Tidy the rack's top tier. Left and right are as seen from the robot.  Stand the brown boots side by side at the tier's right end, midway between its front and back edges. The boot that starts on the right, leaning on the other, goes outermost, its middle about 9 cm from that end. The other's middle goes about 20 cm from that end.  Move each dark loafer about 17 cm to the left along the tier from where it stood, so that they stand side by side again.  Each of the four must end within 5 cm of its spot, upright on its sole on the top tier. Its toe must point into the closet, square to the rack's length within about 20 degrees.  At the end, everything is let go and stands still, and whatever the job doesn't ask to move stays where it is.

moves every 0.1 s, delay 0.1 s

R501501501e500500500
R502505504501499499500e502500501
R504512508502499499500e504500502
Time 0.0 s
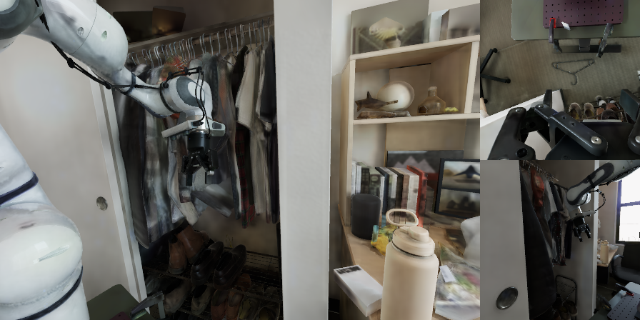C510 R463546397496593464420518557089e409455320

R507520514504498498500e507500504
R509528518505497497500e510500506
R511535522507497496500e512500508
R512540525507496495500e514500510
R511545527508496494500e515501512
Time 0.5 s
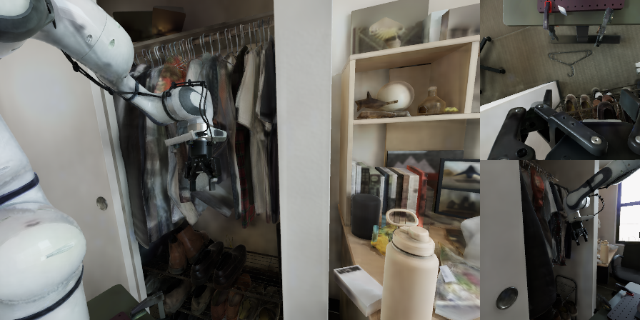C510 R465556404499596471418516555089e412455322

R510549530509495494500e515501514
R507552531510494494500e515502516
R504554532511494494500e514502518
R501555531512493494500e513503520
R497554530513493494500e512504521
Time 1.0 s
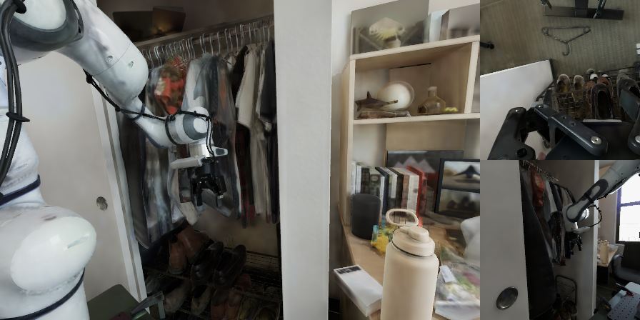C510 R467575416507599485415513551089e417456329

R493553529513492494500e510504523
R489551527513492494500e508505524
R485548524514491495500e506505525
R482544521514491495500e504506525
R479540517514491496500e501506525
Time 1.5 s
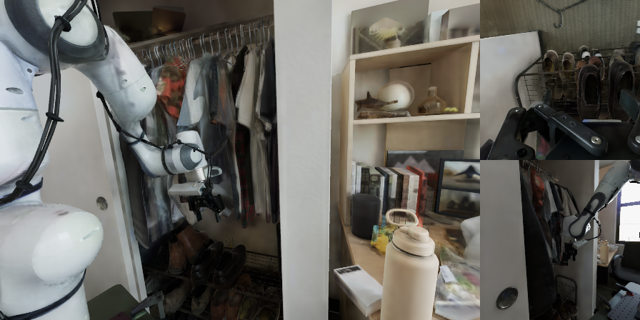C510 R462594427513599505410510543089e420457338

R477535514514491497500e498506525
R474530512514491497500e495507524
R473525509514492498500e492507524
R473520506514492498500e491507522
R474515503513492499500e491507521
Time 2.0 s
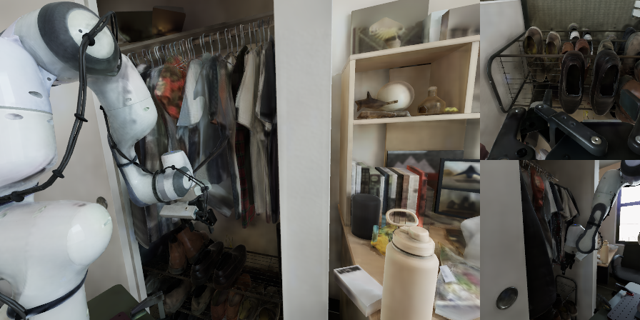C510 R453605432515596524406506534089e419460346

R475511501512493500500e491506518
R477507500511493500500e490506516
R479504499510494500500e490505515
R482502498509495500500e490505513
R484501498507496500500e492504511
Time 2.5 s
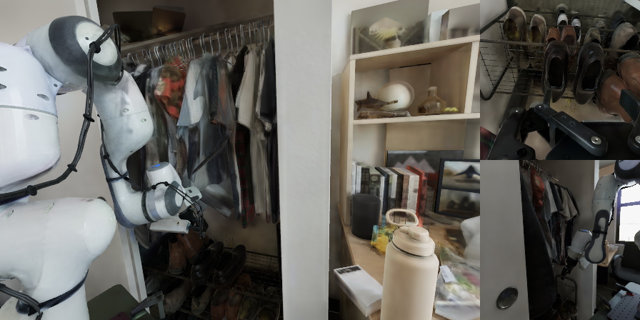C510 R444608432512591539403502526089e416462352

R488500498506497501500e494503508
R492500498504498500500e496502506
R497499499e498502504
hold
hold
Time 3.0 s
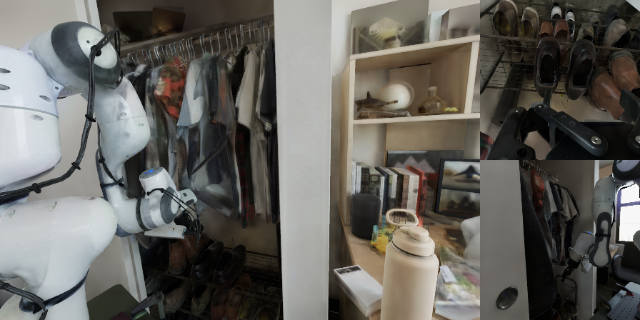C510 R440609432510590543403500523089e414463354

hold
hold
hold
hold
hold
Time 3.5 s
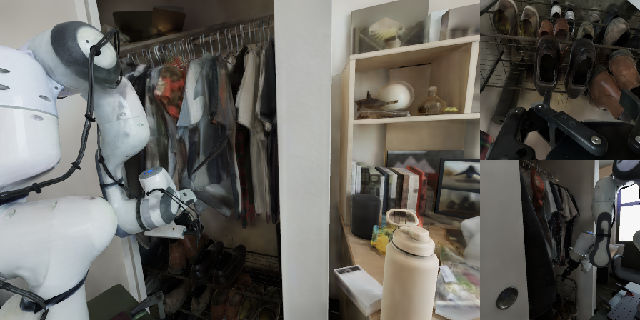C510 R440608432511589544403500523089e414463354

hold
hold
hold
R499502505500500500460
R497504511501501499460
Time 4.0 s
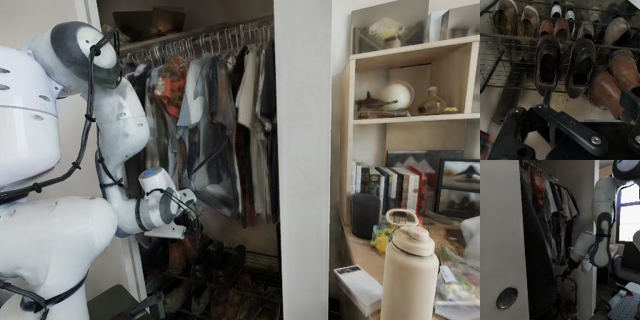C510 R441608432511589544403500523087e412463356

R493510527502504498460
R489516543502506497469
R485525563503508496479
R482532576504511495489
R481537584504513494500
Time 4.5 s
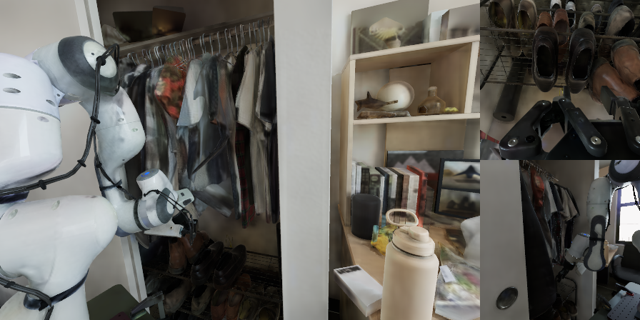C510 R437611444517587546405502530045e404469364

R481541587504513494500
R479541585503512495500
R479540582503511495500
R478535573502509497500
R476530566501506498500
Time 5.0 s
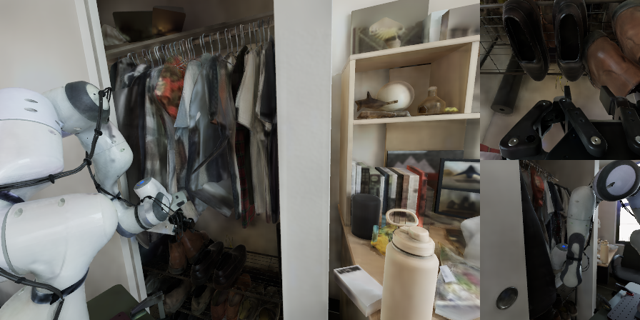C510 R428622472528583548409507541045e385486378

R474525555500504499500
R473521547500503500500
R470517538499503501500
R468515531499503501500
R472512524499503501500
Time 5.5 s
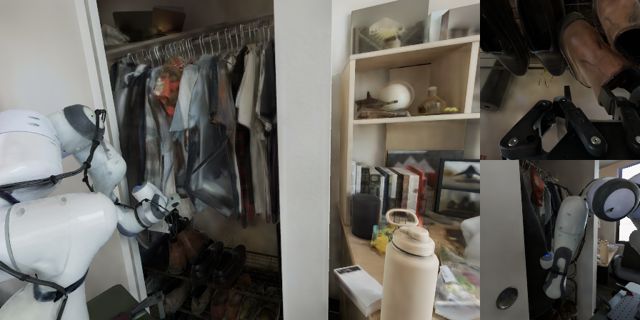C510 R418627487530582549410508542045e376498383

R476510519499503501500
R487508513499504501500
R496506508499504501500
R501505505498504501500
R503505503498503501500
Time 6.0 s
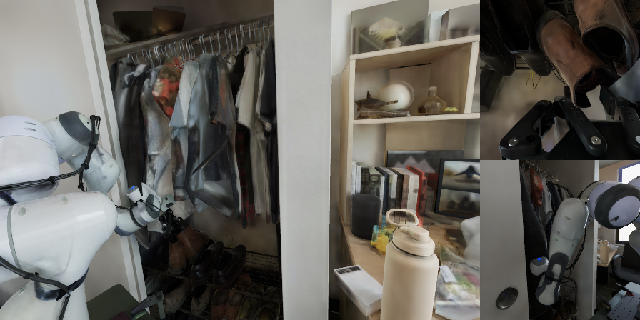C510 R411629491530582549410507542045e372502383

R503504503498503501500
R502504503498503501500
R502504503499503501500
R501503503
R501503502
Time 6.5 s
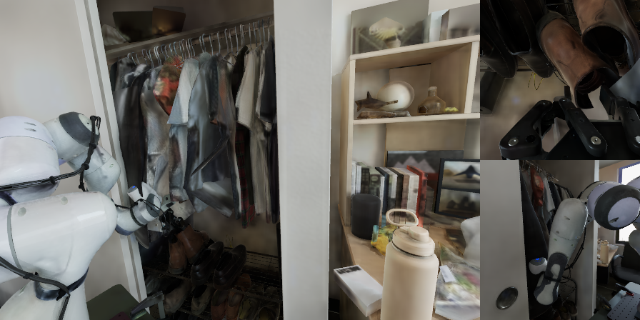C510 R411629492530583547411507545045e372503383

R501502501
hold
hold
hold
R498500499
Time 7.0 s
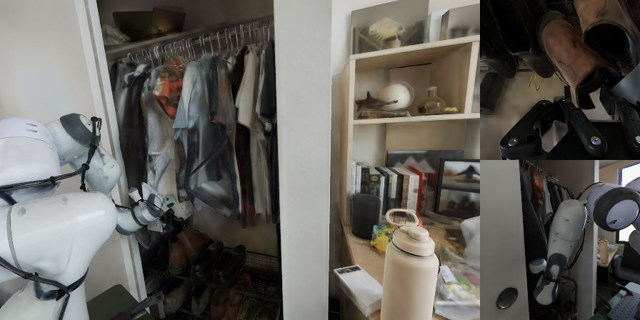C510 R412630492531583547411507545045e372503383

R498500499
R498500499
hold
hold
hold
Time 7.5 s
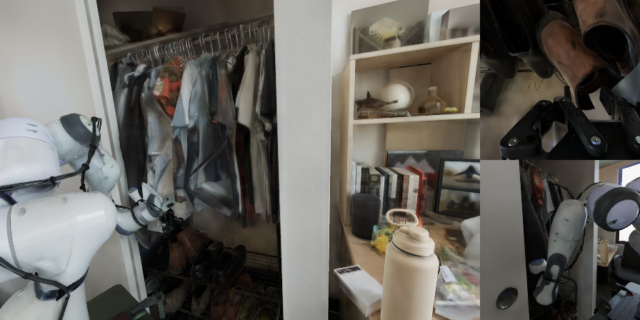C510 R412630492531583547411507545045e372504384

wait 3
R504502498
R509505497
R513511499500501500500
R516516502
R516520507
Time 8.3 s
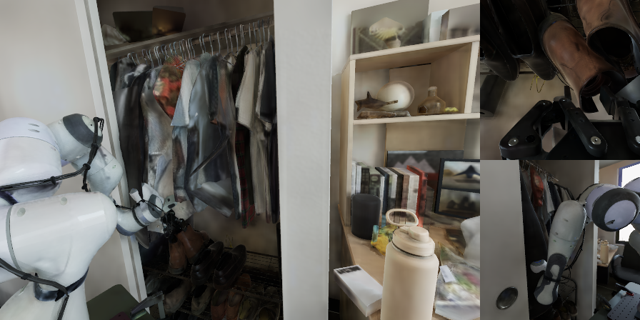C510 R414632491531583546412507546045e374505385

R515523511
R513523513
R511521514
R507515512
R503510509
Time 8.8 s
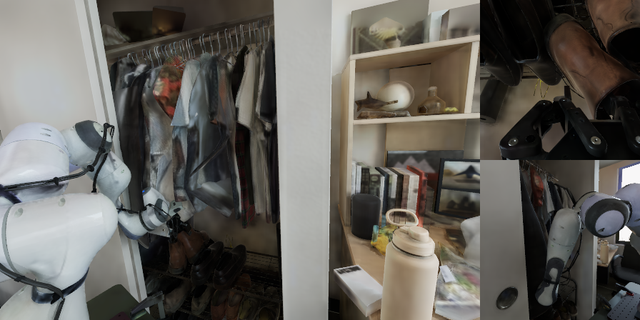C510 R419639493531584545412507547045e377509388

R501506507
R499503505
R500502504
R500502504
R501503503
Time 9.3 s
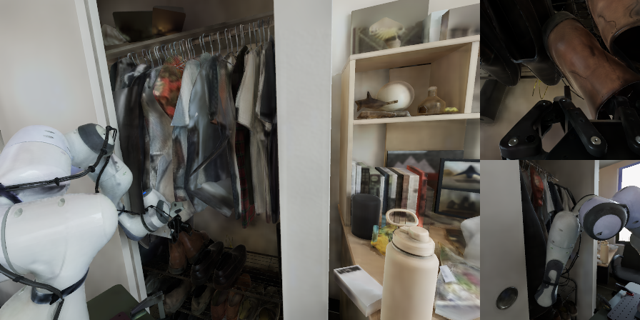C510 R419639494531583546412507546045e377511389

R501502502
R501501502
R501500501
hold
hold
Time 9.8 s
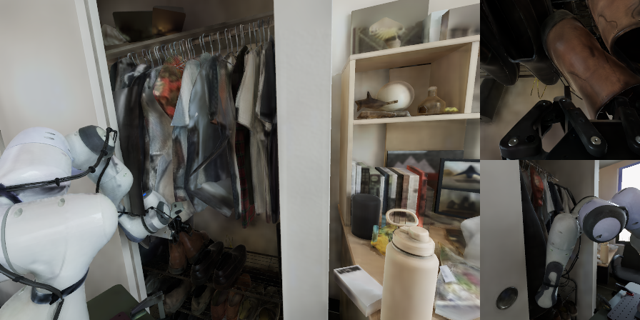C510 R419640495531583547411507546045e377512390

hold
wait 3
R501499499500500500460
R500499499500500500460
R500499499500500500460
R500499499500500500468
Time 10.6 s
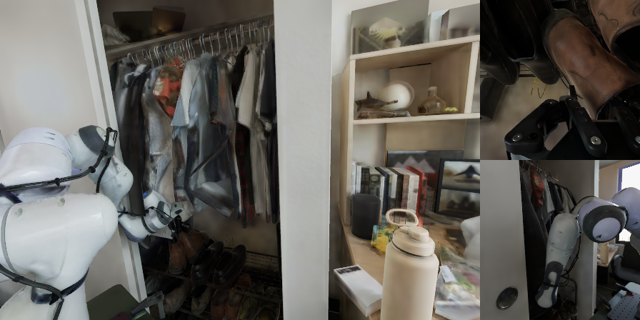C510 R419640496531583547411507546023e377512390

R501501497499501500477
R496500500500500501488
R492497503501500501491
R492496503501500501491
R492496503501500501491
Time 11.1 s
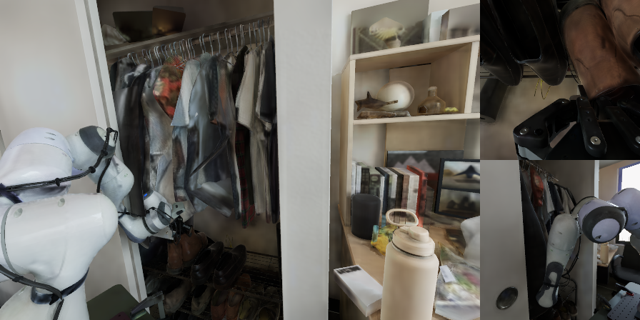C510 R421641494532583546412508546009e377512390

R492496503
R492496503
R493497503
R494497503
R496497503
R497497503
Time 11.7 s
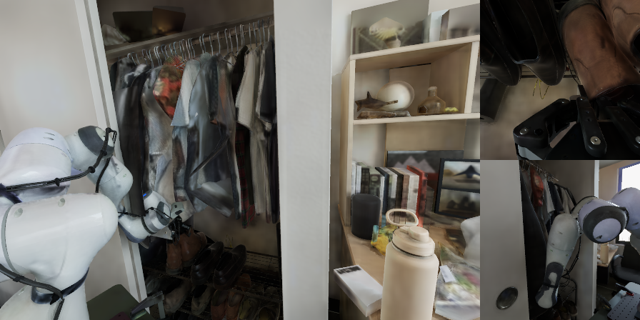C510 R420641494532583546412508546009e377512390

R498497502
R499497502
R499498502
R500498502
R502497499503500499491
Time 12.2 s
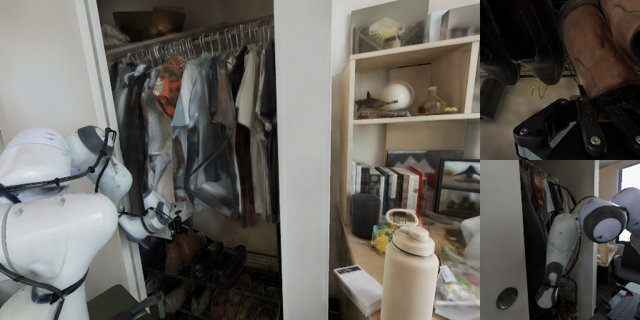C510 R419640495531583547411508546010e376512389

R504495496506500498491
R509492491512501495491
R514489485518501492491
R518482477518502491491
R522477470515502491491
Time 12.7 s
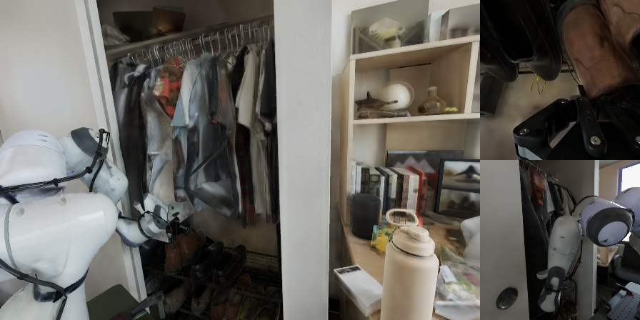C510 R418639492533576556412504547010e371513387

R524466465509504494491
R526455462506505497491
R527444459503508500491
R526437455500510504491
R526442445497513509491
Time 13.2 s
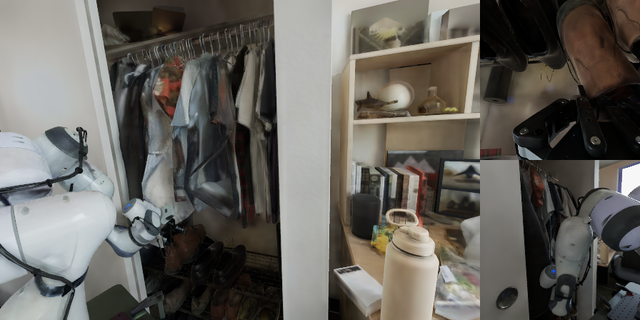C510 R419628483537571560414501551010e364509379

R527452435493515514491
R526462431491515516491
R525465434492515517491
R522474444492511515491
R519481454493508511491
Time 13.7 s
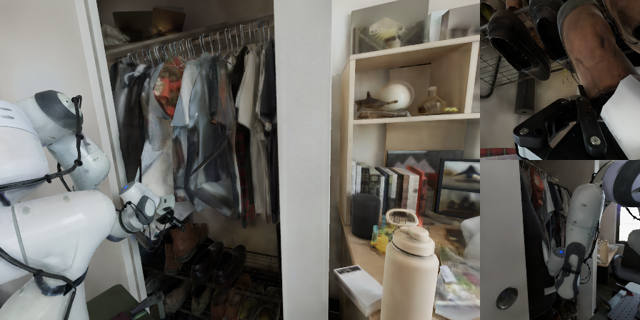C510 R424616465534581548426491566010e372488372

R516487468495504507491
R513492479497501503491
R513495487
R514497491
R514497492
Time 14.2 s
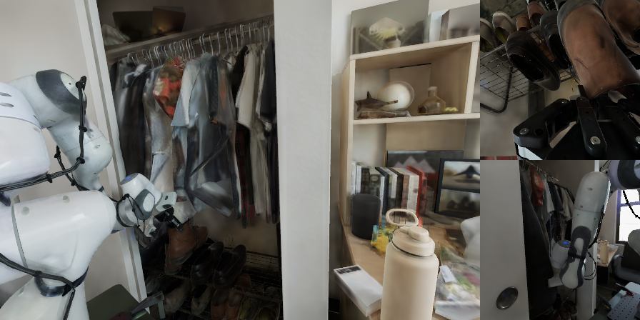C510 R424614459530584545429488570010e379479367

R514497493
R513497494
R511496496
R506496498
R502497500
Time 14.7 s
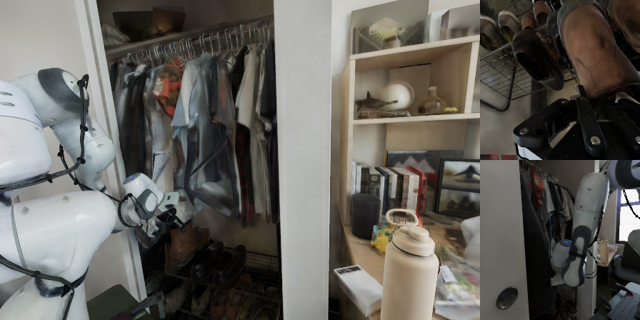C510 R428614457531585543429490569010e380478368

R498498501
R498499502
R498500501
hold
hold
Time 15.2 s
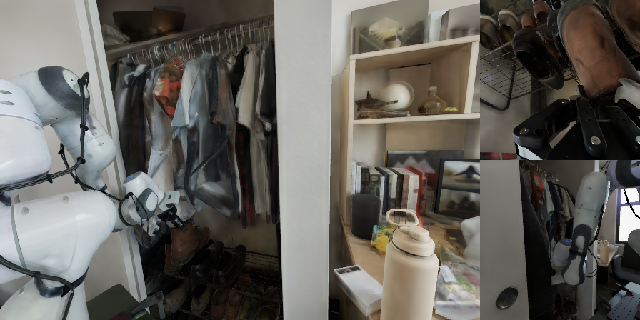C510 R428613457530585544428490569010e381477367

hold
hold
hold
hold
R502501501
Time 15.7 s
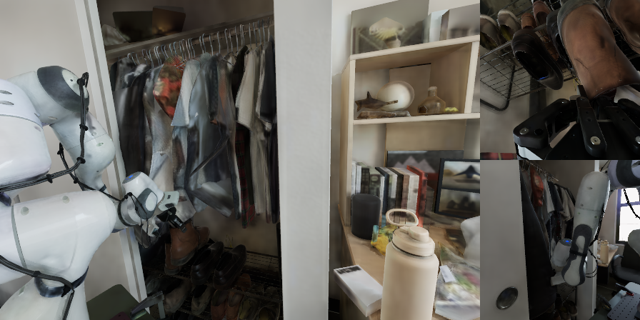C510 R427613457530585544428490569010e381477367

R502501501
R502501501
R502506500502501498491
R503512498503501497491
R506520494505502495491
R508527490506502494491
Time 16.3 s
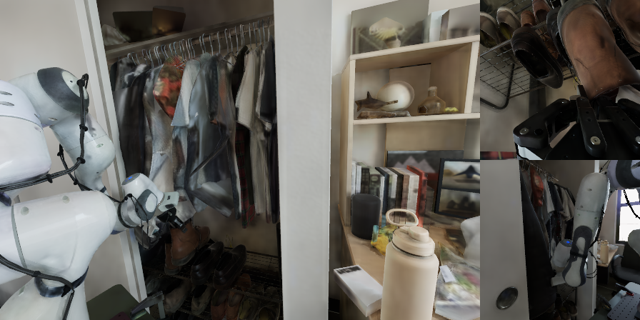C510 R428614457532583546427490568010e380479369

R520523481505501495491
R531517474503501497491
R548505465500501499491
R558495459497500502491
R567486456495499504491
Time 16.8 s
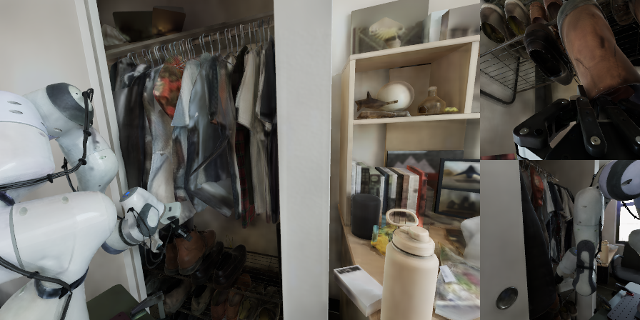C510 R439620447537579549427492568010e382484374

R571478454494498505491
R572477457494498505491
R571480459495498504492
R567485465497498503492
R565490469499498502492
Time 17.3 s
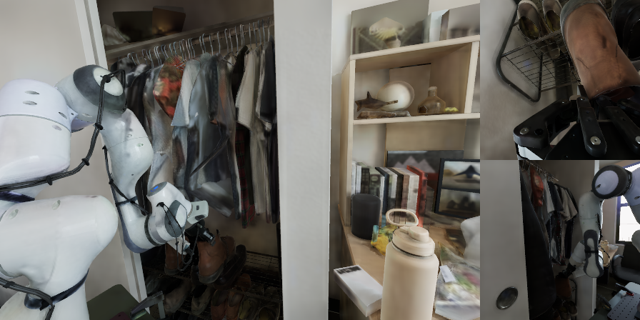C510 R469616431534584542427496568009e406477375

R565494473499498502492
R567496475
R570497478499498500492
R573496480
R568502490e559508484
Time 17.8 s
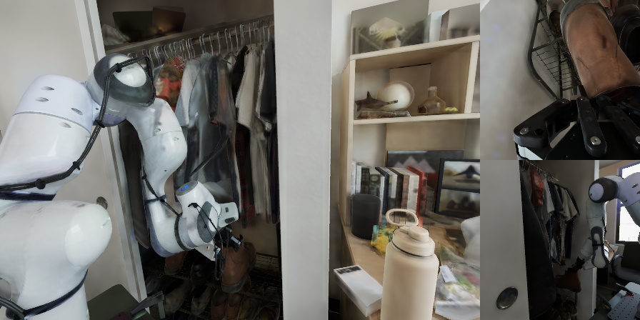C510 R494615418534585540427497568009e428476371

R563509498e557514488
R551523517
R541535532
R531545545500497500492
R525551553
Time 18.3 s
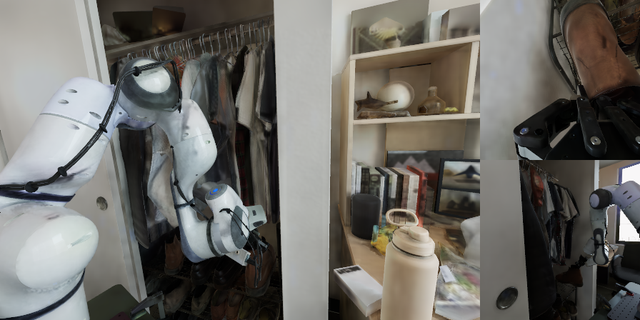C510 R513620420534584542426497567009e445483370

R524554554e531555526
R526554554e532555521
R527548546502501501492
R527542539
R525534527
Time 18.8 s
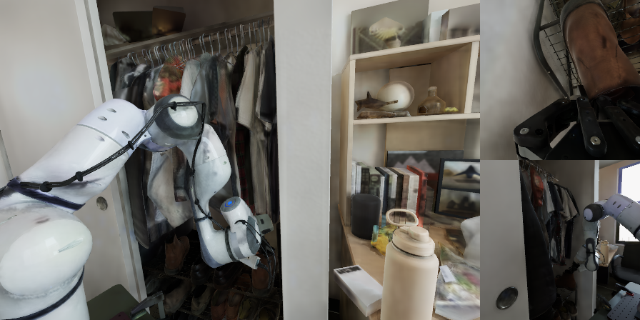C510 R519637436532584543424496565009e453498378

R522528520
R518524515
R516522513
R513520512
R512518512
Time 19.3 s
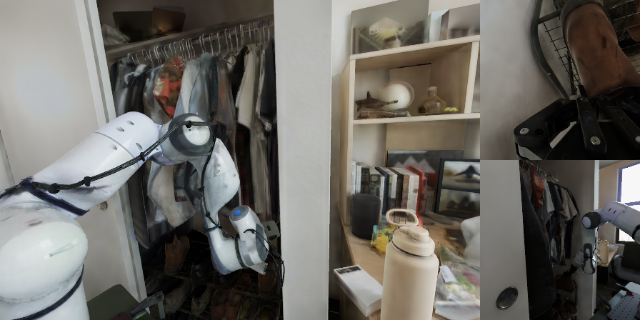C510 R525644440533584544423497564009e458507380

R508515510e514513495
R505513508e512509495
R503512506
R502511504
R501510504
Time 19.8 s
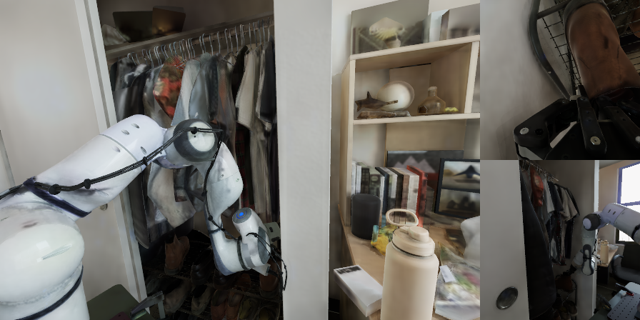C510 R526646442533583545424496564009e460510379

R501510504
R501510503
R500510501
R500509500
R499508500
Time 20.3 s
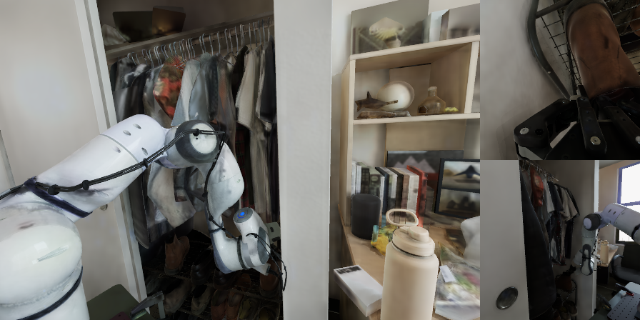C510 R527646442533583545425495565009e461510378

R499508500
R499508500
R498507500
R498507500
R498507500
R498507500
R498507500
R498507500
R498507500
R498507500
R498507500499500500528
R498507500499500500528
R498507500499500500527
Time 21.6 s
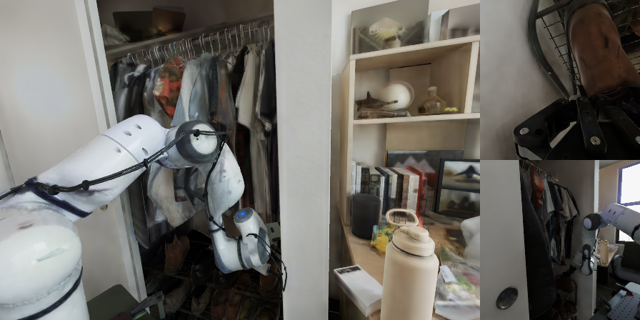C510 R528647443533583544425495566019e461511378

R497505498499500500517
R497502495499500500508
R498499495
R499497495
R500497495
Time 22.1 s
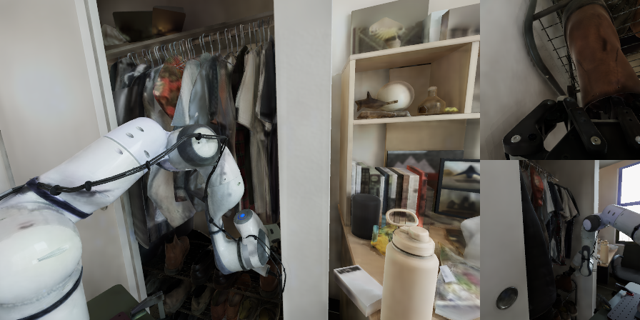C510 R527649443533584544425495566036e461512379

R499497496
R498497497
R497497498
R497497499
R498496499
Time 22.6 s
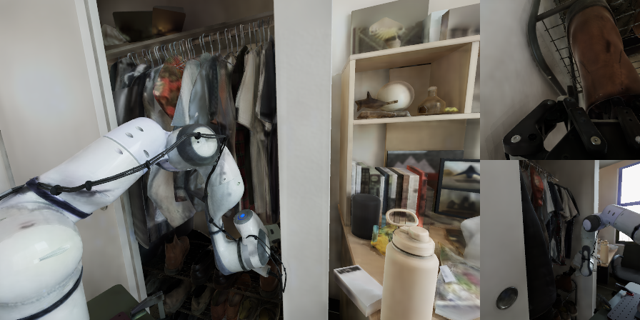C510 R527649442533584543425496566036e461512379

R499496500
R498490498
R496486496
R493473491
R489462487
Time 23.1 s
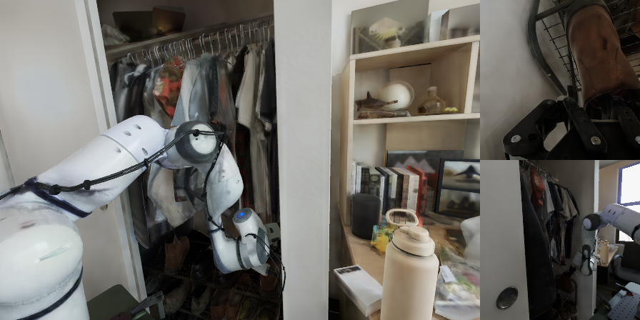C510 R527646442533583544425496566036e460508378

R482462480498498502500
R474467473497497503500
R461478460494494505500
R450488450492492506500
R441497456491489507500
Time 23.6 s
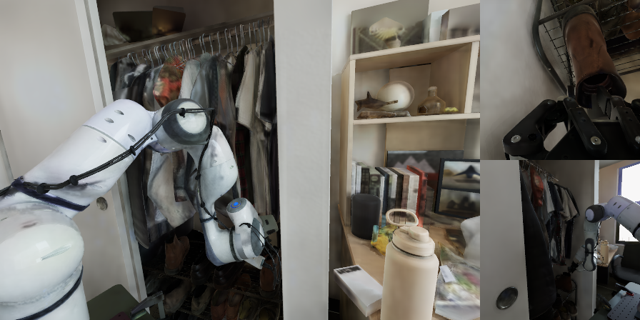C510 R518635433530586542423495564036e456496374

R436502466492486507500e497472479
R434510493494484506500e496487492
R433518516496482505500
R433526536497480504500
R434532547497479503500
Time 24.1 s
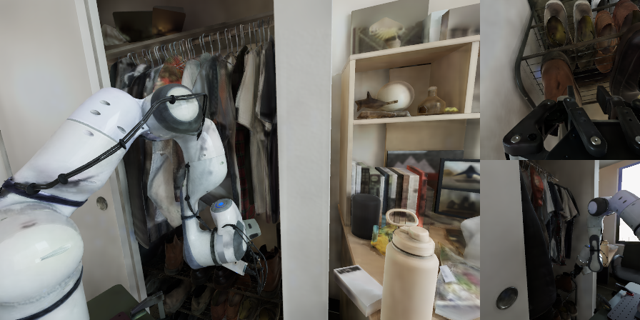C510 R496638428517590540415493552036e453491372

R439537556498480502500
R446540562499482501500
R458540570500484501500
R468539576501487500500e503547526
R479535577503490499500
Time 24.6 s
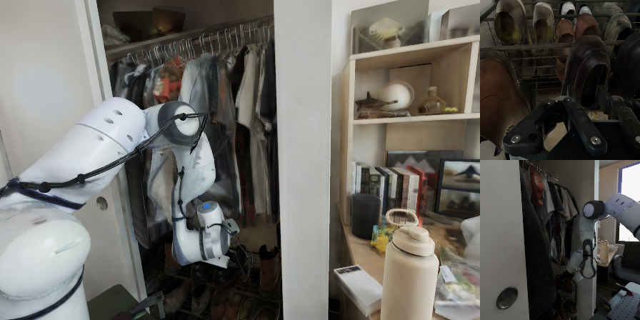C510 R469648449504591541405490530036e449499381

R487532575504492499500
R494528560504495499500
R498524548503496499500
R502519531
R505515520
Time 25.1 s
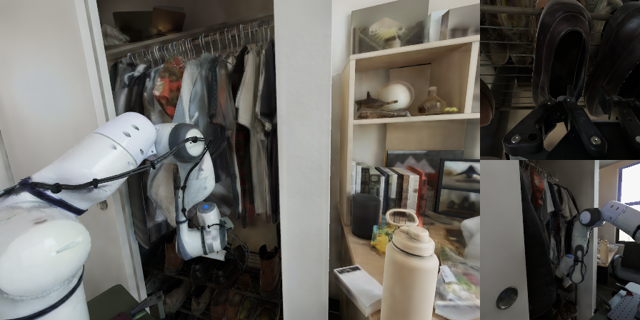C510 R464654468501589545403489523036e449508386

R505511513
R505509510
R505508508
R504508508
R503507507
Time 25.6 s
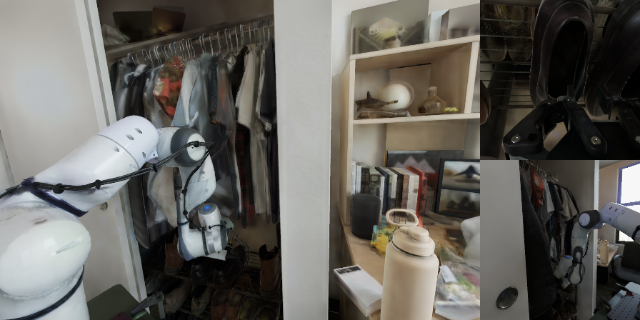C510 R464656470501589545403490523036e449511387

R502506505
R502504502
R502502500
hold
R500498499
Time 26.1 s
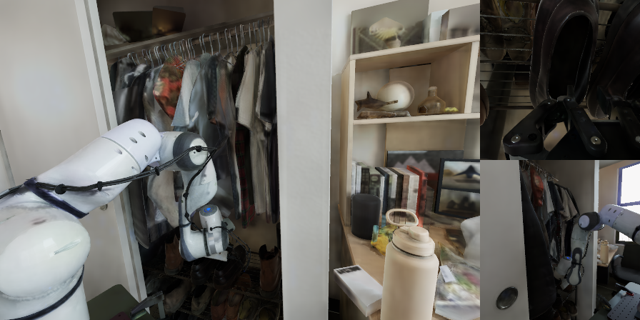C510 R465658471501589545403490522036e450513387

R499497500
R499498500
R499498499
R500498499
R500498499
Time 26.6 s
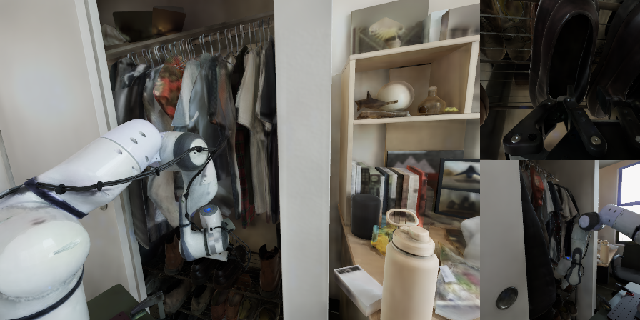C510 R465658471501589546403490522036e450514387

R500498499
R500498499
R500498499
R500498499
R500498498
R500499498
R499499498
R499500498
R499500497
R499504499499501500500
R499508501
R499514504500502500500
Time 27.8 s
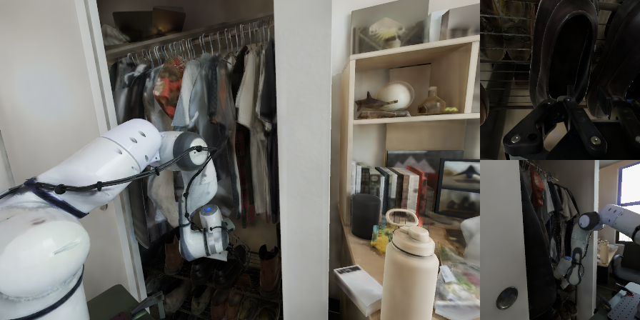C510 R465657471501589545403490522036e450514387

R499519508
R499525511
R500529514
R502529516
R503528516
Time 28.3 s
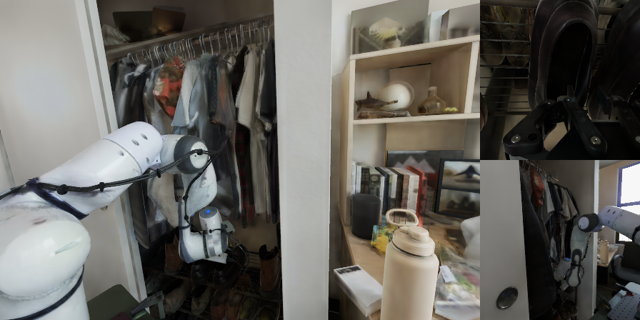C510 R464662471501590544403489523036e450517388

R503522515
R502516513
R501512511
R501509510
R501508509
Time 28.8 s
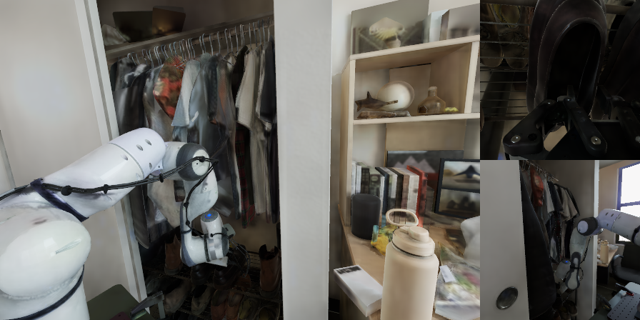C510 R465666473501590545403490523036e450521390

R500508508
R500508507
R500507505
R501504503
R502501501
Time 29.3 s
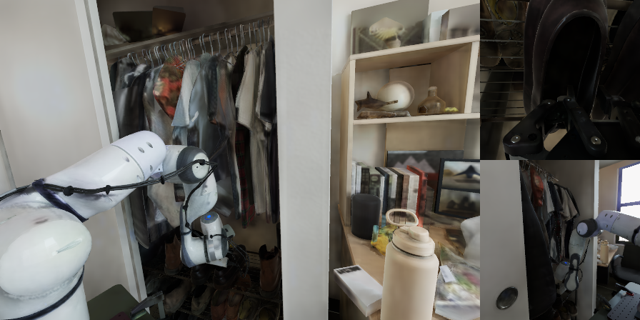C510 R464668475502589545403490524036e449523390

R502499500
R502499499
hold
hold
hold
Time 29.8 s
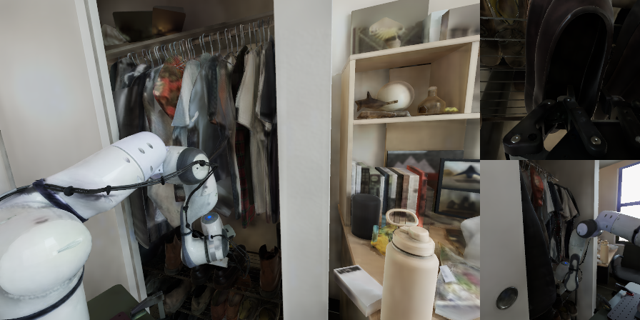C510 R465668475502589545403490524036e449524390

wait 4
R498499499500500501464
R498499499500500501464
R498499499500500501467
R497500499500500501477
R499499499499500501487
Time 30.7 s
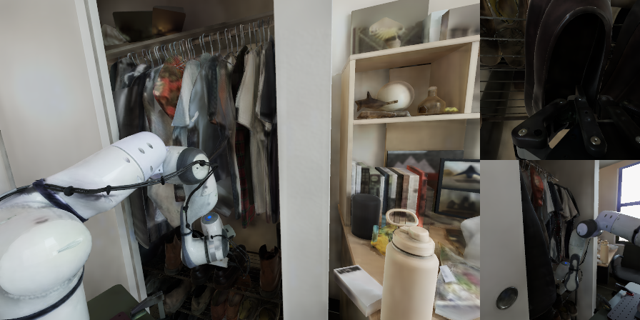C510 R464668476501589546403489524006e449524390

R503500498499500500494
R503500498499500500495
R503500498499500500495
R503500498
R502500498
R502500499
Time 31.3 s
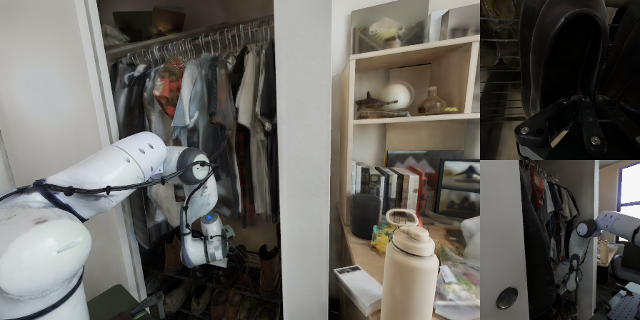C510 R464668475501589546404489524006e449524390

hold
hold
hold
hold
hold
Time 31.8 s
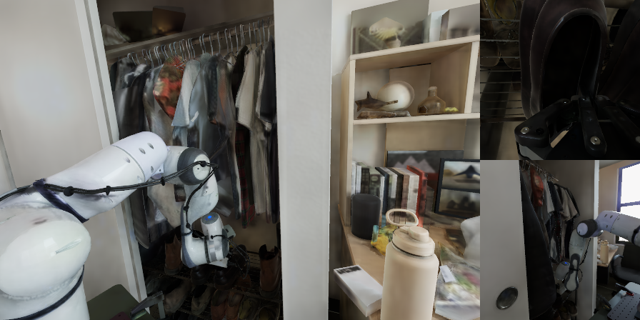C510 R465668475501589545404489524006e450524390

R500494500
R499489500
R492488503501498501495
R485486505502496503495
R481490506502495504495
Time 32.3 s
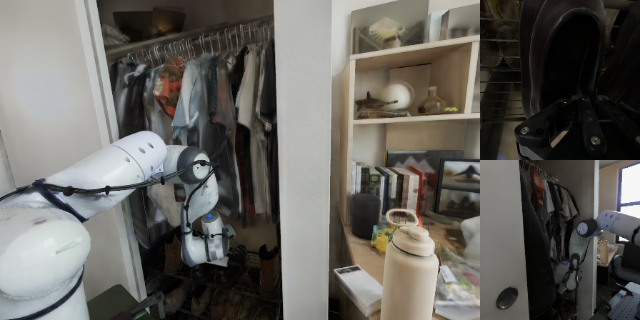C510 R465667475501590544403490523006e451523389

R480494507503495505495
R485498507503496503495
R488501508503497502495
R489502508503497501495
R489501508503497501495
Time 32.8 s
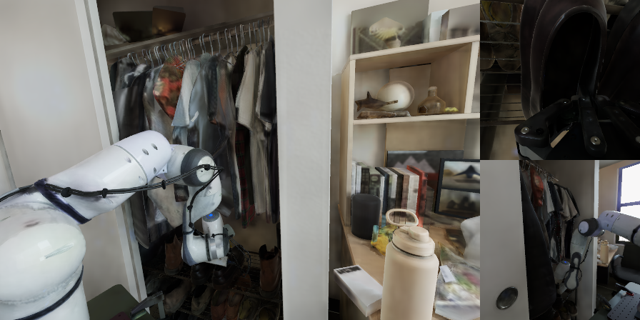C510 R462667475497590543403487521006e454523388

R490501509503497501495
R491500509504498501495
R491500509504498501495
R491500509504498501495
R492500509504498501495
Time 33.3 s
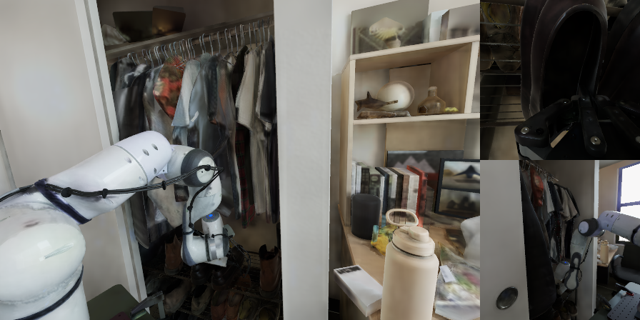C510 R461668475497590543403487520006e454524388

R493500509503498501495
R496500506
R499500504
hold
hold
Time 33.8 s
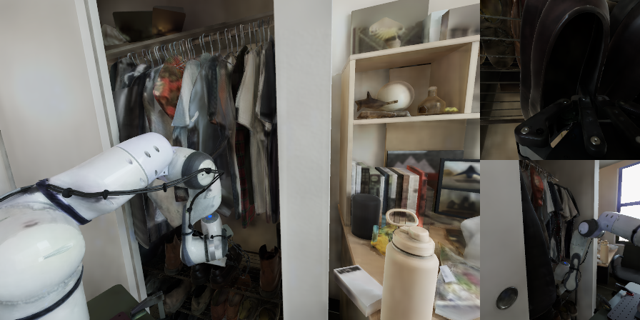C510 R459668477495589546403485518006e454525388

hold
hold
hold
R501500500500501500522
R501500499500501500522
R501500499500501500521
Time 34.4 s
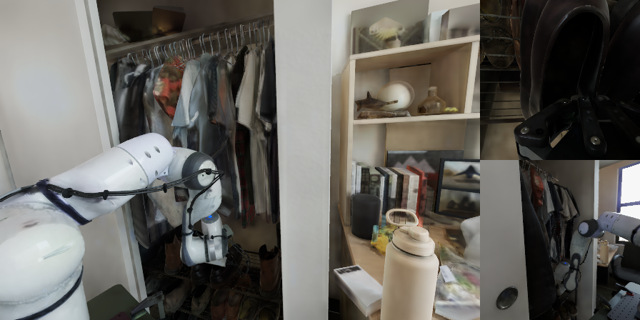C510 R459668477495588546403485518017e454525388

R501500498500501500512
R501500498
R502500498
R502500498
R502500498
R501500498
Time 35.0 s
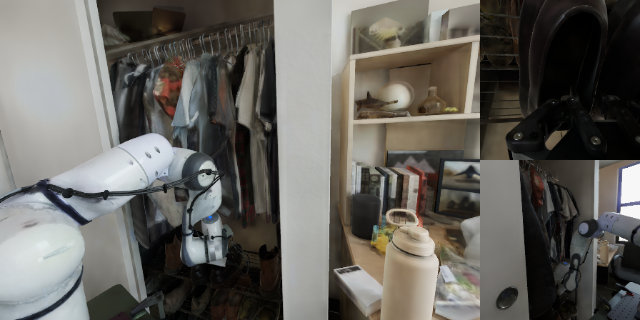C510 R459668477495588547403485518029e454526388

hold
hold
hold
hold
hold
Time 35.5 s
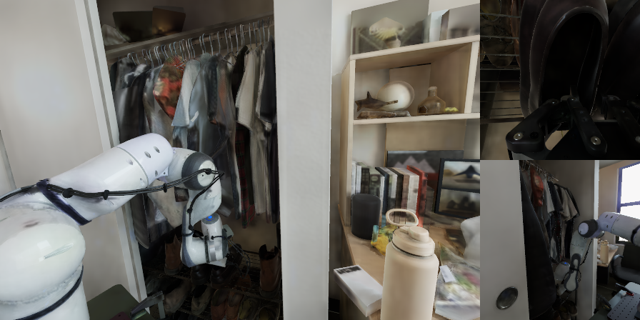C510 R459668477495588547403485518029e454525388

R500494496
R501488493
R500475487
R500462481
R488458473497498499500
R476459466495496499500
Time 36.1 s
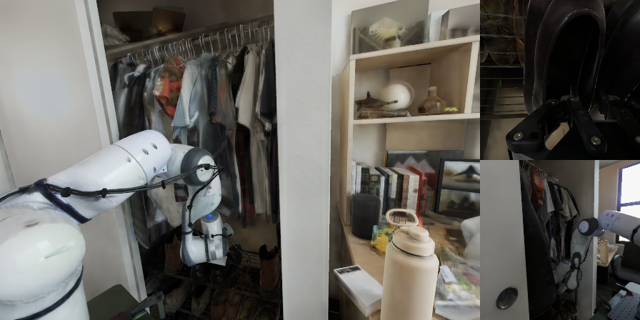C510 R460662475496588547403485519029e452519388

R457462457493494498500
R442465451492492498500
R433464455493490496500
R428462461495488494500
R429460474498487493500
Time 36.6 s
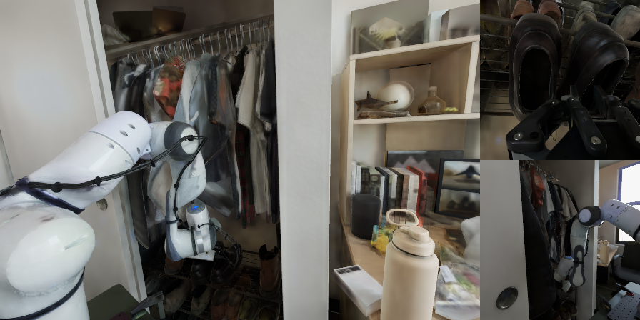C510 R442652463494591541401489509029e438504388

R431459484500486491500
R434461494502484491500
R436463501503483490500
R444472514503485492500
R452480526503487493500
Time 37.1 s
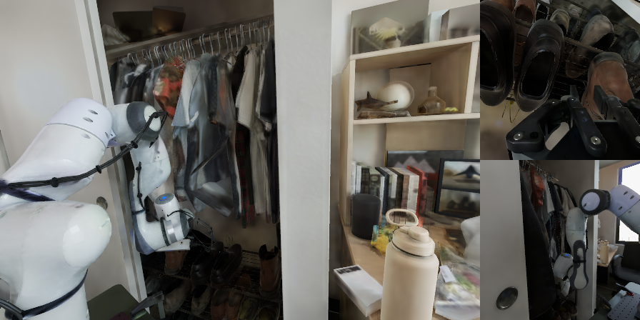C510 R416639464496590544400499493029e414493388

R466490536502491494500
R478498543501493495500
R485504548500494496500
R486509551500495497500
R487513543500495498500
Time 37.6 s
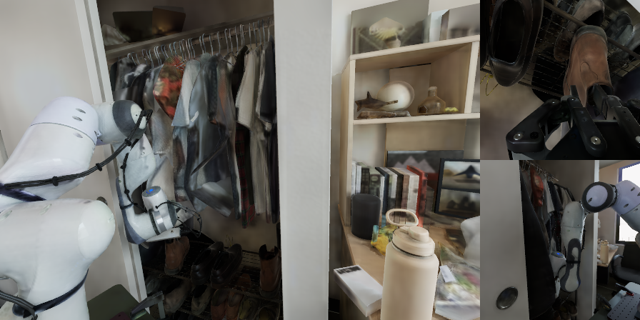C510 R405634478497588547401504486029e405493388

R489514535500496498500
R493514522499497499500
R497512512499497499500
R498510506498498499500
R499508503498498499500
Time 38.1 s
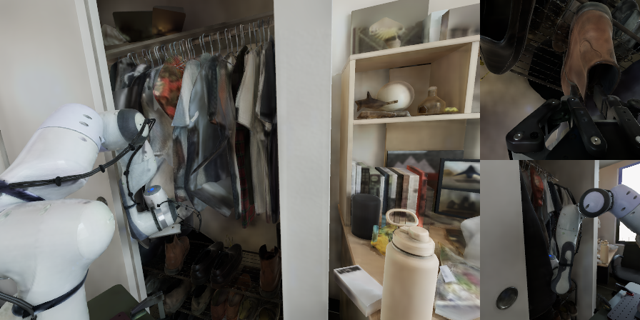C510 R403636486497587548401505485029e405497391

R499507502498498500500
R499507501
R499506501
R500504501
R500502501
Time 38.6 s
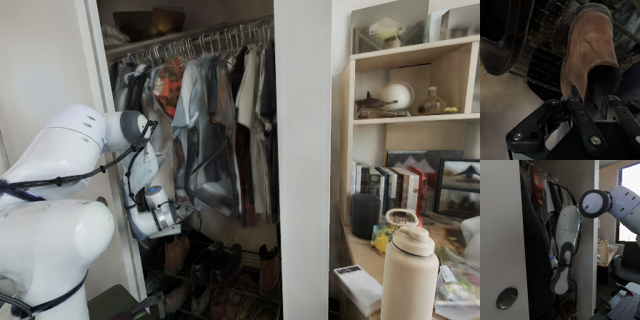C510 R403638487496588547401505483029e406498391

hold
hold
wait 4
R499504499500499499500
R499508500
R499515502500498499500
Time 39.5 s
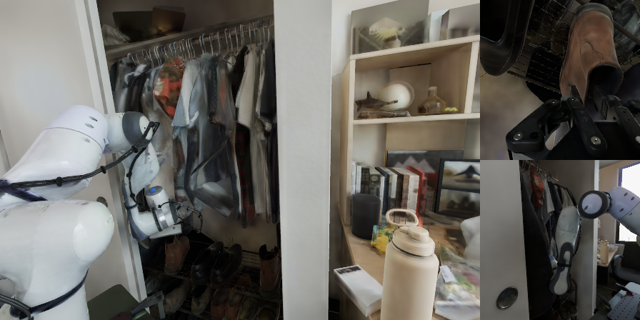C510 R403638487496588547402505483029e407499392

R498520504
R498524506
R498526508
R498523509
R498520509
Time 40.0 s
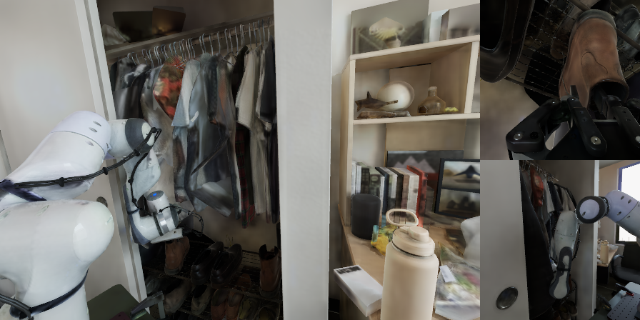C510 R403646487496589545402506481029e407504394

R498512508
R498506507
R498502505
R499502505
R499502504
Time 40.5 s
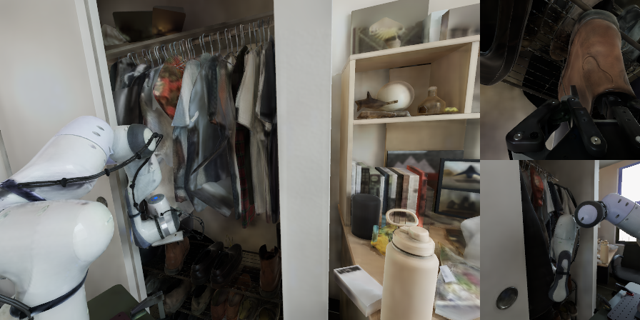C510 R402649488496589545402506481029e406507396

R499502503
R499502502
R499502501
R500502501
R500502500
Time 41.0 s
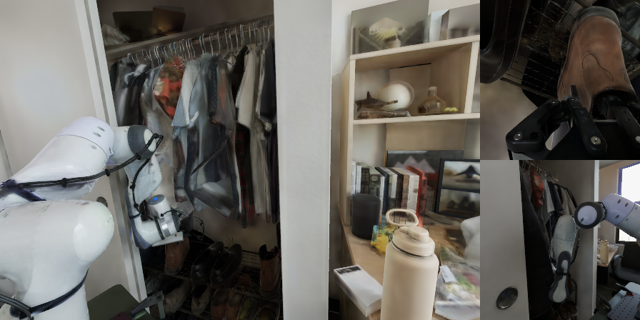C510 R402649489496588547402505480029e406508396

R500502500
R500503500
R500503500
R500502500
R500502500
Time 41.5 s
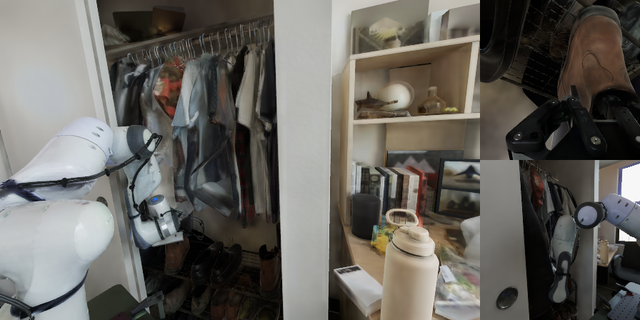C510 R402649489496588547402506480029e406508396

R500502500
R501502500500500501472
R501502500500500501472
R501503499499500501475
R501502499499500500485
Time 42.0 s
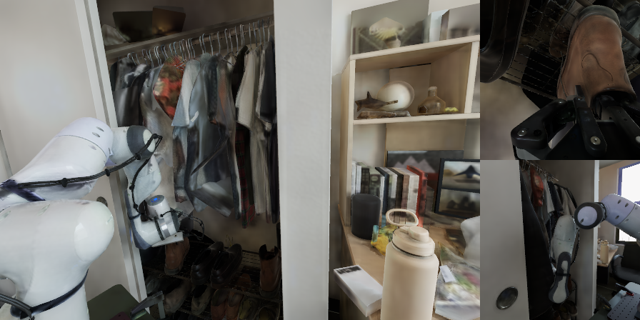C510 R402649489496588547402506481011e406509396

R499500499499500501489
R497500499499500501489
R497500499499500501489
R497500499
R497500499
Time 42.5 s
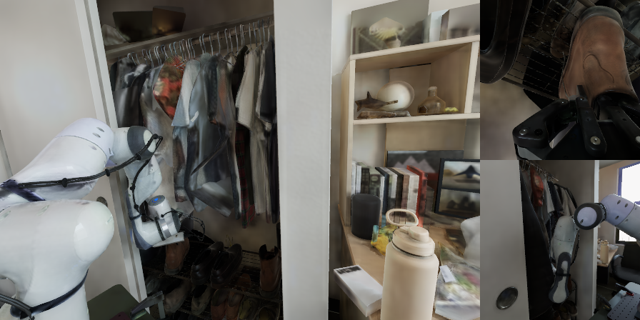C510 R403649490496588547402506481011e405509396

R497500499
R497500499
R497500499
R497500499
R497500499
R497500499
R498493497500500500490
R498486495501500499490
R499477485501500497490
R501467475502500496490
R504461455503500497490
R506454438503501498490
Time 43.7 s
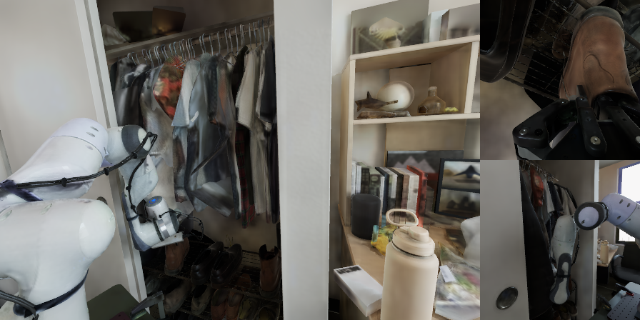C510 R403649485499588548403511480011e400506394

R507439432503503499490
R507425432503506500490
R506410442502509501490
R505400450502512502490
R515409454502517503490
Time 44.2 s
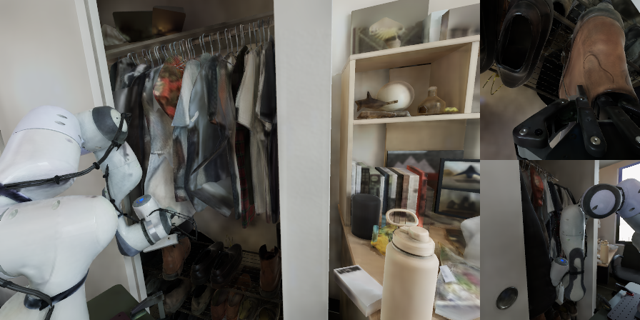C510 R408634467507587549402515486011e390493385

R526423453501520504490
R536446451500523504490
R543463451500524504490
R535474459500519504490
R524480468500515504490
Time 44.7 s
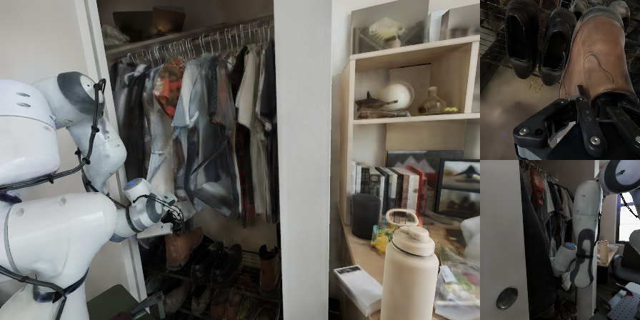C510 R423618455521586547402517513011e387478372

R509483479500509505490
R499483487501505505490
R493483491501502505490
R492483493501501505490
R493484493501501505490
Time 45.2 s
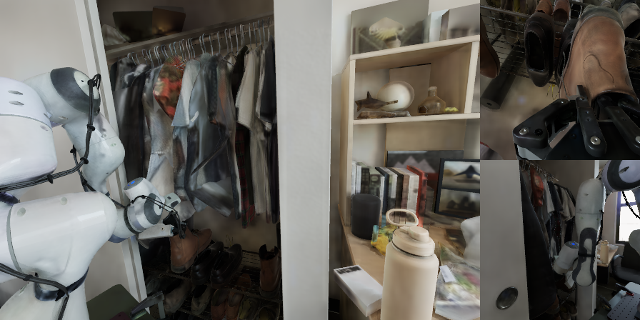C510 R426618452524586545403517519011e386477370

R494484492501501505490
R494484494502501505490
R493484498502501504490
R493485503502500503490
R494487506502499502490
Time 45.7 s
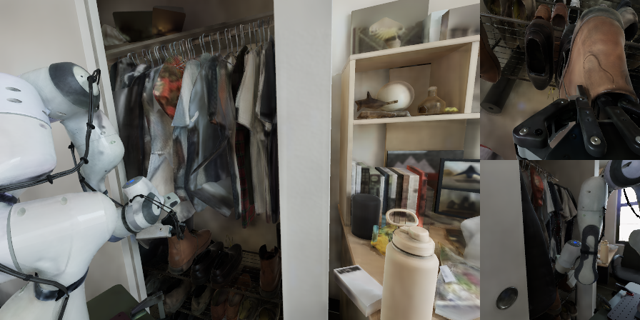C510 R426616449522587544403513521011e388474367

R496491506
R499496504
R501501502
R502503501
R502504501
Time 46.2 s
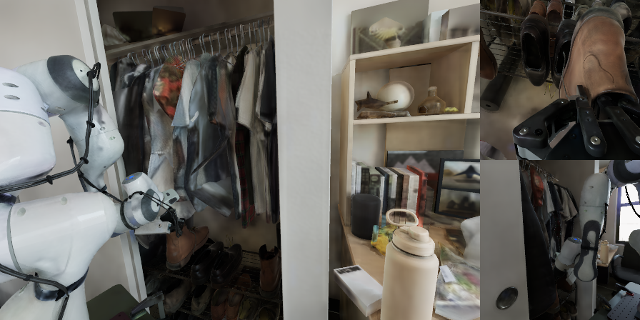C510 R424613450520587546403512520011e390472365

R502503501
R502503502
R502503502
R501503502
R501502502
R500501503
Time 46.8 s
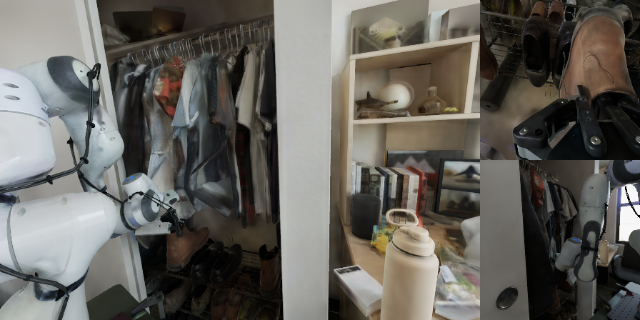C510 R425614449521587545403513520011e390472365

R500499504
R499499504
R499499503
hold
hold
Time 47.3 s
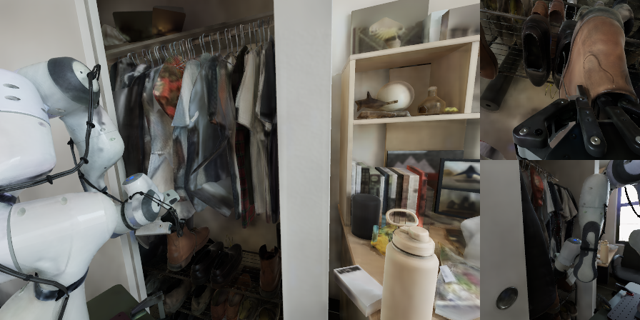C510 R425614450521587545403513520011e390473366

hold
hold
R505500497
R511500493
R529500485
R545499476500500502490
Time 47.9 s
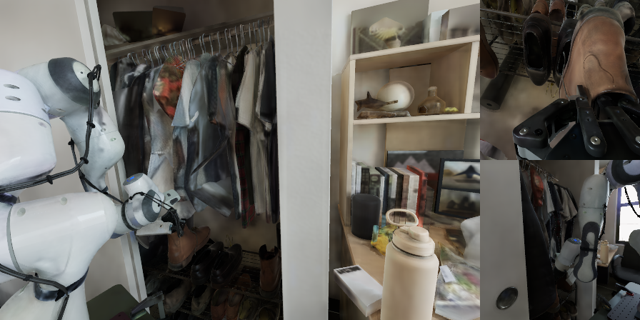C510 R427614450521586546403513521011e393473367

R559500469
R567498464500498502490
R567496464500498503490
R564494465500497503490
R560494468500497503490
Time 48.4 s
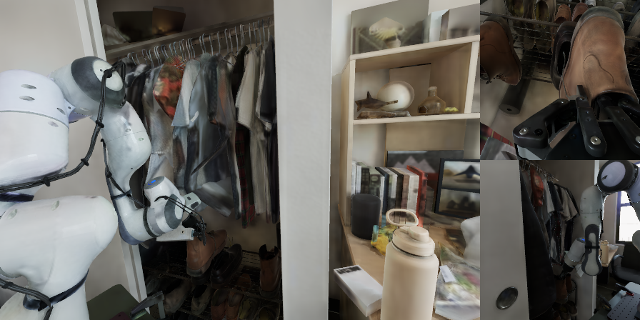C510 R454616439522586545403513523011e409473370

R559493470501497503490
R559493473501497502490
R560494476501497502490
R555502486500497501490
R548510496500497501490e549513494
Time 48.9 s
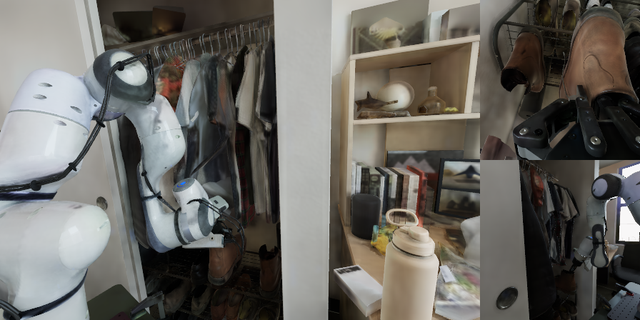C510 R479615428521587545403511522011e429475369

R534527515e540526512
R522541529499497502490
R513553539498497501490
R510559544498497501490
R510559543e522555535
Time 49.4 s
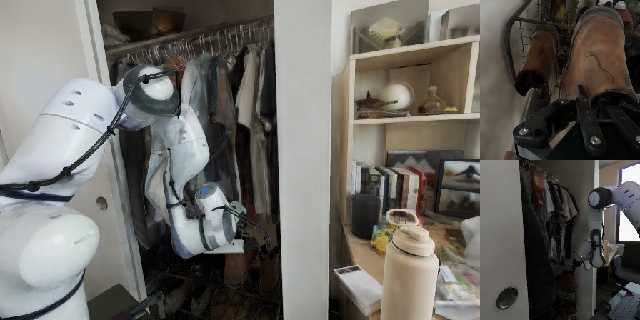C510 R490626434520587546403511521011e441484373

R511556542e524554528
R512546532501500501490
R512536524
R510527517
R508521514
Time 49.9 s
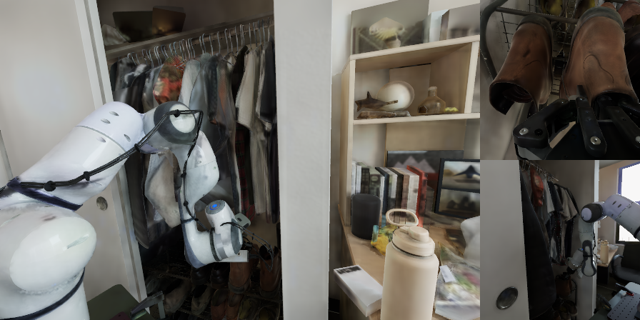C510 R493643445519587546403510521011e447499383

R505517512e514516500
R503514511e514513498
R501510507
R500506503
R500503501
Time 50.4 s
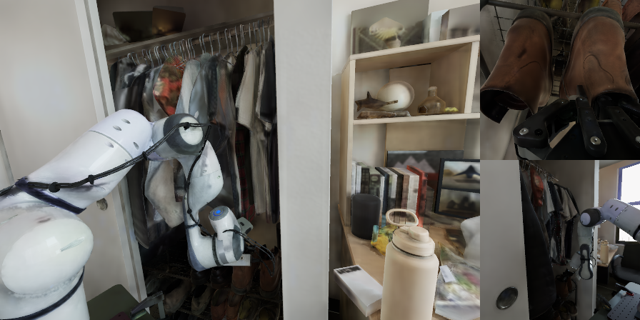C510 R494648449519586547403510521011e450505384

R499502500
hold
hold
hold
hold
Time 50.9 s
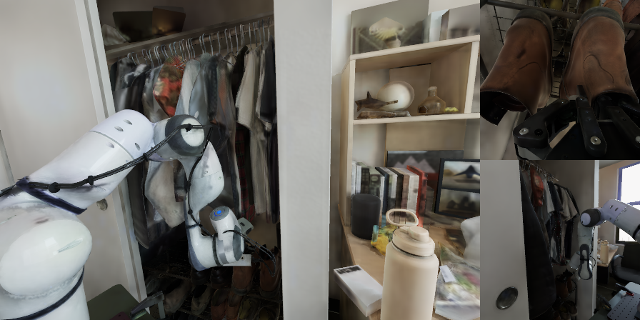C510 R494648449519587546403510520011e451505383

hold
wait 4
R499498499500500500522
R499498499500500500522
R499498499500500500521
R498503496499500501512
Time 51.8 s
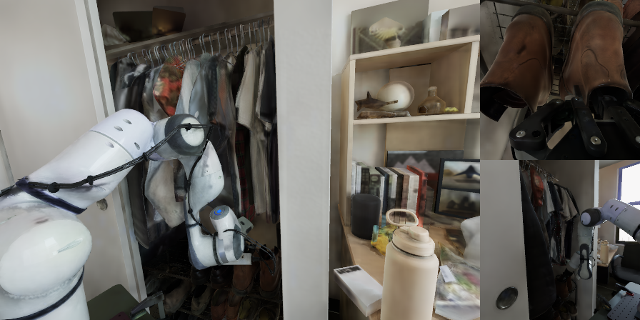C510 R495646451519586548403511520030e451505383

R496510492
R495513490497500502500
R495512492
R497509496
R499506499
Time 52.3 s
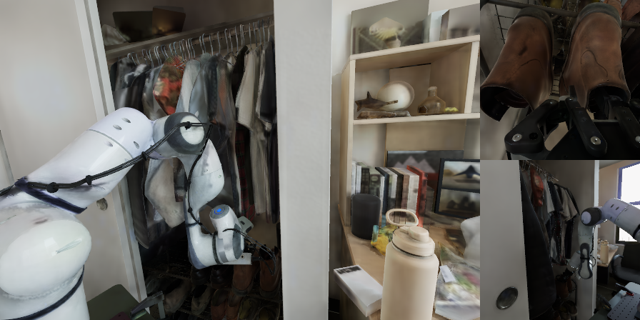C510 R494647449518587546403510520032e451504383

R500503501
R501502502
R502501502
R502501502
R502501502
R501495501
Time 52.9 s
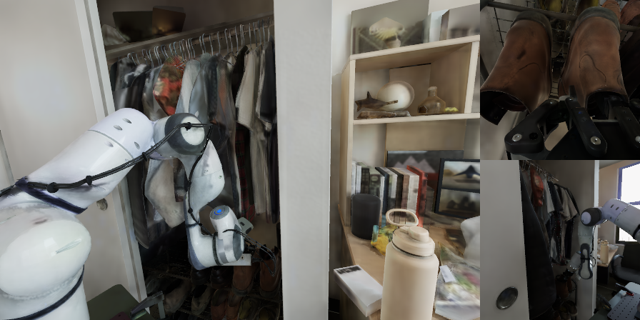C510 R494648448518587546402510520032e451504382

R499488499
R497474495
R495460490
R484459479499501501500
R473464467498501503500
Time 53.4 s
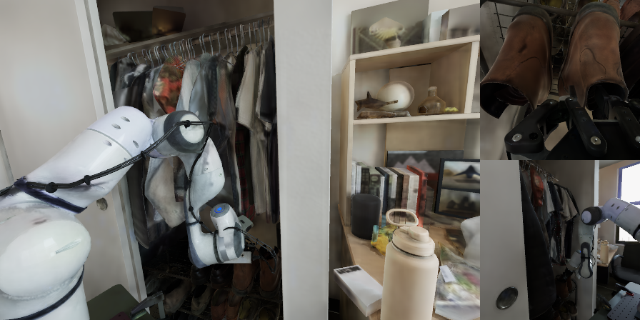C510 R494643449518586547402509519032e451501381

R455474457496501506500e486456478
R441482453495501508500e484459479
R431491469496501510500
R427498486497501511500
R428506512498502512500
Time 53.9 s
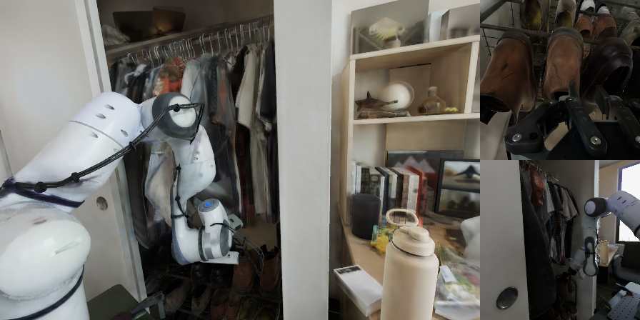C510 R475640439508590543402500519032e448493377

R431513531499503513500
R436518545499503513500
R442524554500503513500
R453528562501503511500
R461530567502504510500
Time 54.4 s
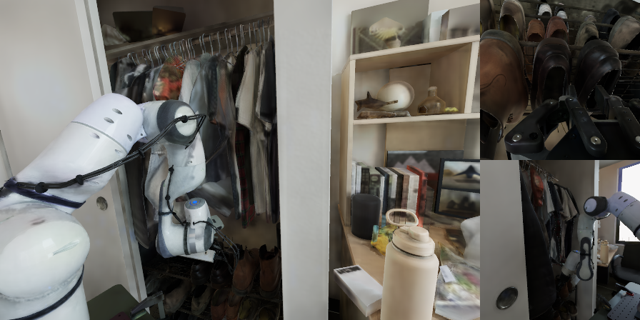C510 R448645454493591542403484519032e446496381

R470529568502504507500
R475528567502503506500
R483523553502503504500
R488519540501503503500
R495513523501503502500
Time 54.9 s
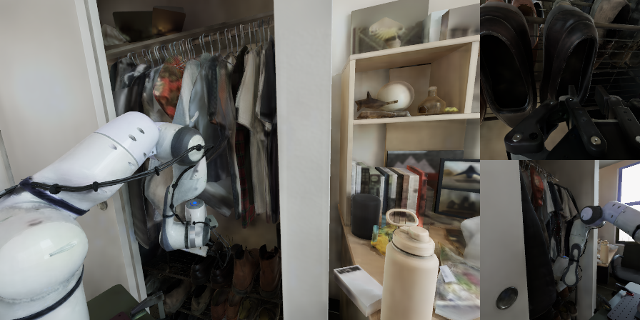C510 R438653475487589544405477520032e448508386

R498509512
R499505505
R498503501
R497502500
R497502499
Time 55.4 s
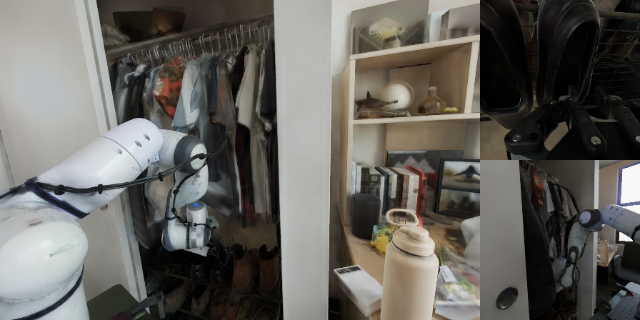C510 R439655479487588545405476521032e448513388

R497502499
R497501498
R498501498
R499500498
R499500498
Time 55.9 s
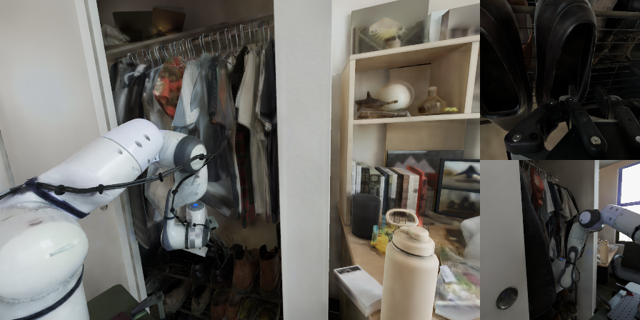C510 R438655479487588545406475523032e448513388

R500500498
R501500498
R502500498
R502499498
R502499499
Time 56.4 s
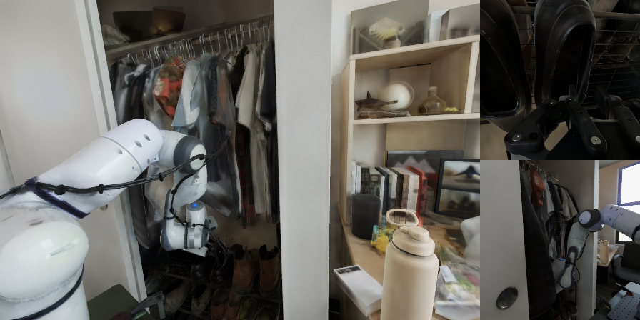C510 R438656479487589544406475522032e448513388

hold
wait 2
R501501500500502500500
R501505501500505500500
R501511503500507500500
R500516506501508500500
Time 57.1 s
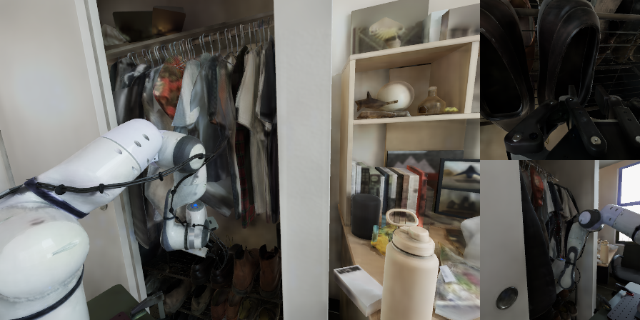C510 R439657478489589544406477524032e446514389

R497521510501506501500
R497525513502505501500
R498526516502503501500
R500525516503503501500
R501519514503503502500
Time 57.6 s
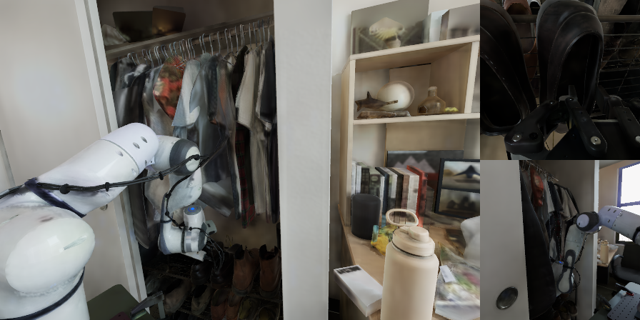C510 R438663479491590543406478528032e442517392

R501513512503503502500
R501508510503502502500
R501505509503502502500
R500504508502502502500
R500504508502502502500
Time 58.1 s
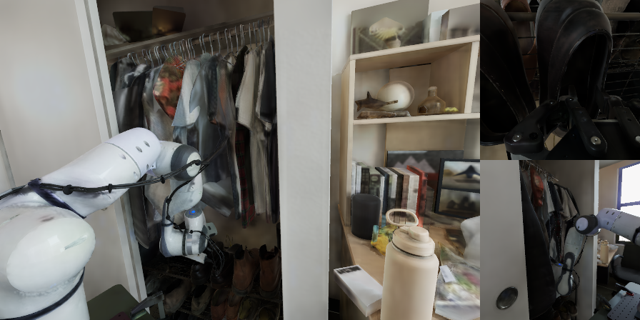C510 R438665481492590543407478528032e442521393

R499505506502502502500
R498504504
R498503502
R499503501
hold
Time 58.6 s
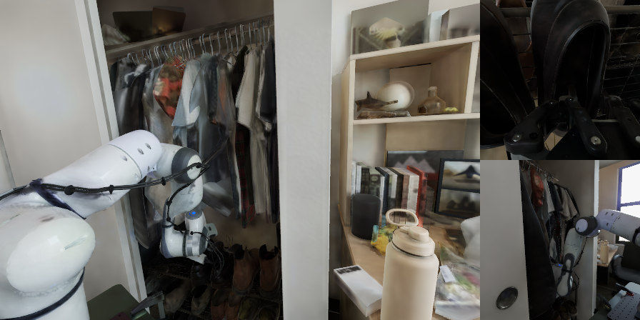C510 R438666482491589545408476530032e442522393

hold
hold
hold
hold
hold
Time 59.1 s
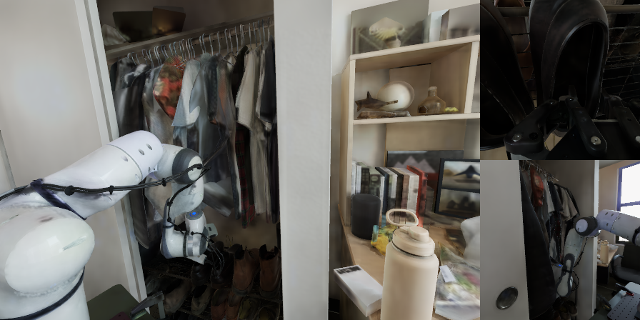C510 R438666482491589546408475529032e443523393

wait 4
R500501499499500499468
R501501499499500499468
R500501499500500499471
R498500499500500500481
R499500498499500500491
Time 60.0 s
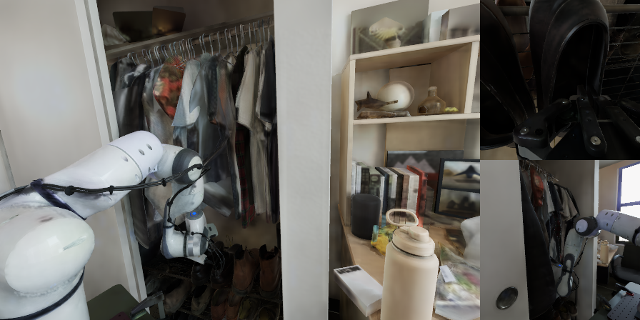C510 R437666483490588546408475529004e443523393

R503500497
R503500497
R502500497
R502500497
R503500497
R503500497
R503500497
R503500497
R503500497
R503500497
R502500497
R501495496
R499489494
R490481494
R480474494
R474473495
R471471496
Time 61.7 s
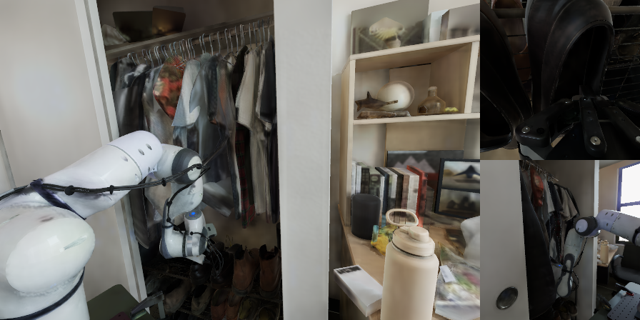C510 R434666482490589545408475529004e441522394

R480472498
R491473499
R500475499
R505476499501502498497
R506476499501502498497
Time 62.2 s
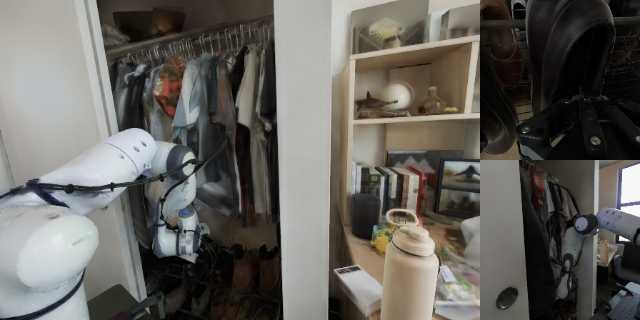C510 R428665482489589544407475528004e437519395

R504476499
R501477500
R499480501
R499485501
R500492501
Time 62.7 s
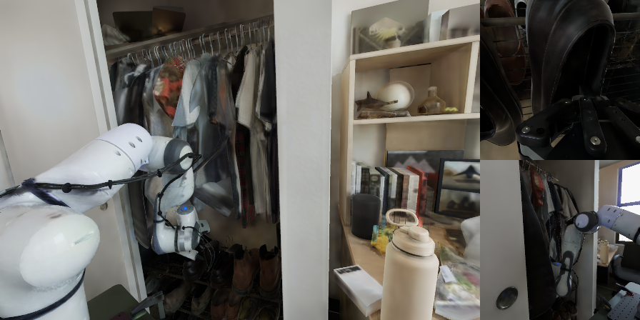C510 R429659481491589544408476530004e436515394

R501498501
R502502501
R501504502
R500504502
R500504503
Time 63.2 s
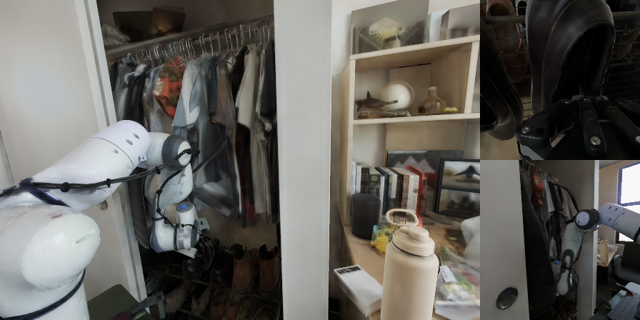C510 R429658481491589544408476530004e435513394

R500504503
R500504503
R500503503
R500502504
R500502504
R500501503
R500500502
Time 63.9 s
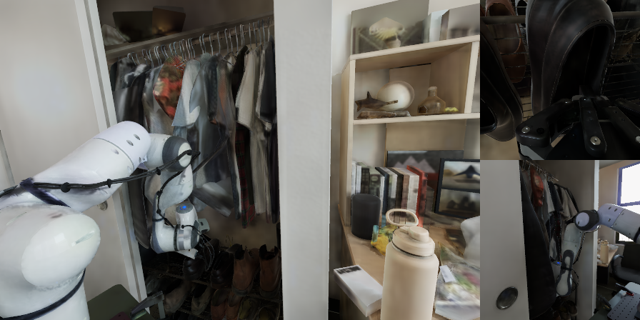C510 R429659481491589545408476530004e435514394

hold
hold
hold
hold
hold
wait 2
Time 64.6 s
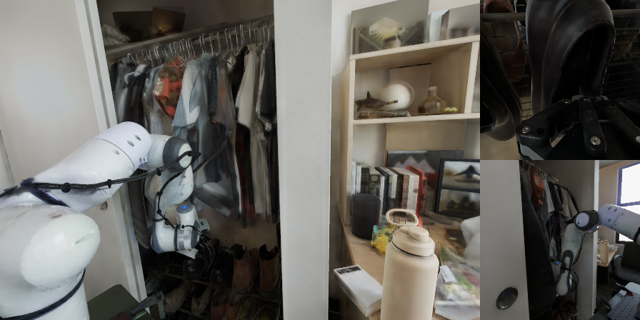C510 R429659482491589545408476529004e435515395

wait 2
R493500501500499500497
R486500504
R468500512501497501497
R453500519502496501497
R439501526502495502497
R432502531502495502497
R436506532502496502497
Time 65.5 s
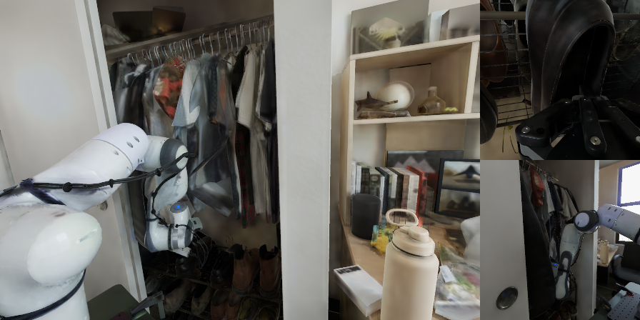C510 R413658487486587547406473523004e430517396

R443509531501498502497
R463517527
R479523523
R493525518
R500524515
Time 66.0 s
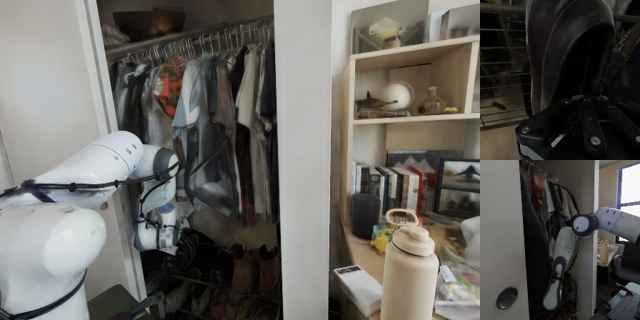C510 R397660495482586547406471518004e422522399

R502517511
R501511509
R500506507
R499503505
R499502504
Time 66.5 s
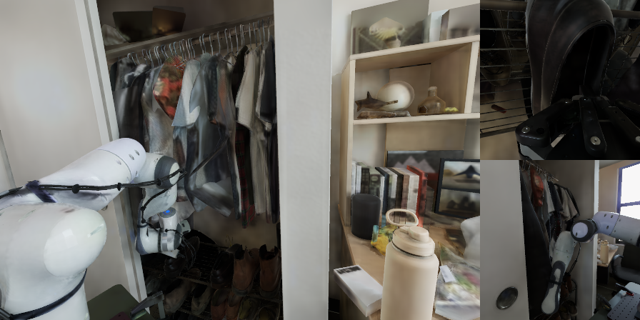C510 R398665497482586548406470519004e421528400

R499502503
R498502502
R498502501
R498502501
hold
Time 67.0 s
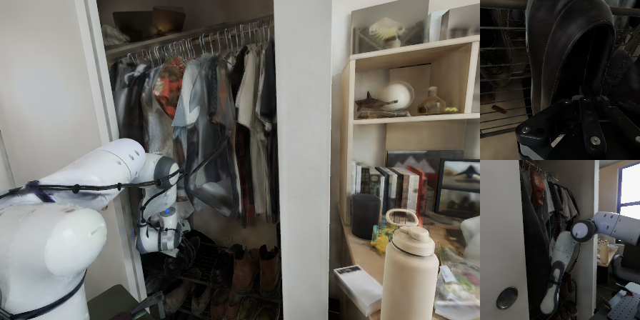C510 R397665498483587547407470520004e421529400

hold
R503500500
R503500499
hold
hold
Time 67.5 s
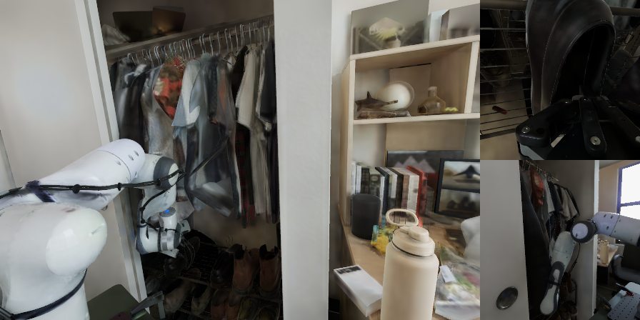C510 R398666498483587547407471521004e420529400

hold
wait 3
R499499500501499500529
R499499500501499500529
R499499499500499500527
R501502496499499500517
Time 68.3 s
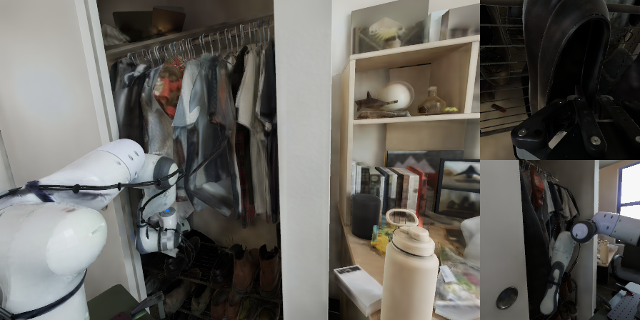C510 R397665499483586548407470520025e420529400

R502503495499499500508
R503504495
R503504495
R502504495
R502504495
R502504495
R502504495
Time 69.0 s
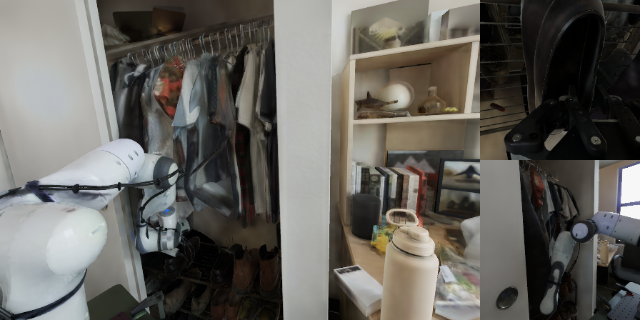C510 R397665499483586548406470520032e420529400

R502504496
R501504496
R500504496
R499499493
R498494490
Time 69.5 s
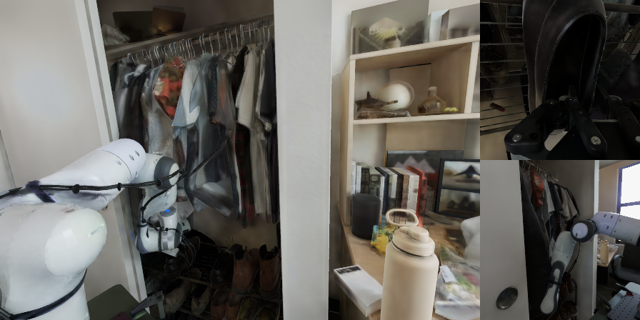C510 R398665499483586548406470519032e421527400

R496481482
R492466478
R493459472
R497455468
R509462457500501498500
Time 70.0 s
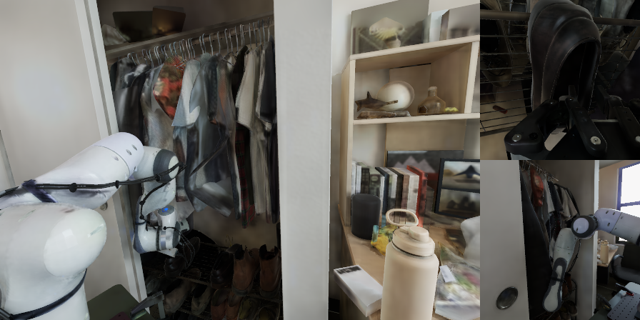C510 R397659491482587547406470518032e422520399

R520470448500501497500
R538479445500501496500
R551483447501501495500
R565486458501500494500
R574487470501499494500
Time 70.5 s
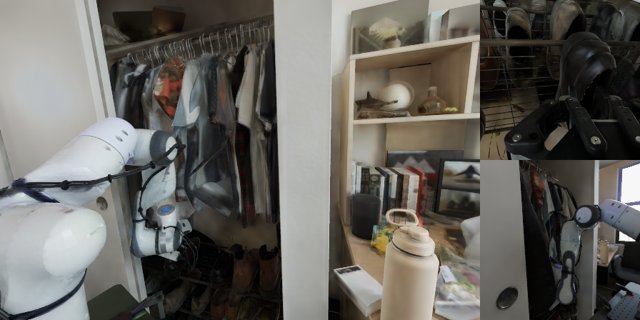C510 R412656472487588545405476520032e427510395

R578489483502498495500
R579490493502498495500
R577494504503498495500
R575498513502499495500
R566501524502499496500
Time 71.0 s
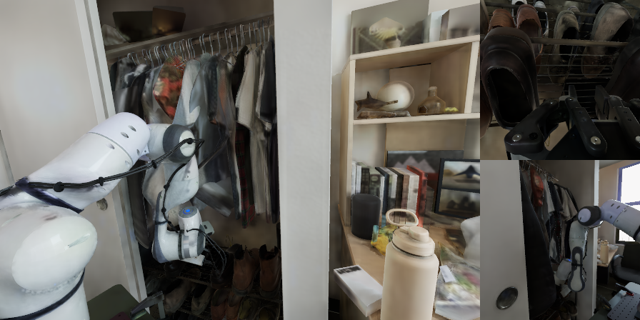C510 R444655464492589544403482519032e443508389

R559505532502499496500
R542506532503498498500
R529507530503498498500
R513505525503499499500
R504503522
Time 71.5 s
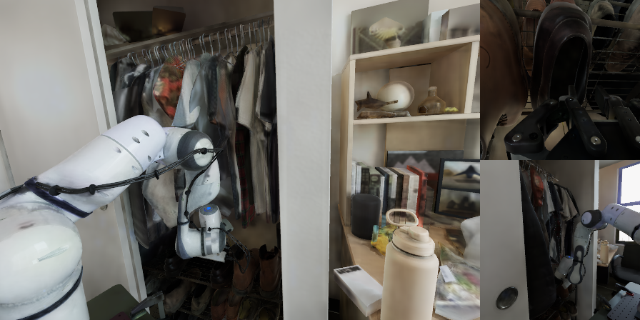C510 R462657468495590544403486518032e455511383

R498501519
R497499518
R498498516
R499498516
R499498513
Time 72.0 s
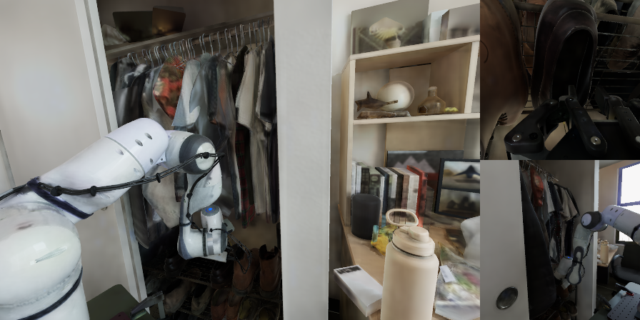C510 R461657471495589545403485518032e456513383

R499500509
R499501505
hold
hold
hold
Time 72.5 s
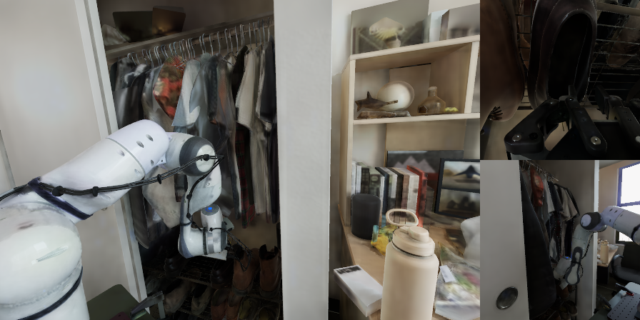C510 R461657473495589546403486517032e455515384

R501499498
R501499498
R501499498
R501499498
R500499498
R500499499
hold
R499498499
R499498499
R499502500
R498506501500502501500
R498513503
R498519506
R499524510
R500526513
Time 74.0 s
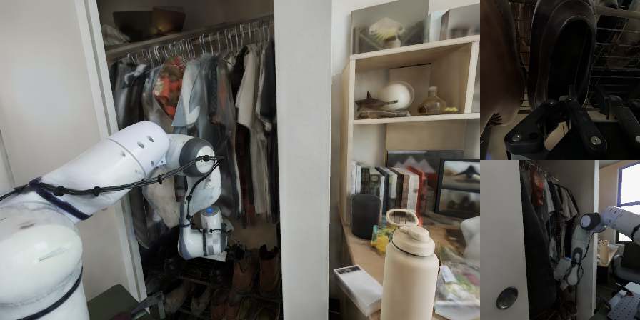C510 R460660473495589545403485518032e455517385

R501525514
R502523514
R502517512
R503512510
R503508508
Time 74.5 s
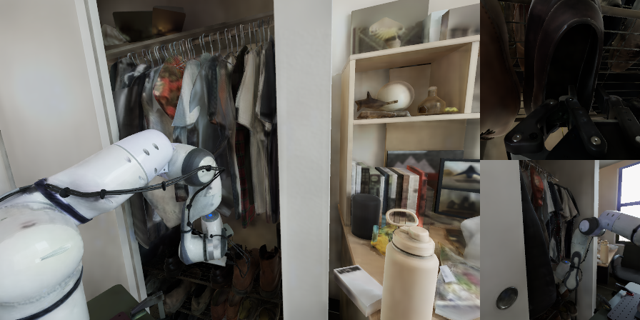C510 R460666475495589545403485518032e455523387

R503505507
R502504506
R502504505
R501504504
R500504502
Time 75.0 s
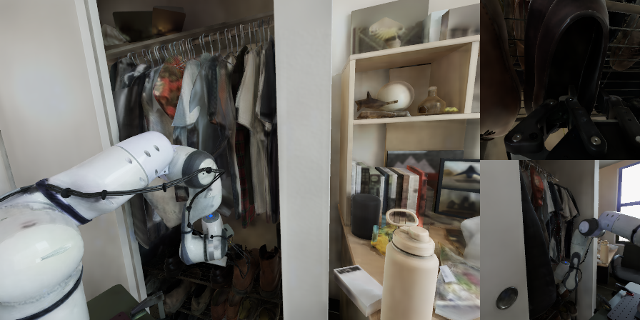C510 R460667476495589546403485520032e455524387

R500503501
hold
hold
R499501500500499499468
R499501500500499500468
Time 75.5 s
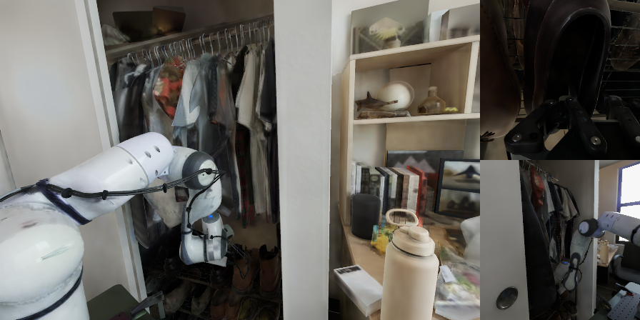C510 R461667477495589546403485519030e455525387

R499501500500500500471
R499501500500500500481
R501499500500500500491
R502498499500500500495
R502498499500500500495
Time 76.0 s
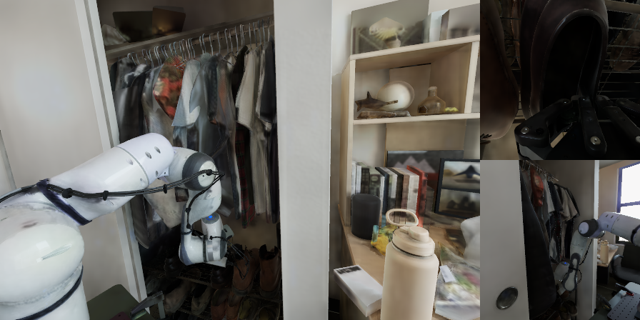C510 R460668477495589546403485519006e455525387

R502498499500500500495
R502498499
R502498499
R502498499
R502498499
R502498499
R502498499
R502498499
hold
R498493498
R495487497
R485480497
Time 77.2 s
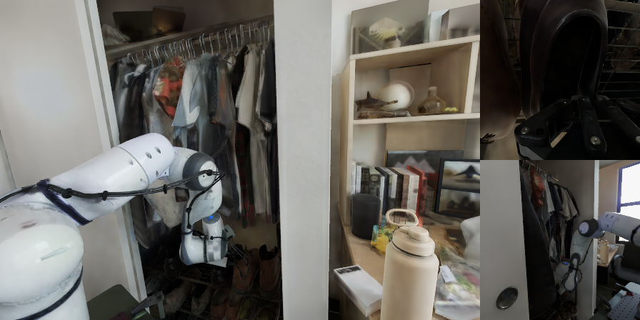C510 R461668476495589546403485519006e455524387

R476472497
R471471499
R469473502
R476478502
R484483502
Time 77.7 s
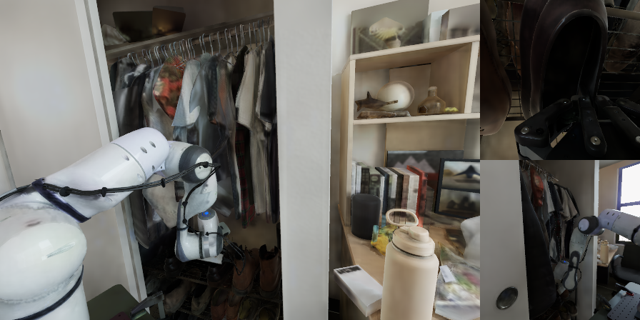C510 R454664476494589544403485517006e452520388

R492486501502502500495
R497487500502503500495
R498488501503503500495
R496488502503502500495
R494489502
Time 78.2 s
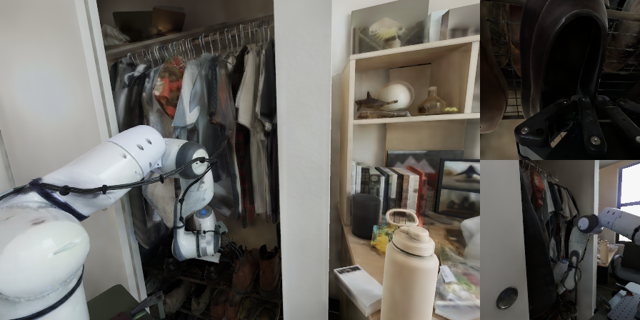C510 R453662476495589545403485518006e449518389

R495492501
R497495501
hold
R502501499
R502502499
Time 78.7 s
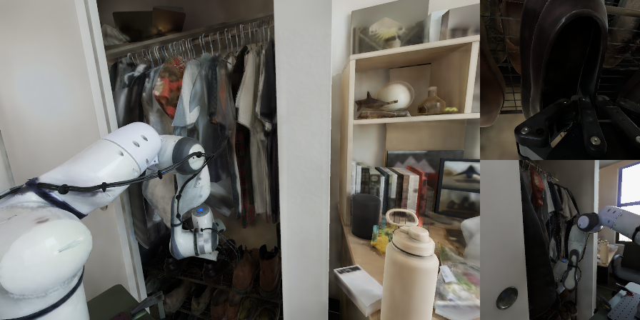C510 R451660476495589546403485519006e447516390

R501502500
R500502501
R500502502
R500502502
R500502502
R500502502
R500502502
R494502504
R489502507
R473502514
R460502521500501500495
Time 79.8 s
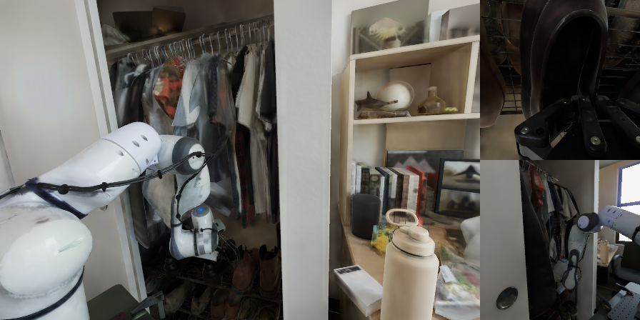C510 R450660477495589546403485519006e444516391

R446502528
R440502531
R447506531
R457511528
R477519523
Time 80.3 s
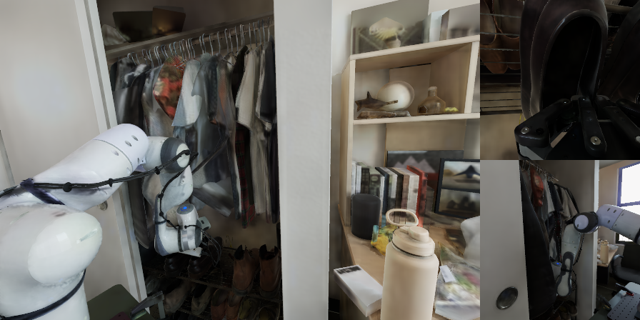C510 R428659486494588547403483518006e432517396

R493524518
R504525514499502498495
R509523511
R508517509
R505511507
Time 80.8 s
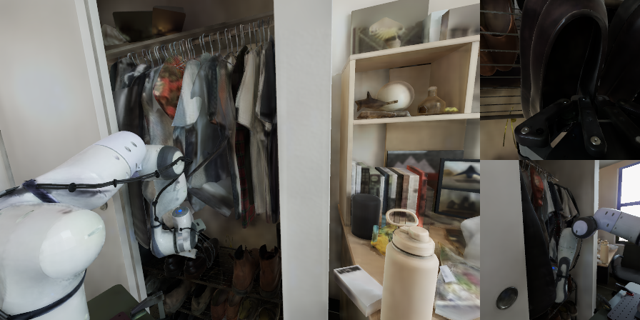C510 R425665490495588547403484519006e427523398

R503507506
R502505504
R502504503
R502505502
R502504502
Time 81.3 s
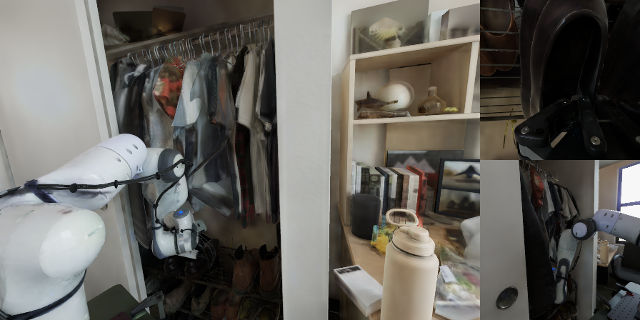C510 R426666491495588547403484519006e427525399

R501503501
R500502501
hold
hold
hold
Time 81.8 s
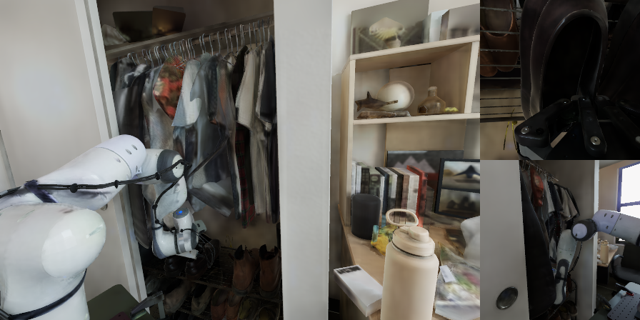C510 R426667492496589546403485520006e426526399

hold
R501499499500500500534
R500499499500500500534
R500500499500500500533
R500501497499500500523
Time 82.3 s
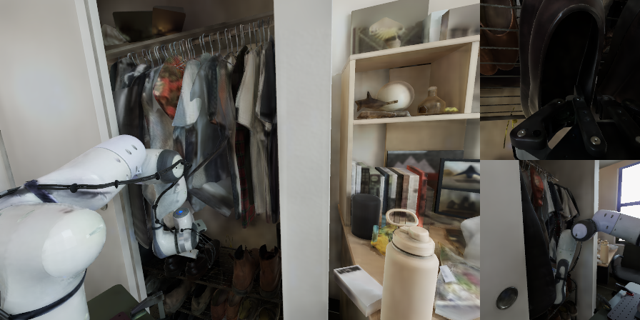C510 R426667492496588547403486520027e426526399

R500501496499500500513
R500502496
R500502496
R499501496
R499501496
R499501496
R499501497
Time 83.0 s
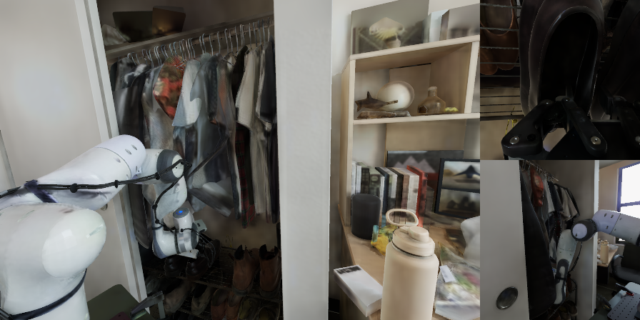C510 R426667492496589546403486520040e426525399

R500500498
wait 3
R499493496
R498487492
R496474484
R494463477
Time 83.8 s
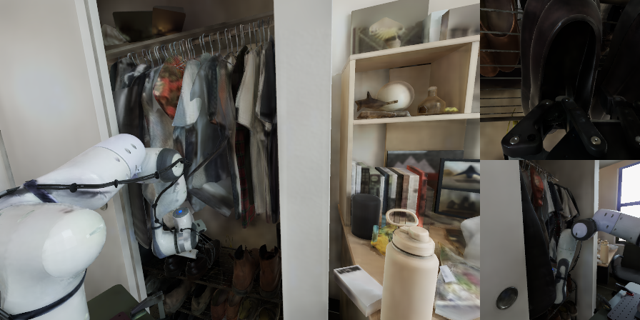C510 R426665490496589545403486520040e425522398

R497453465
R500448454500501499500
R507446441500501498500
R512446432500501497500
R514446426499501496500
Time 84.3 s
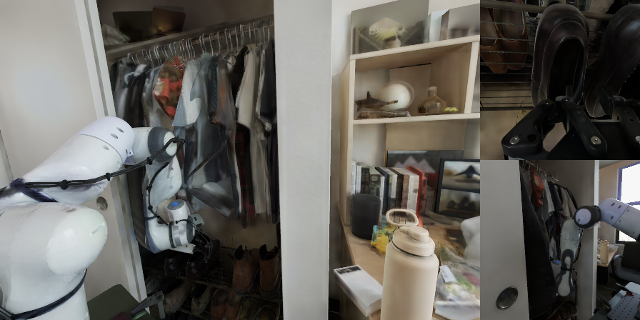C510 R428650476498589545403488520040e423505393

R515446424499501496500
R516443426499501496500
R517440429500500495500
R521436434500499495500
R522434438500499494500
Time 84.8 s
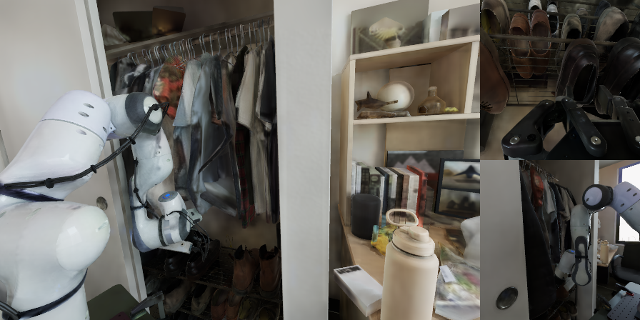C510 R436633451504590543403493523040e420484381

R522436444500499495500
R520438448500499495500
R514451460500498496500
R508461471500498497500
R502475484500497498500
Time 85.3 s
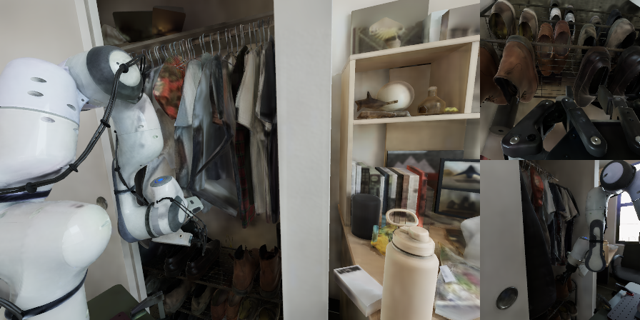C510 R444615433509590542403499525040e419468363

R500485494500497498500
R500492501501497498500
R502495504501498498500
R503496506
R503496506501498498500
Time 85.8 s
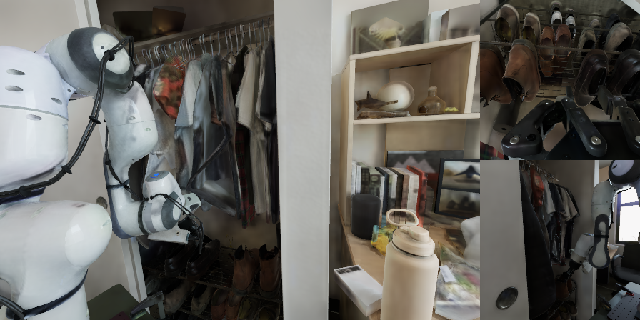C510 R444612430509591541403499524040e419464356

R503496506
R503497506
R502497505
R502499504
R501500502
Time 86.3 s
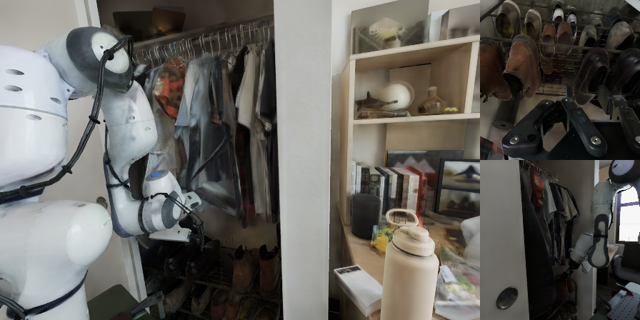C510 R444611431510590542403500522040e419464356

hold
hold
hold
hold
hold
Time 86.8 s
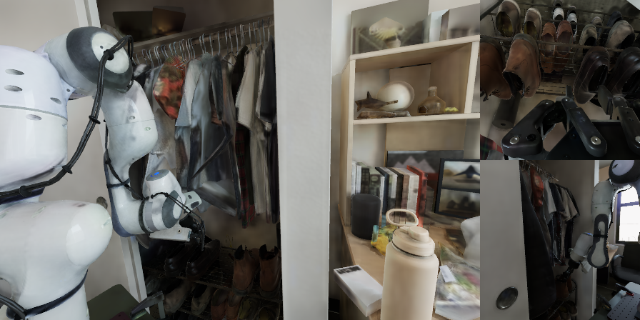C510 R444611431510590543403500522040e419464356

hold
hold
hold
hold
hold
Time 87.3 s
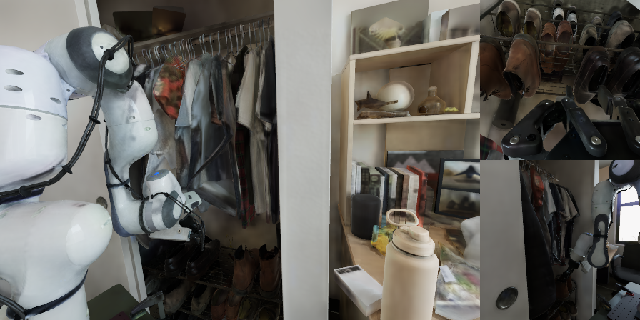C510 R444611431510590543403500522040e419464356

hold
hold
hold
hold
hold
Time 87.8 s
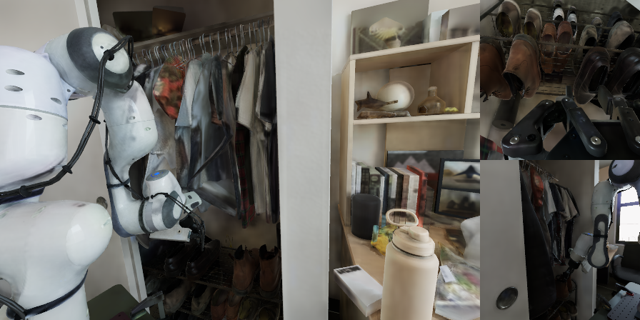C510 R444611431510590542403500522040e419464356

done
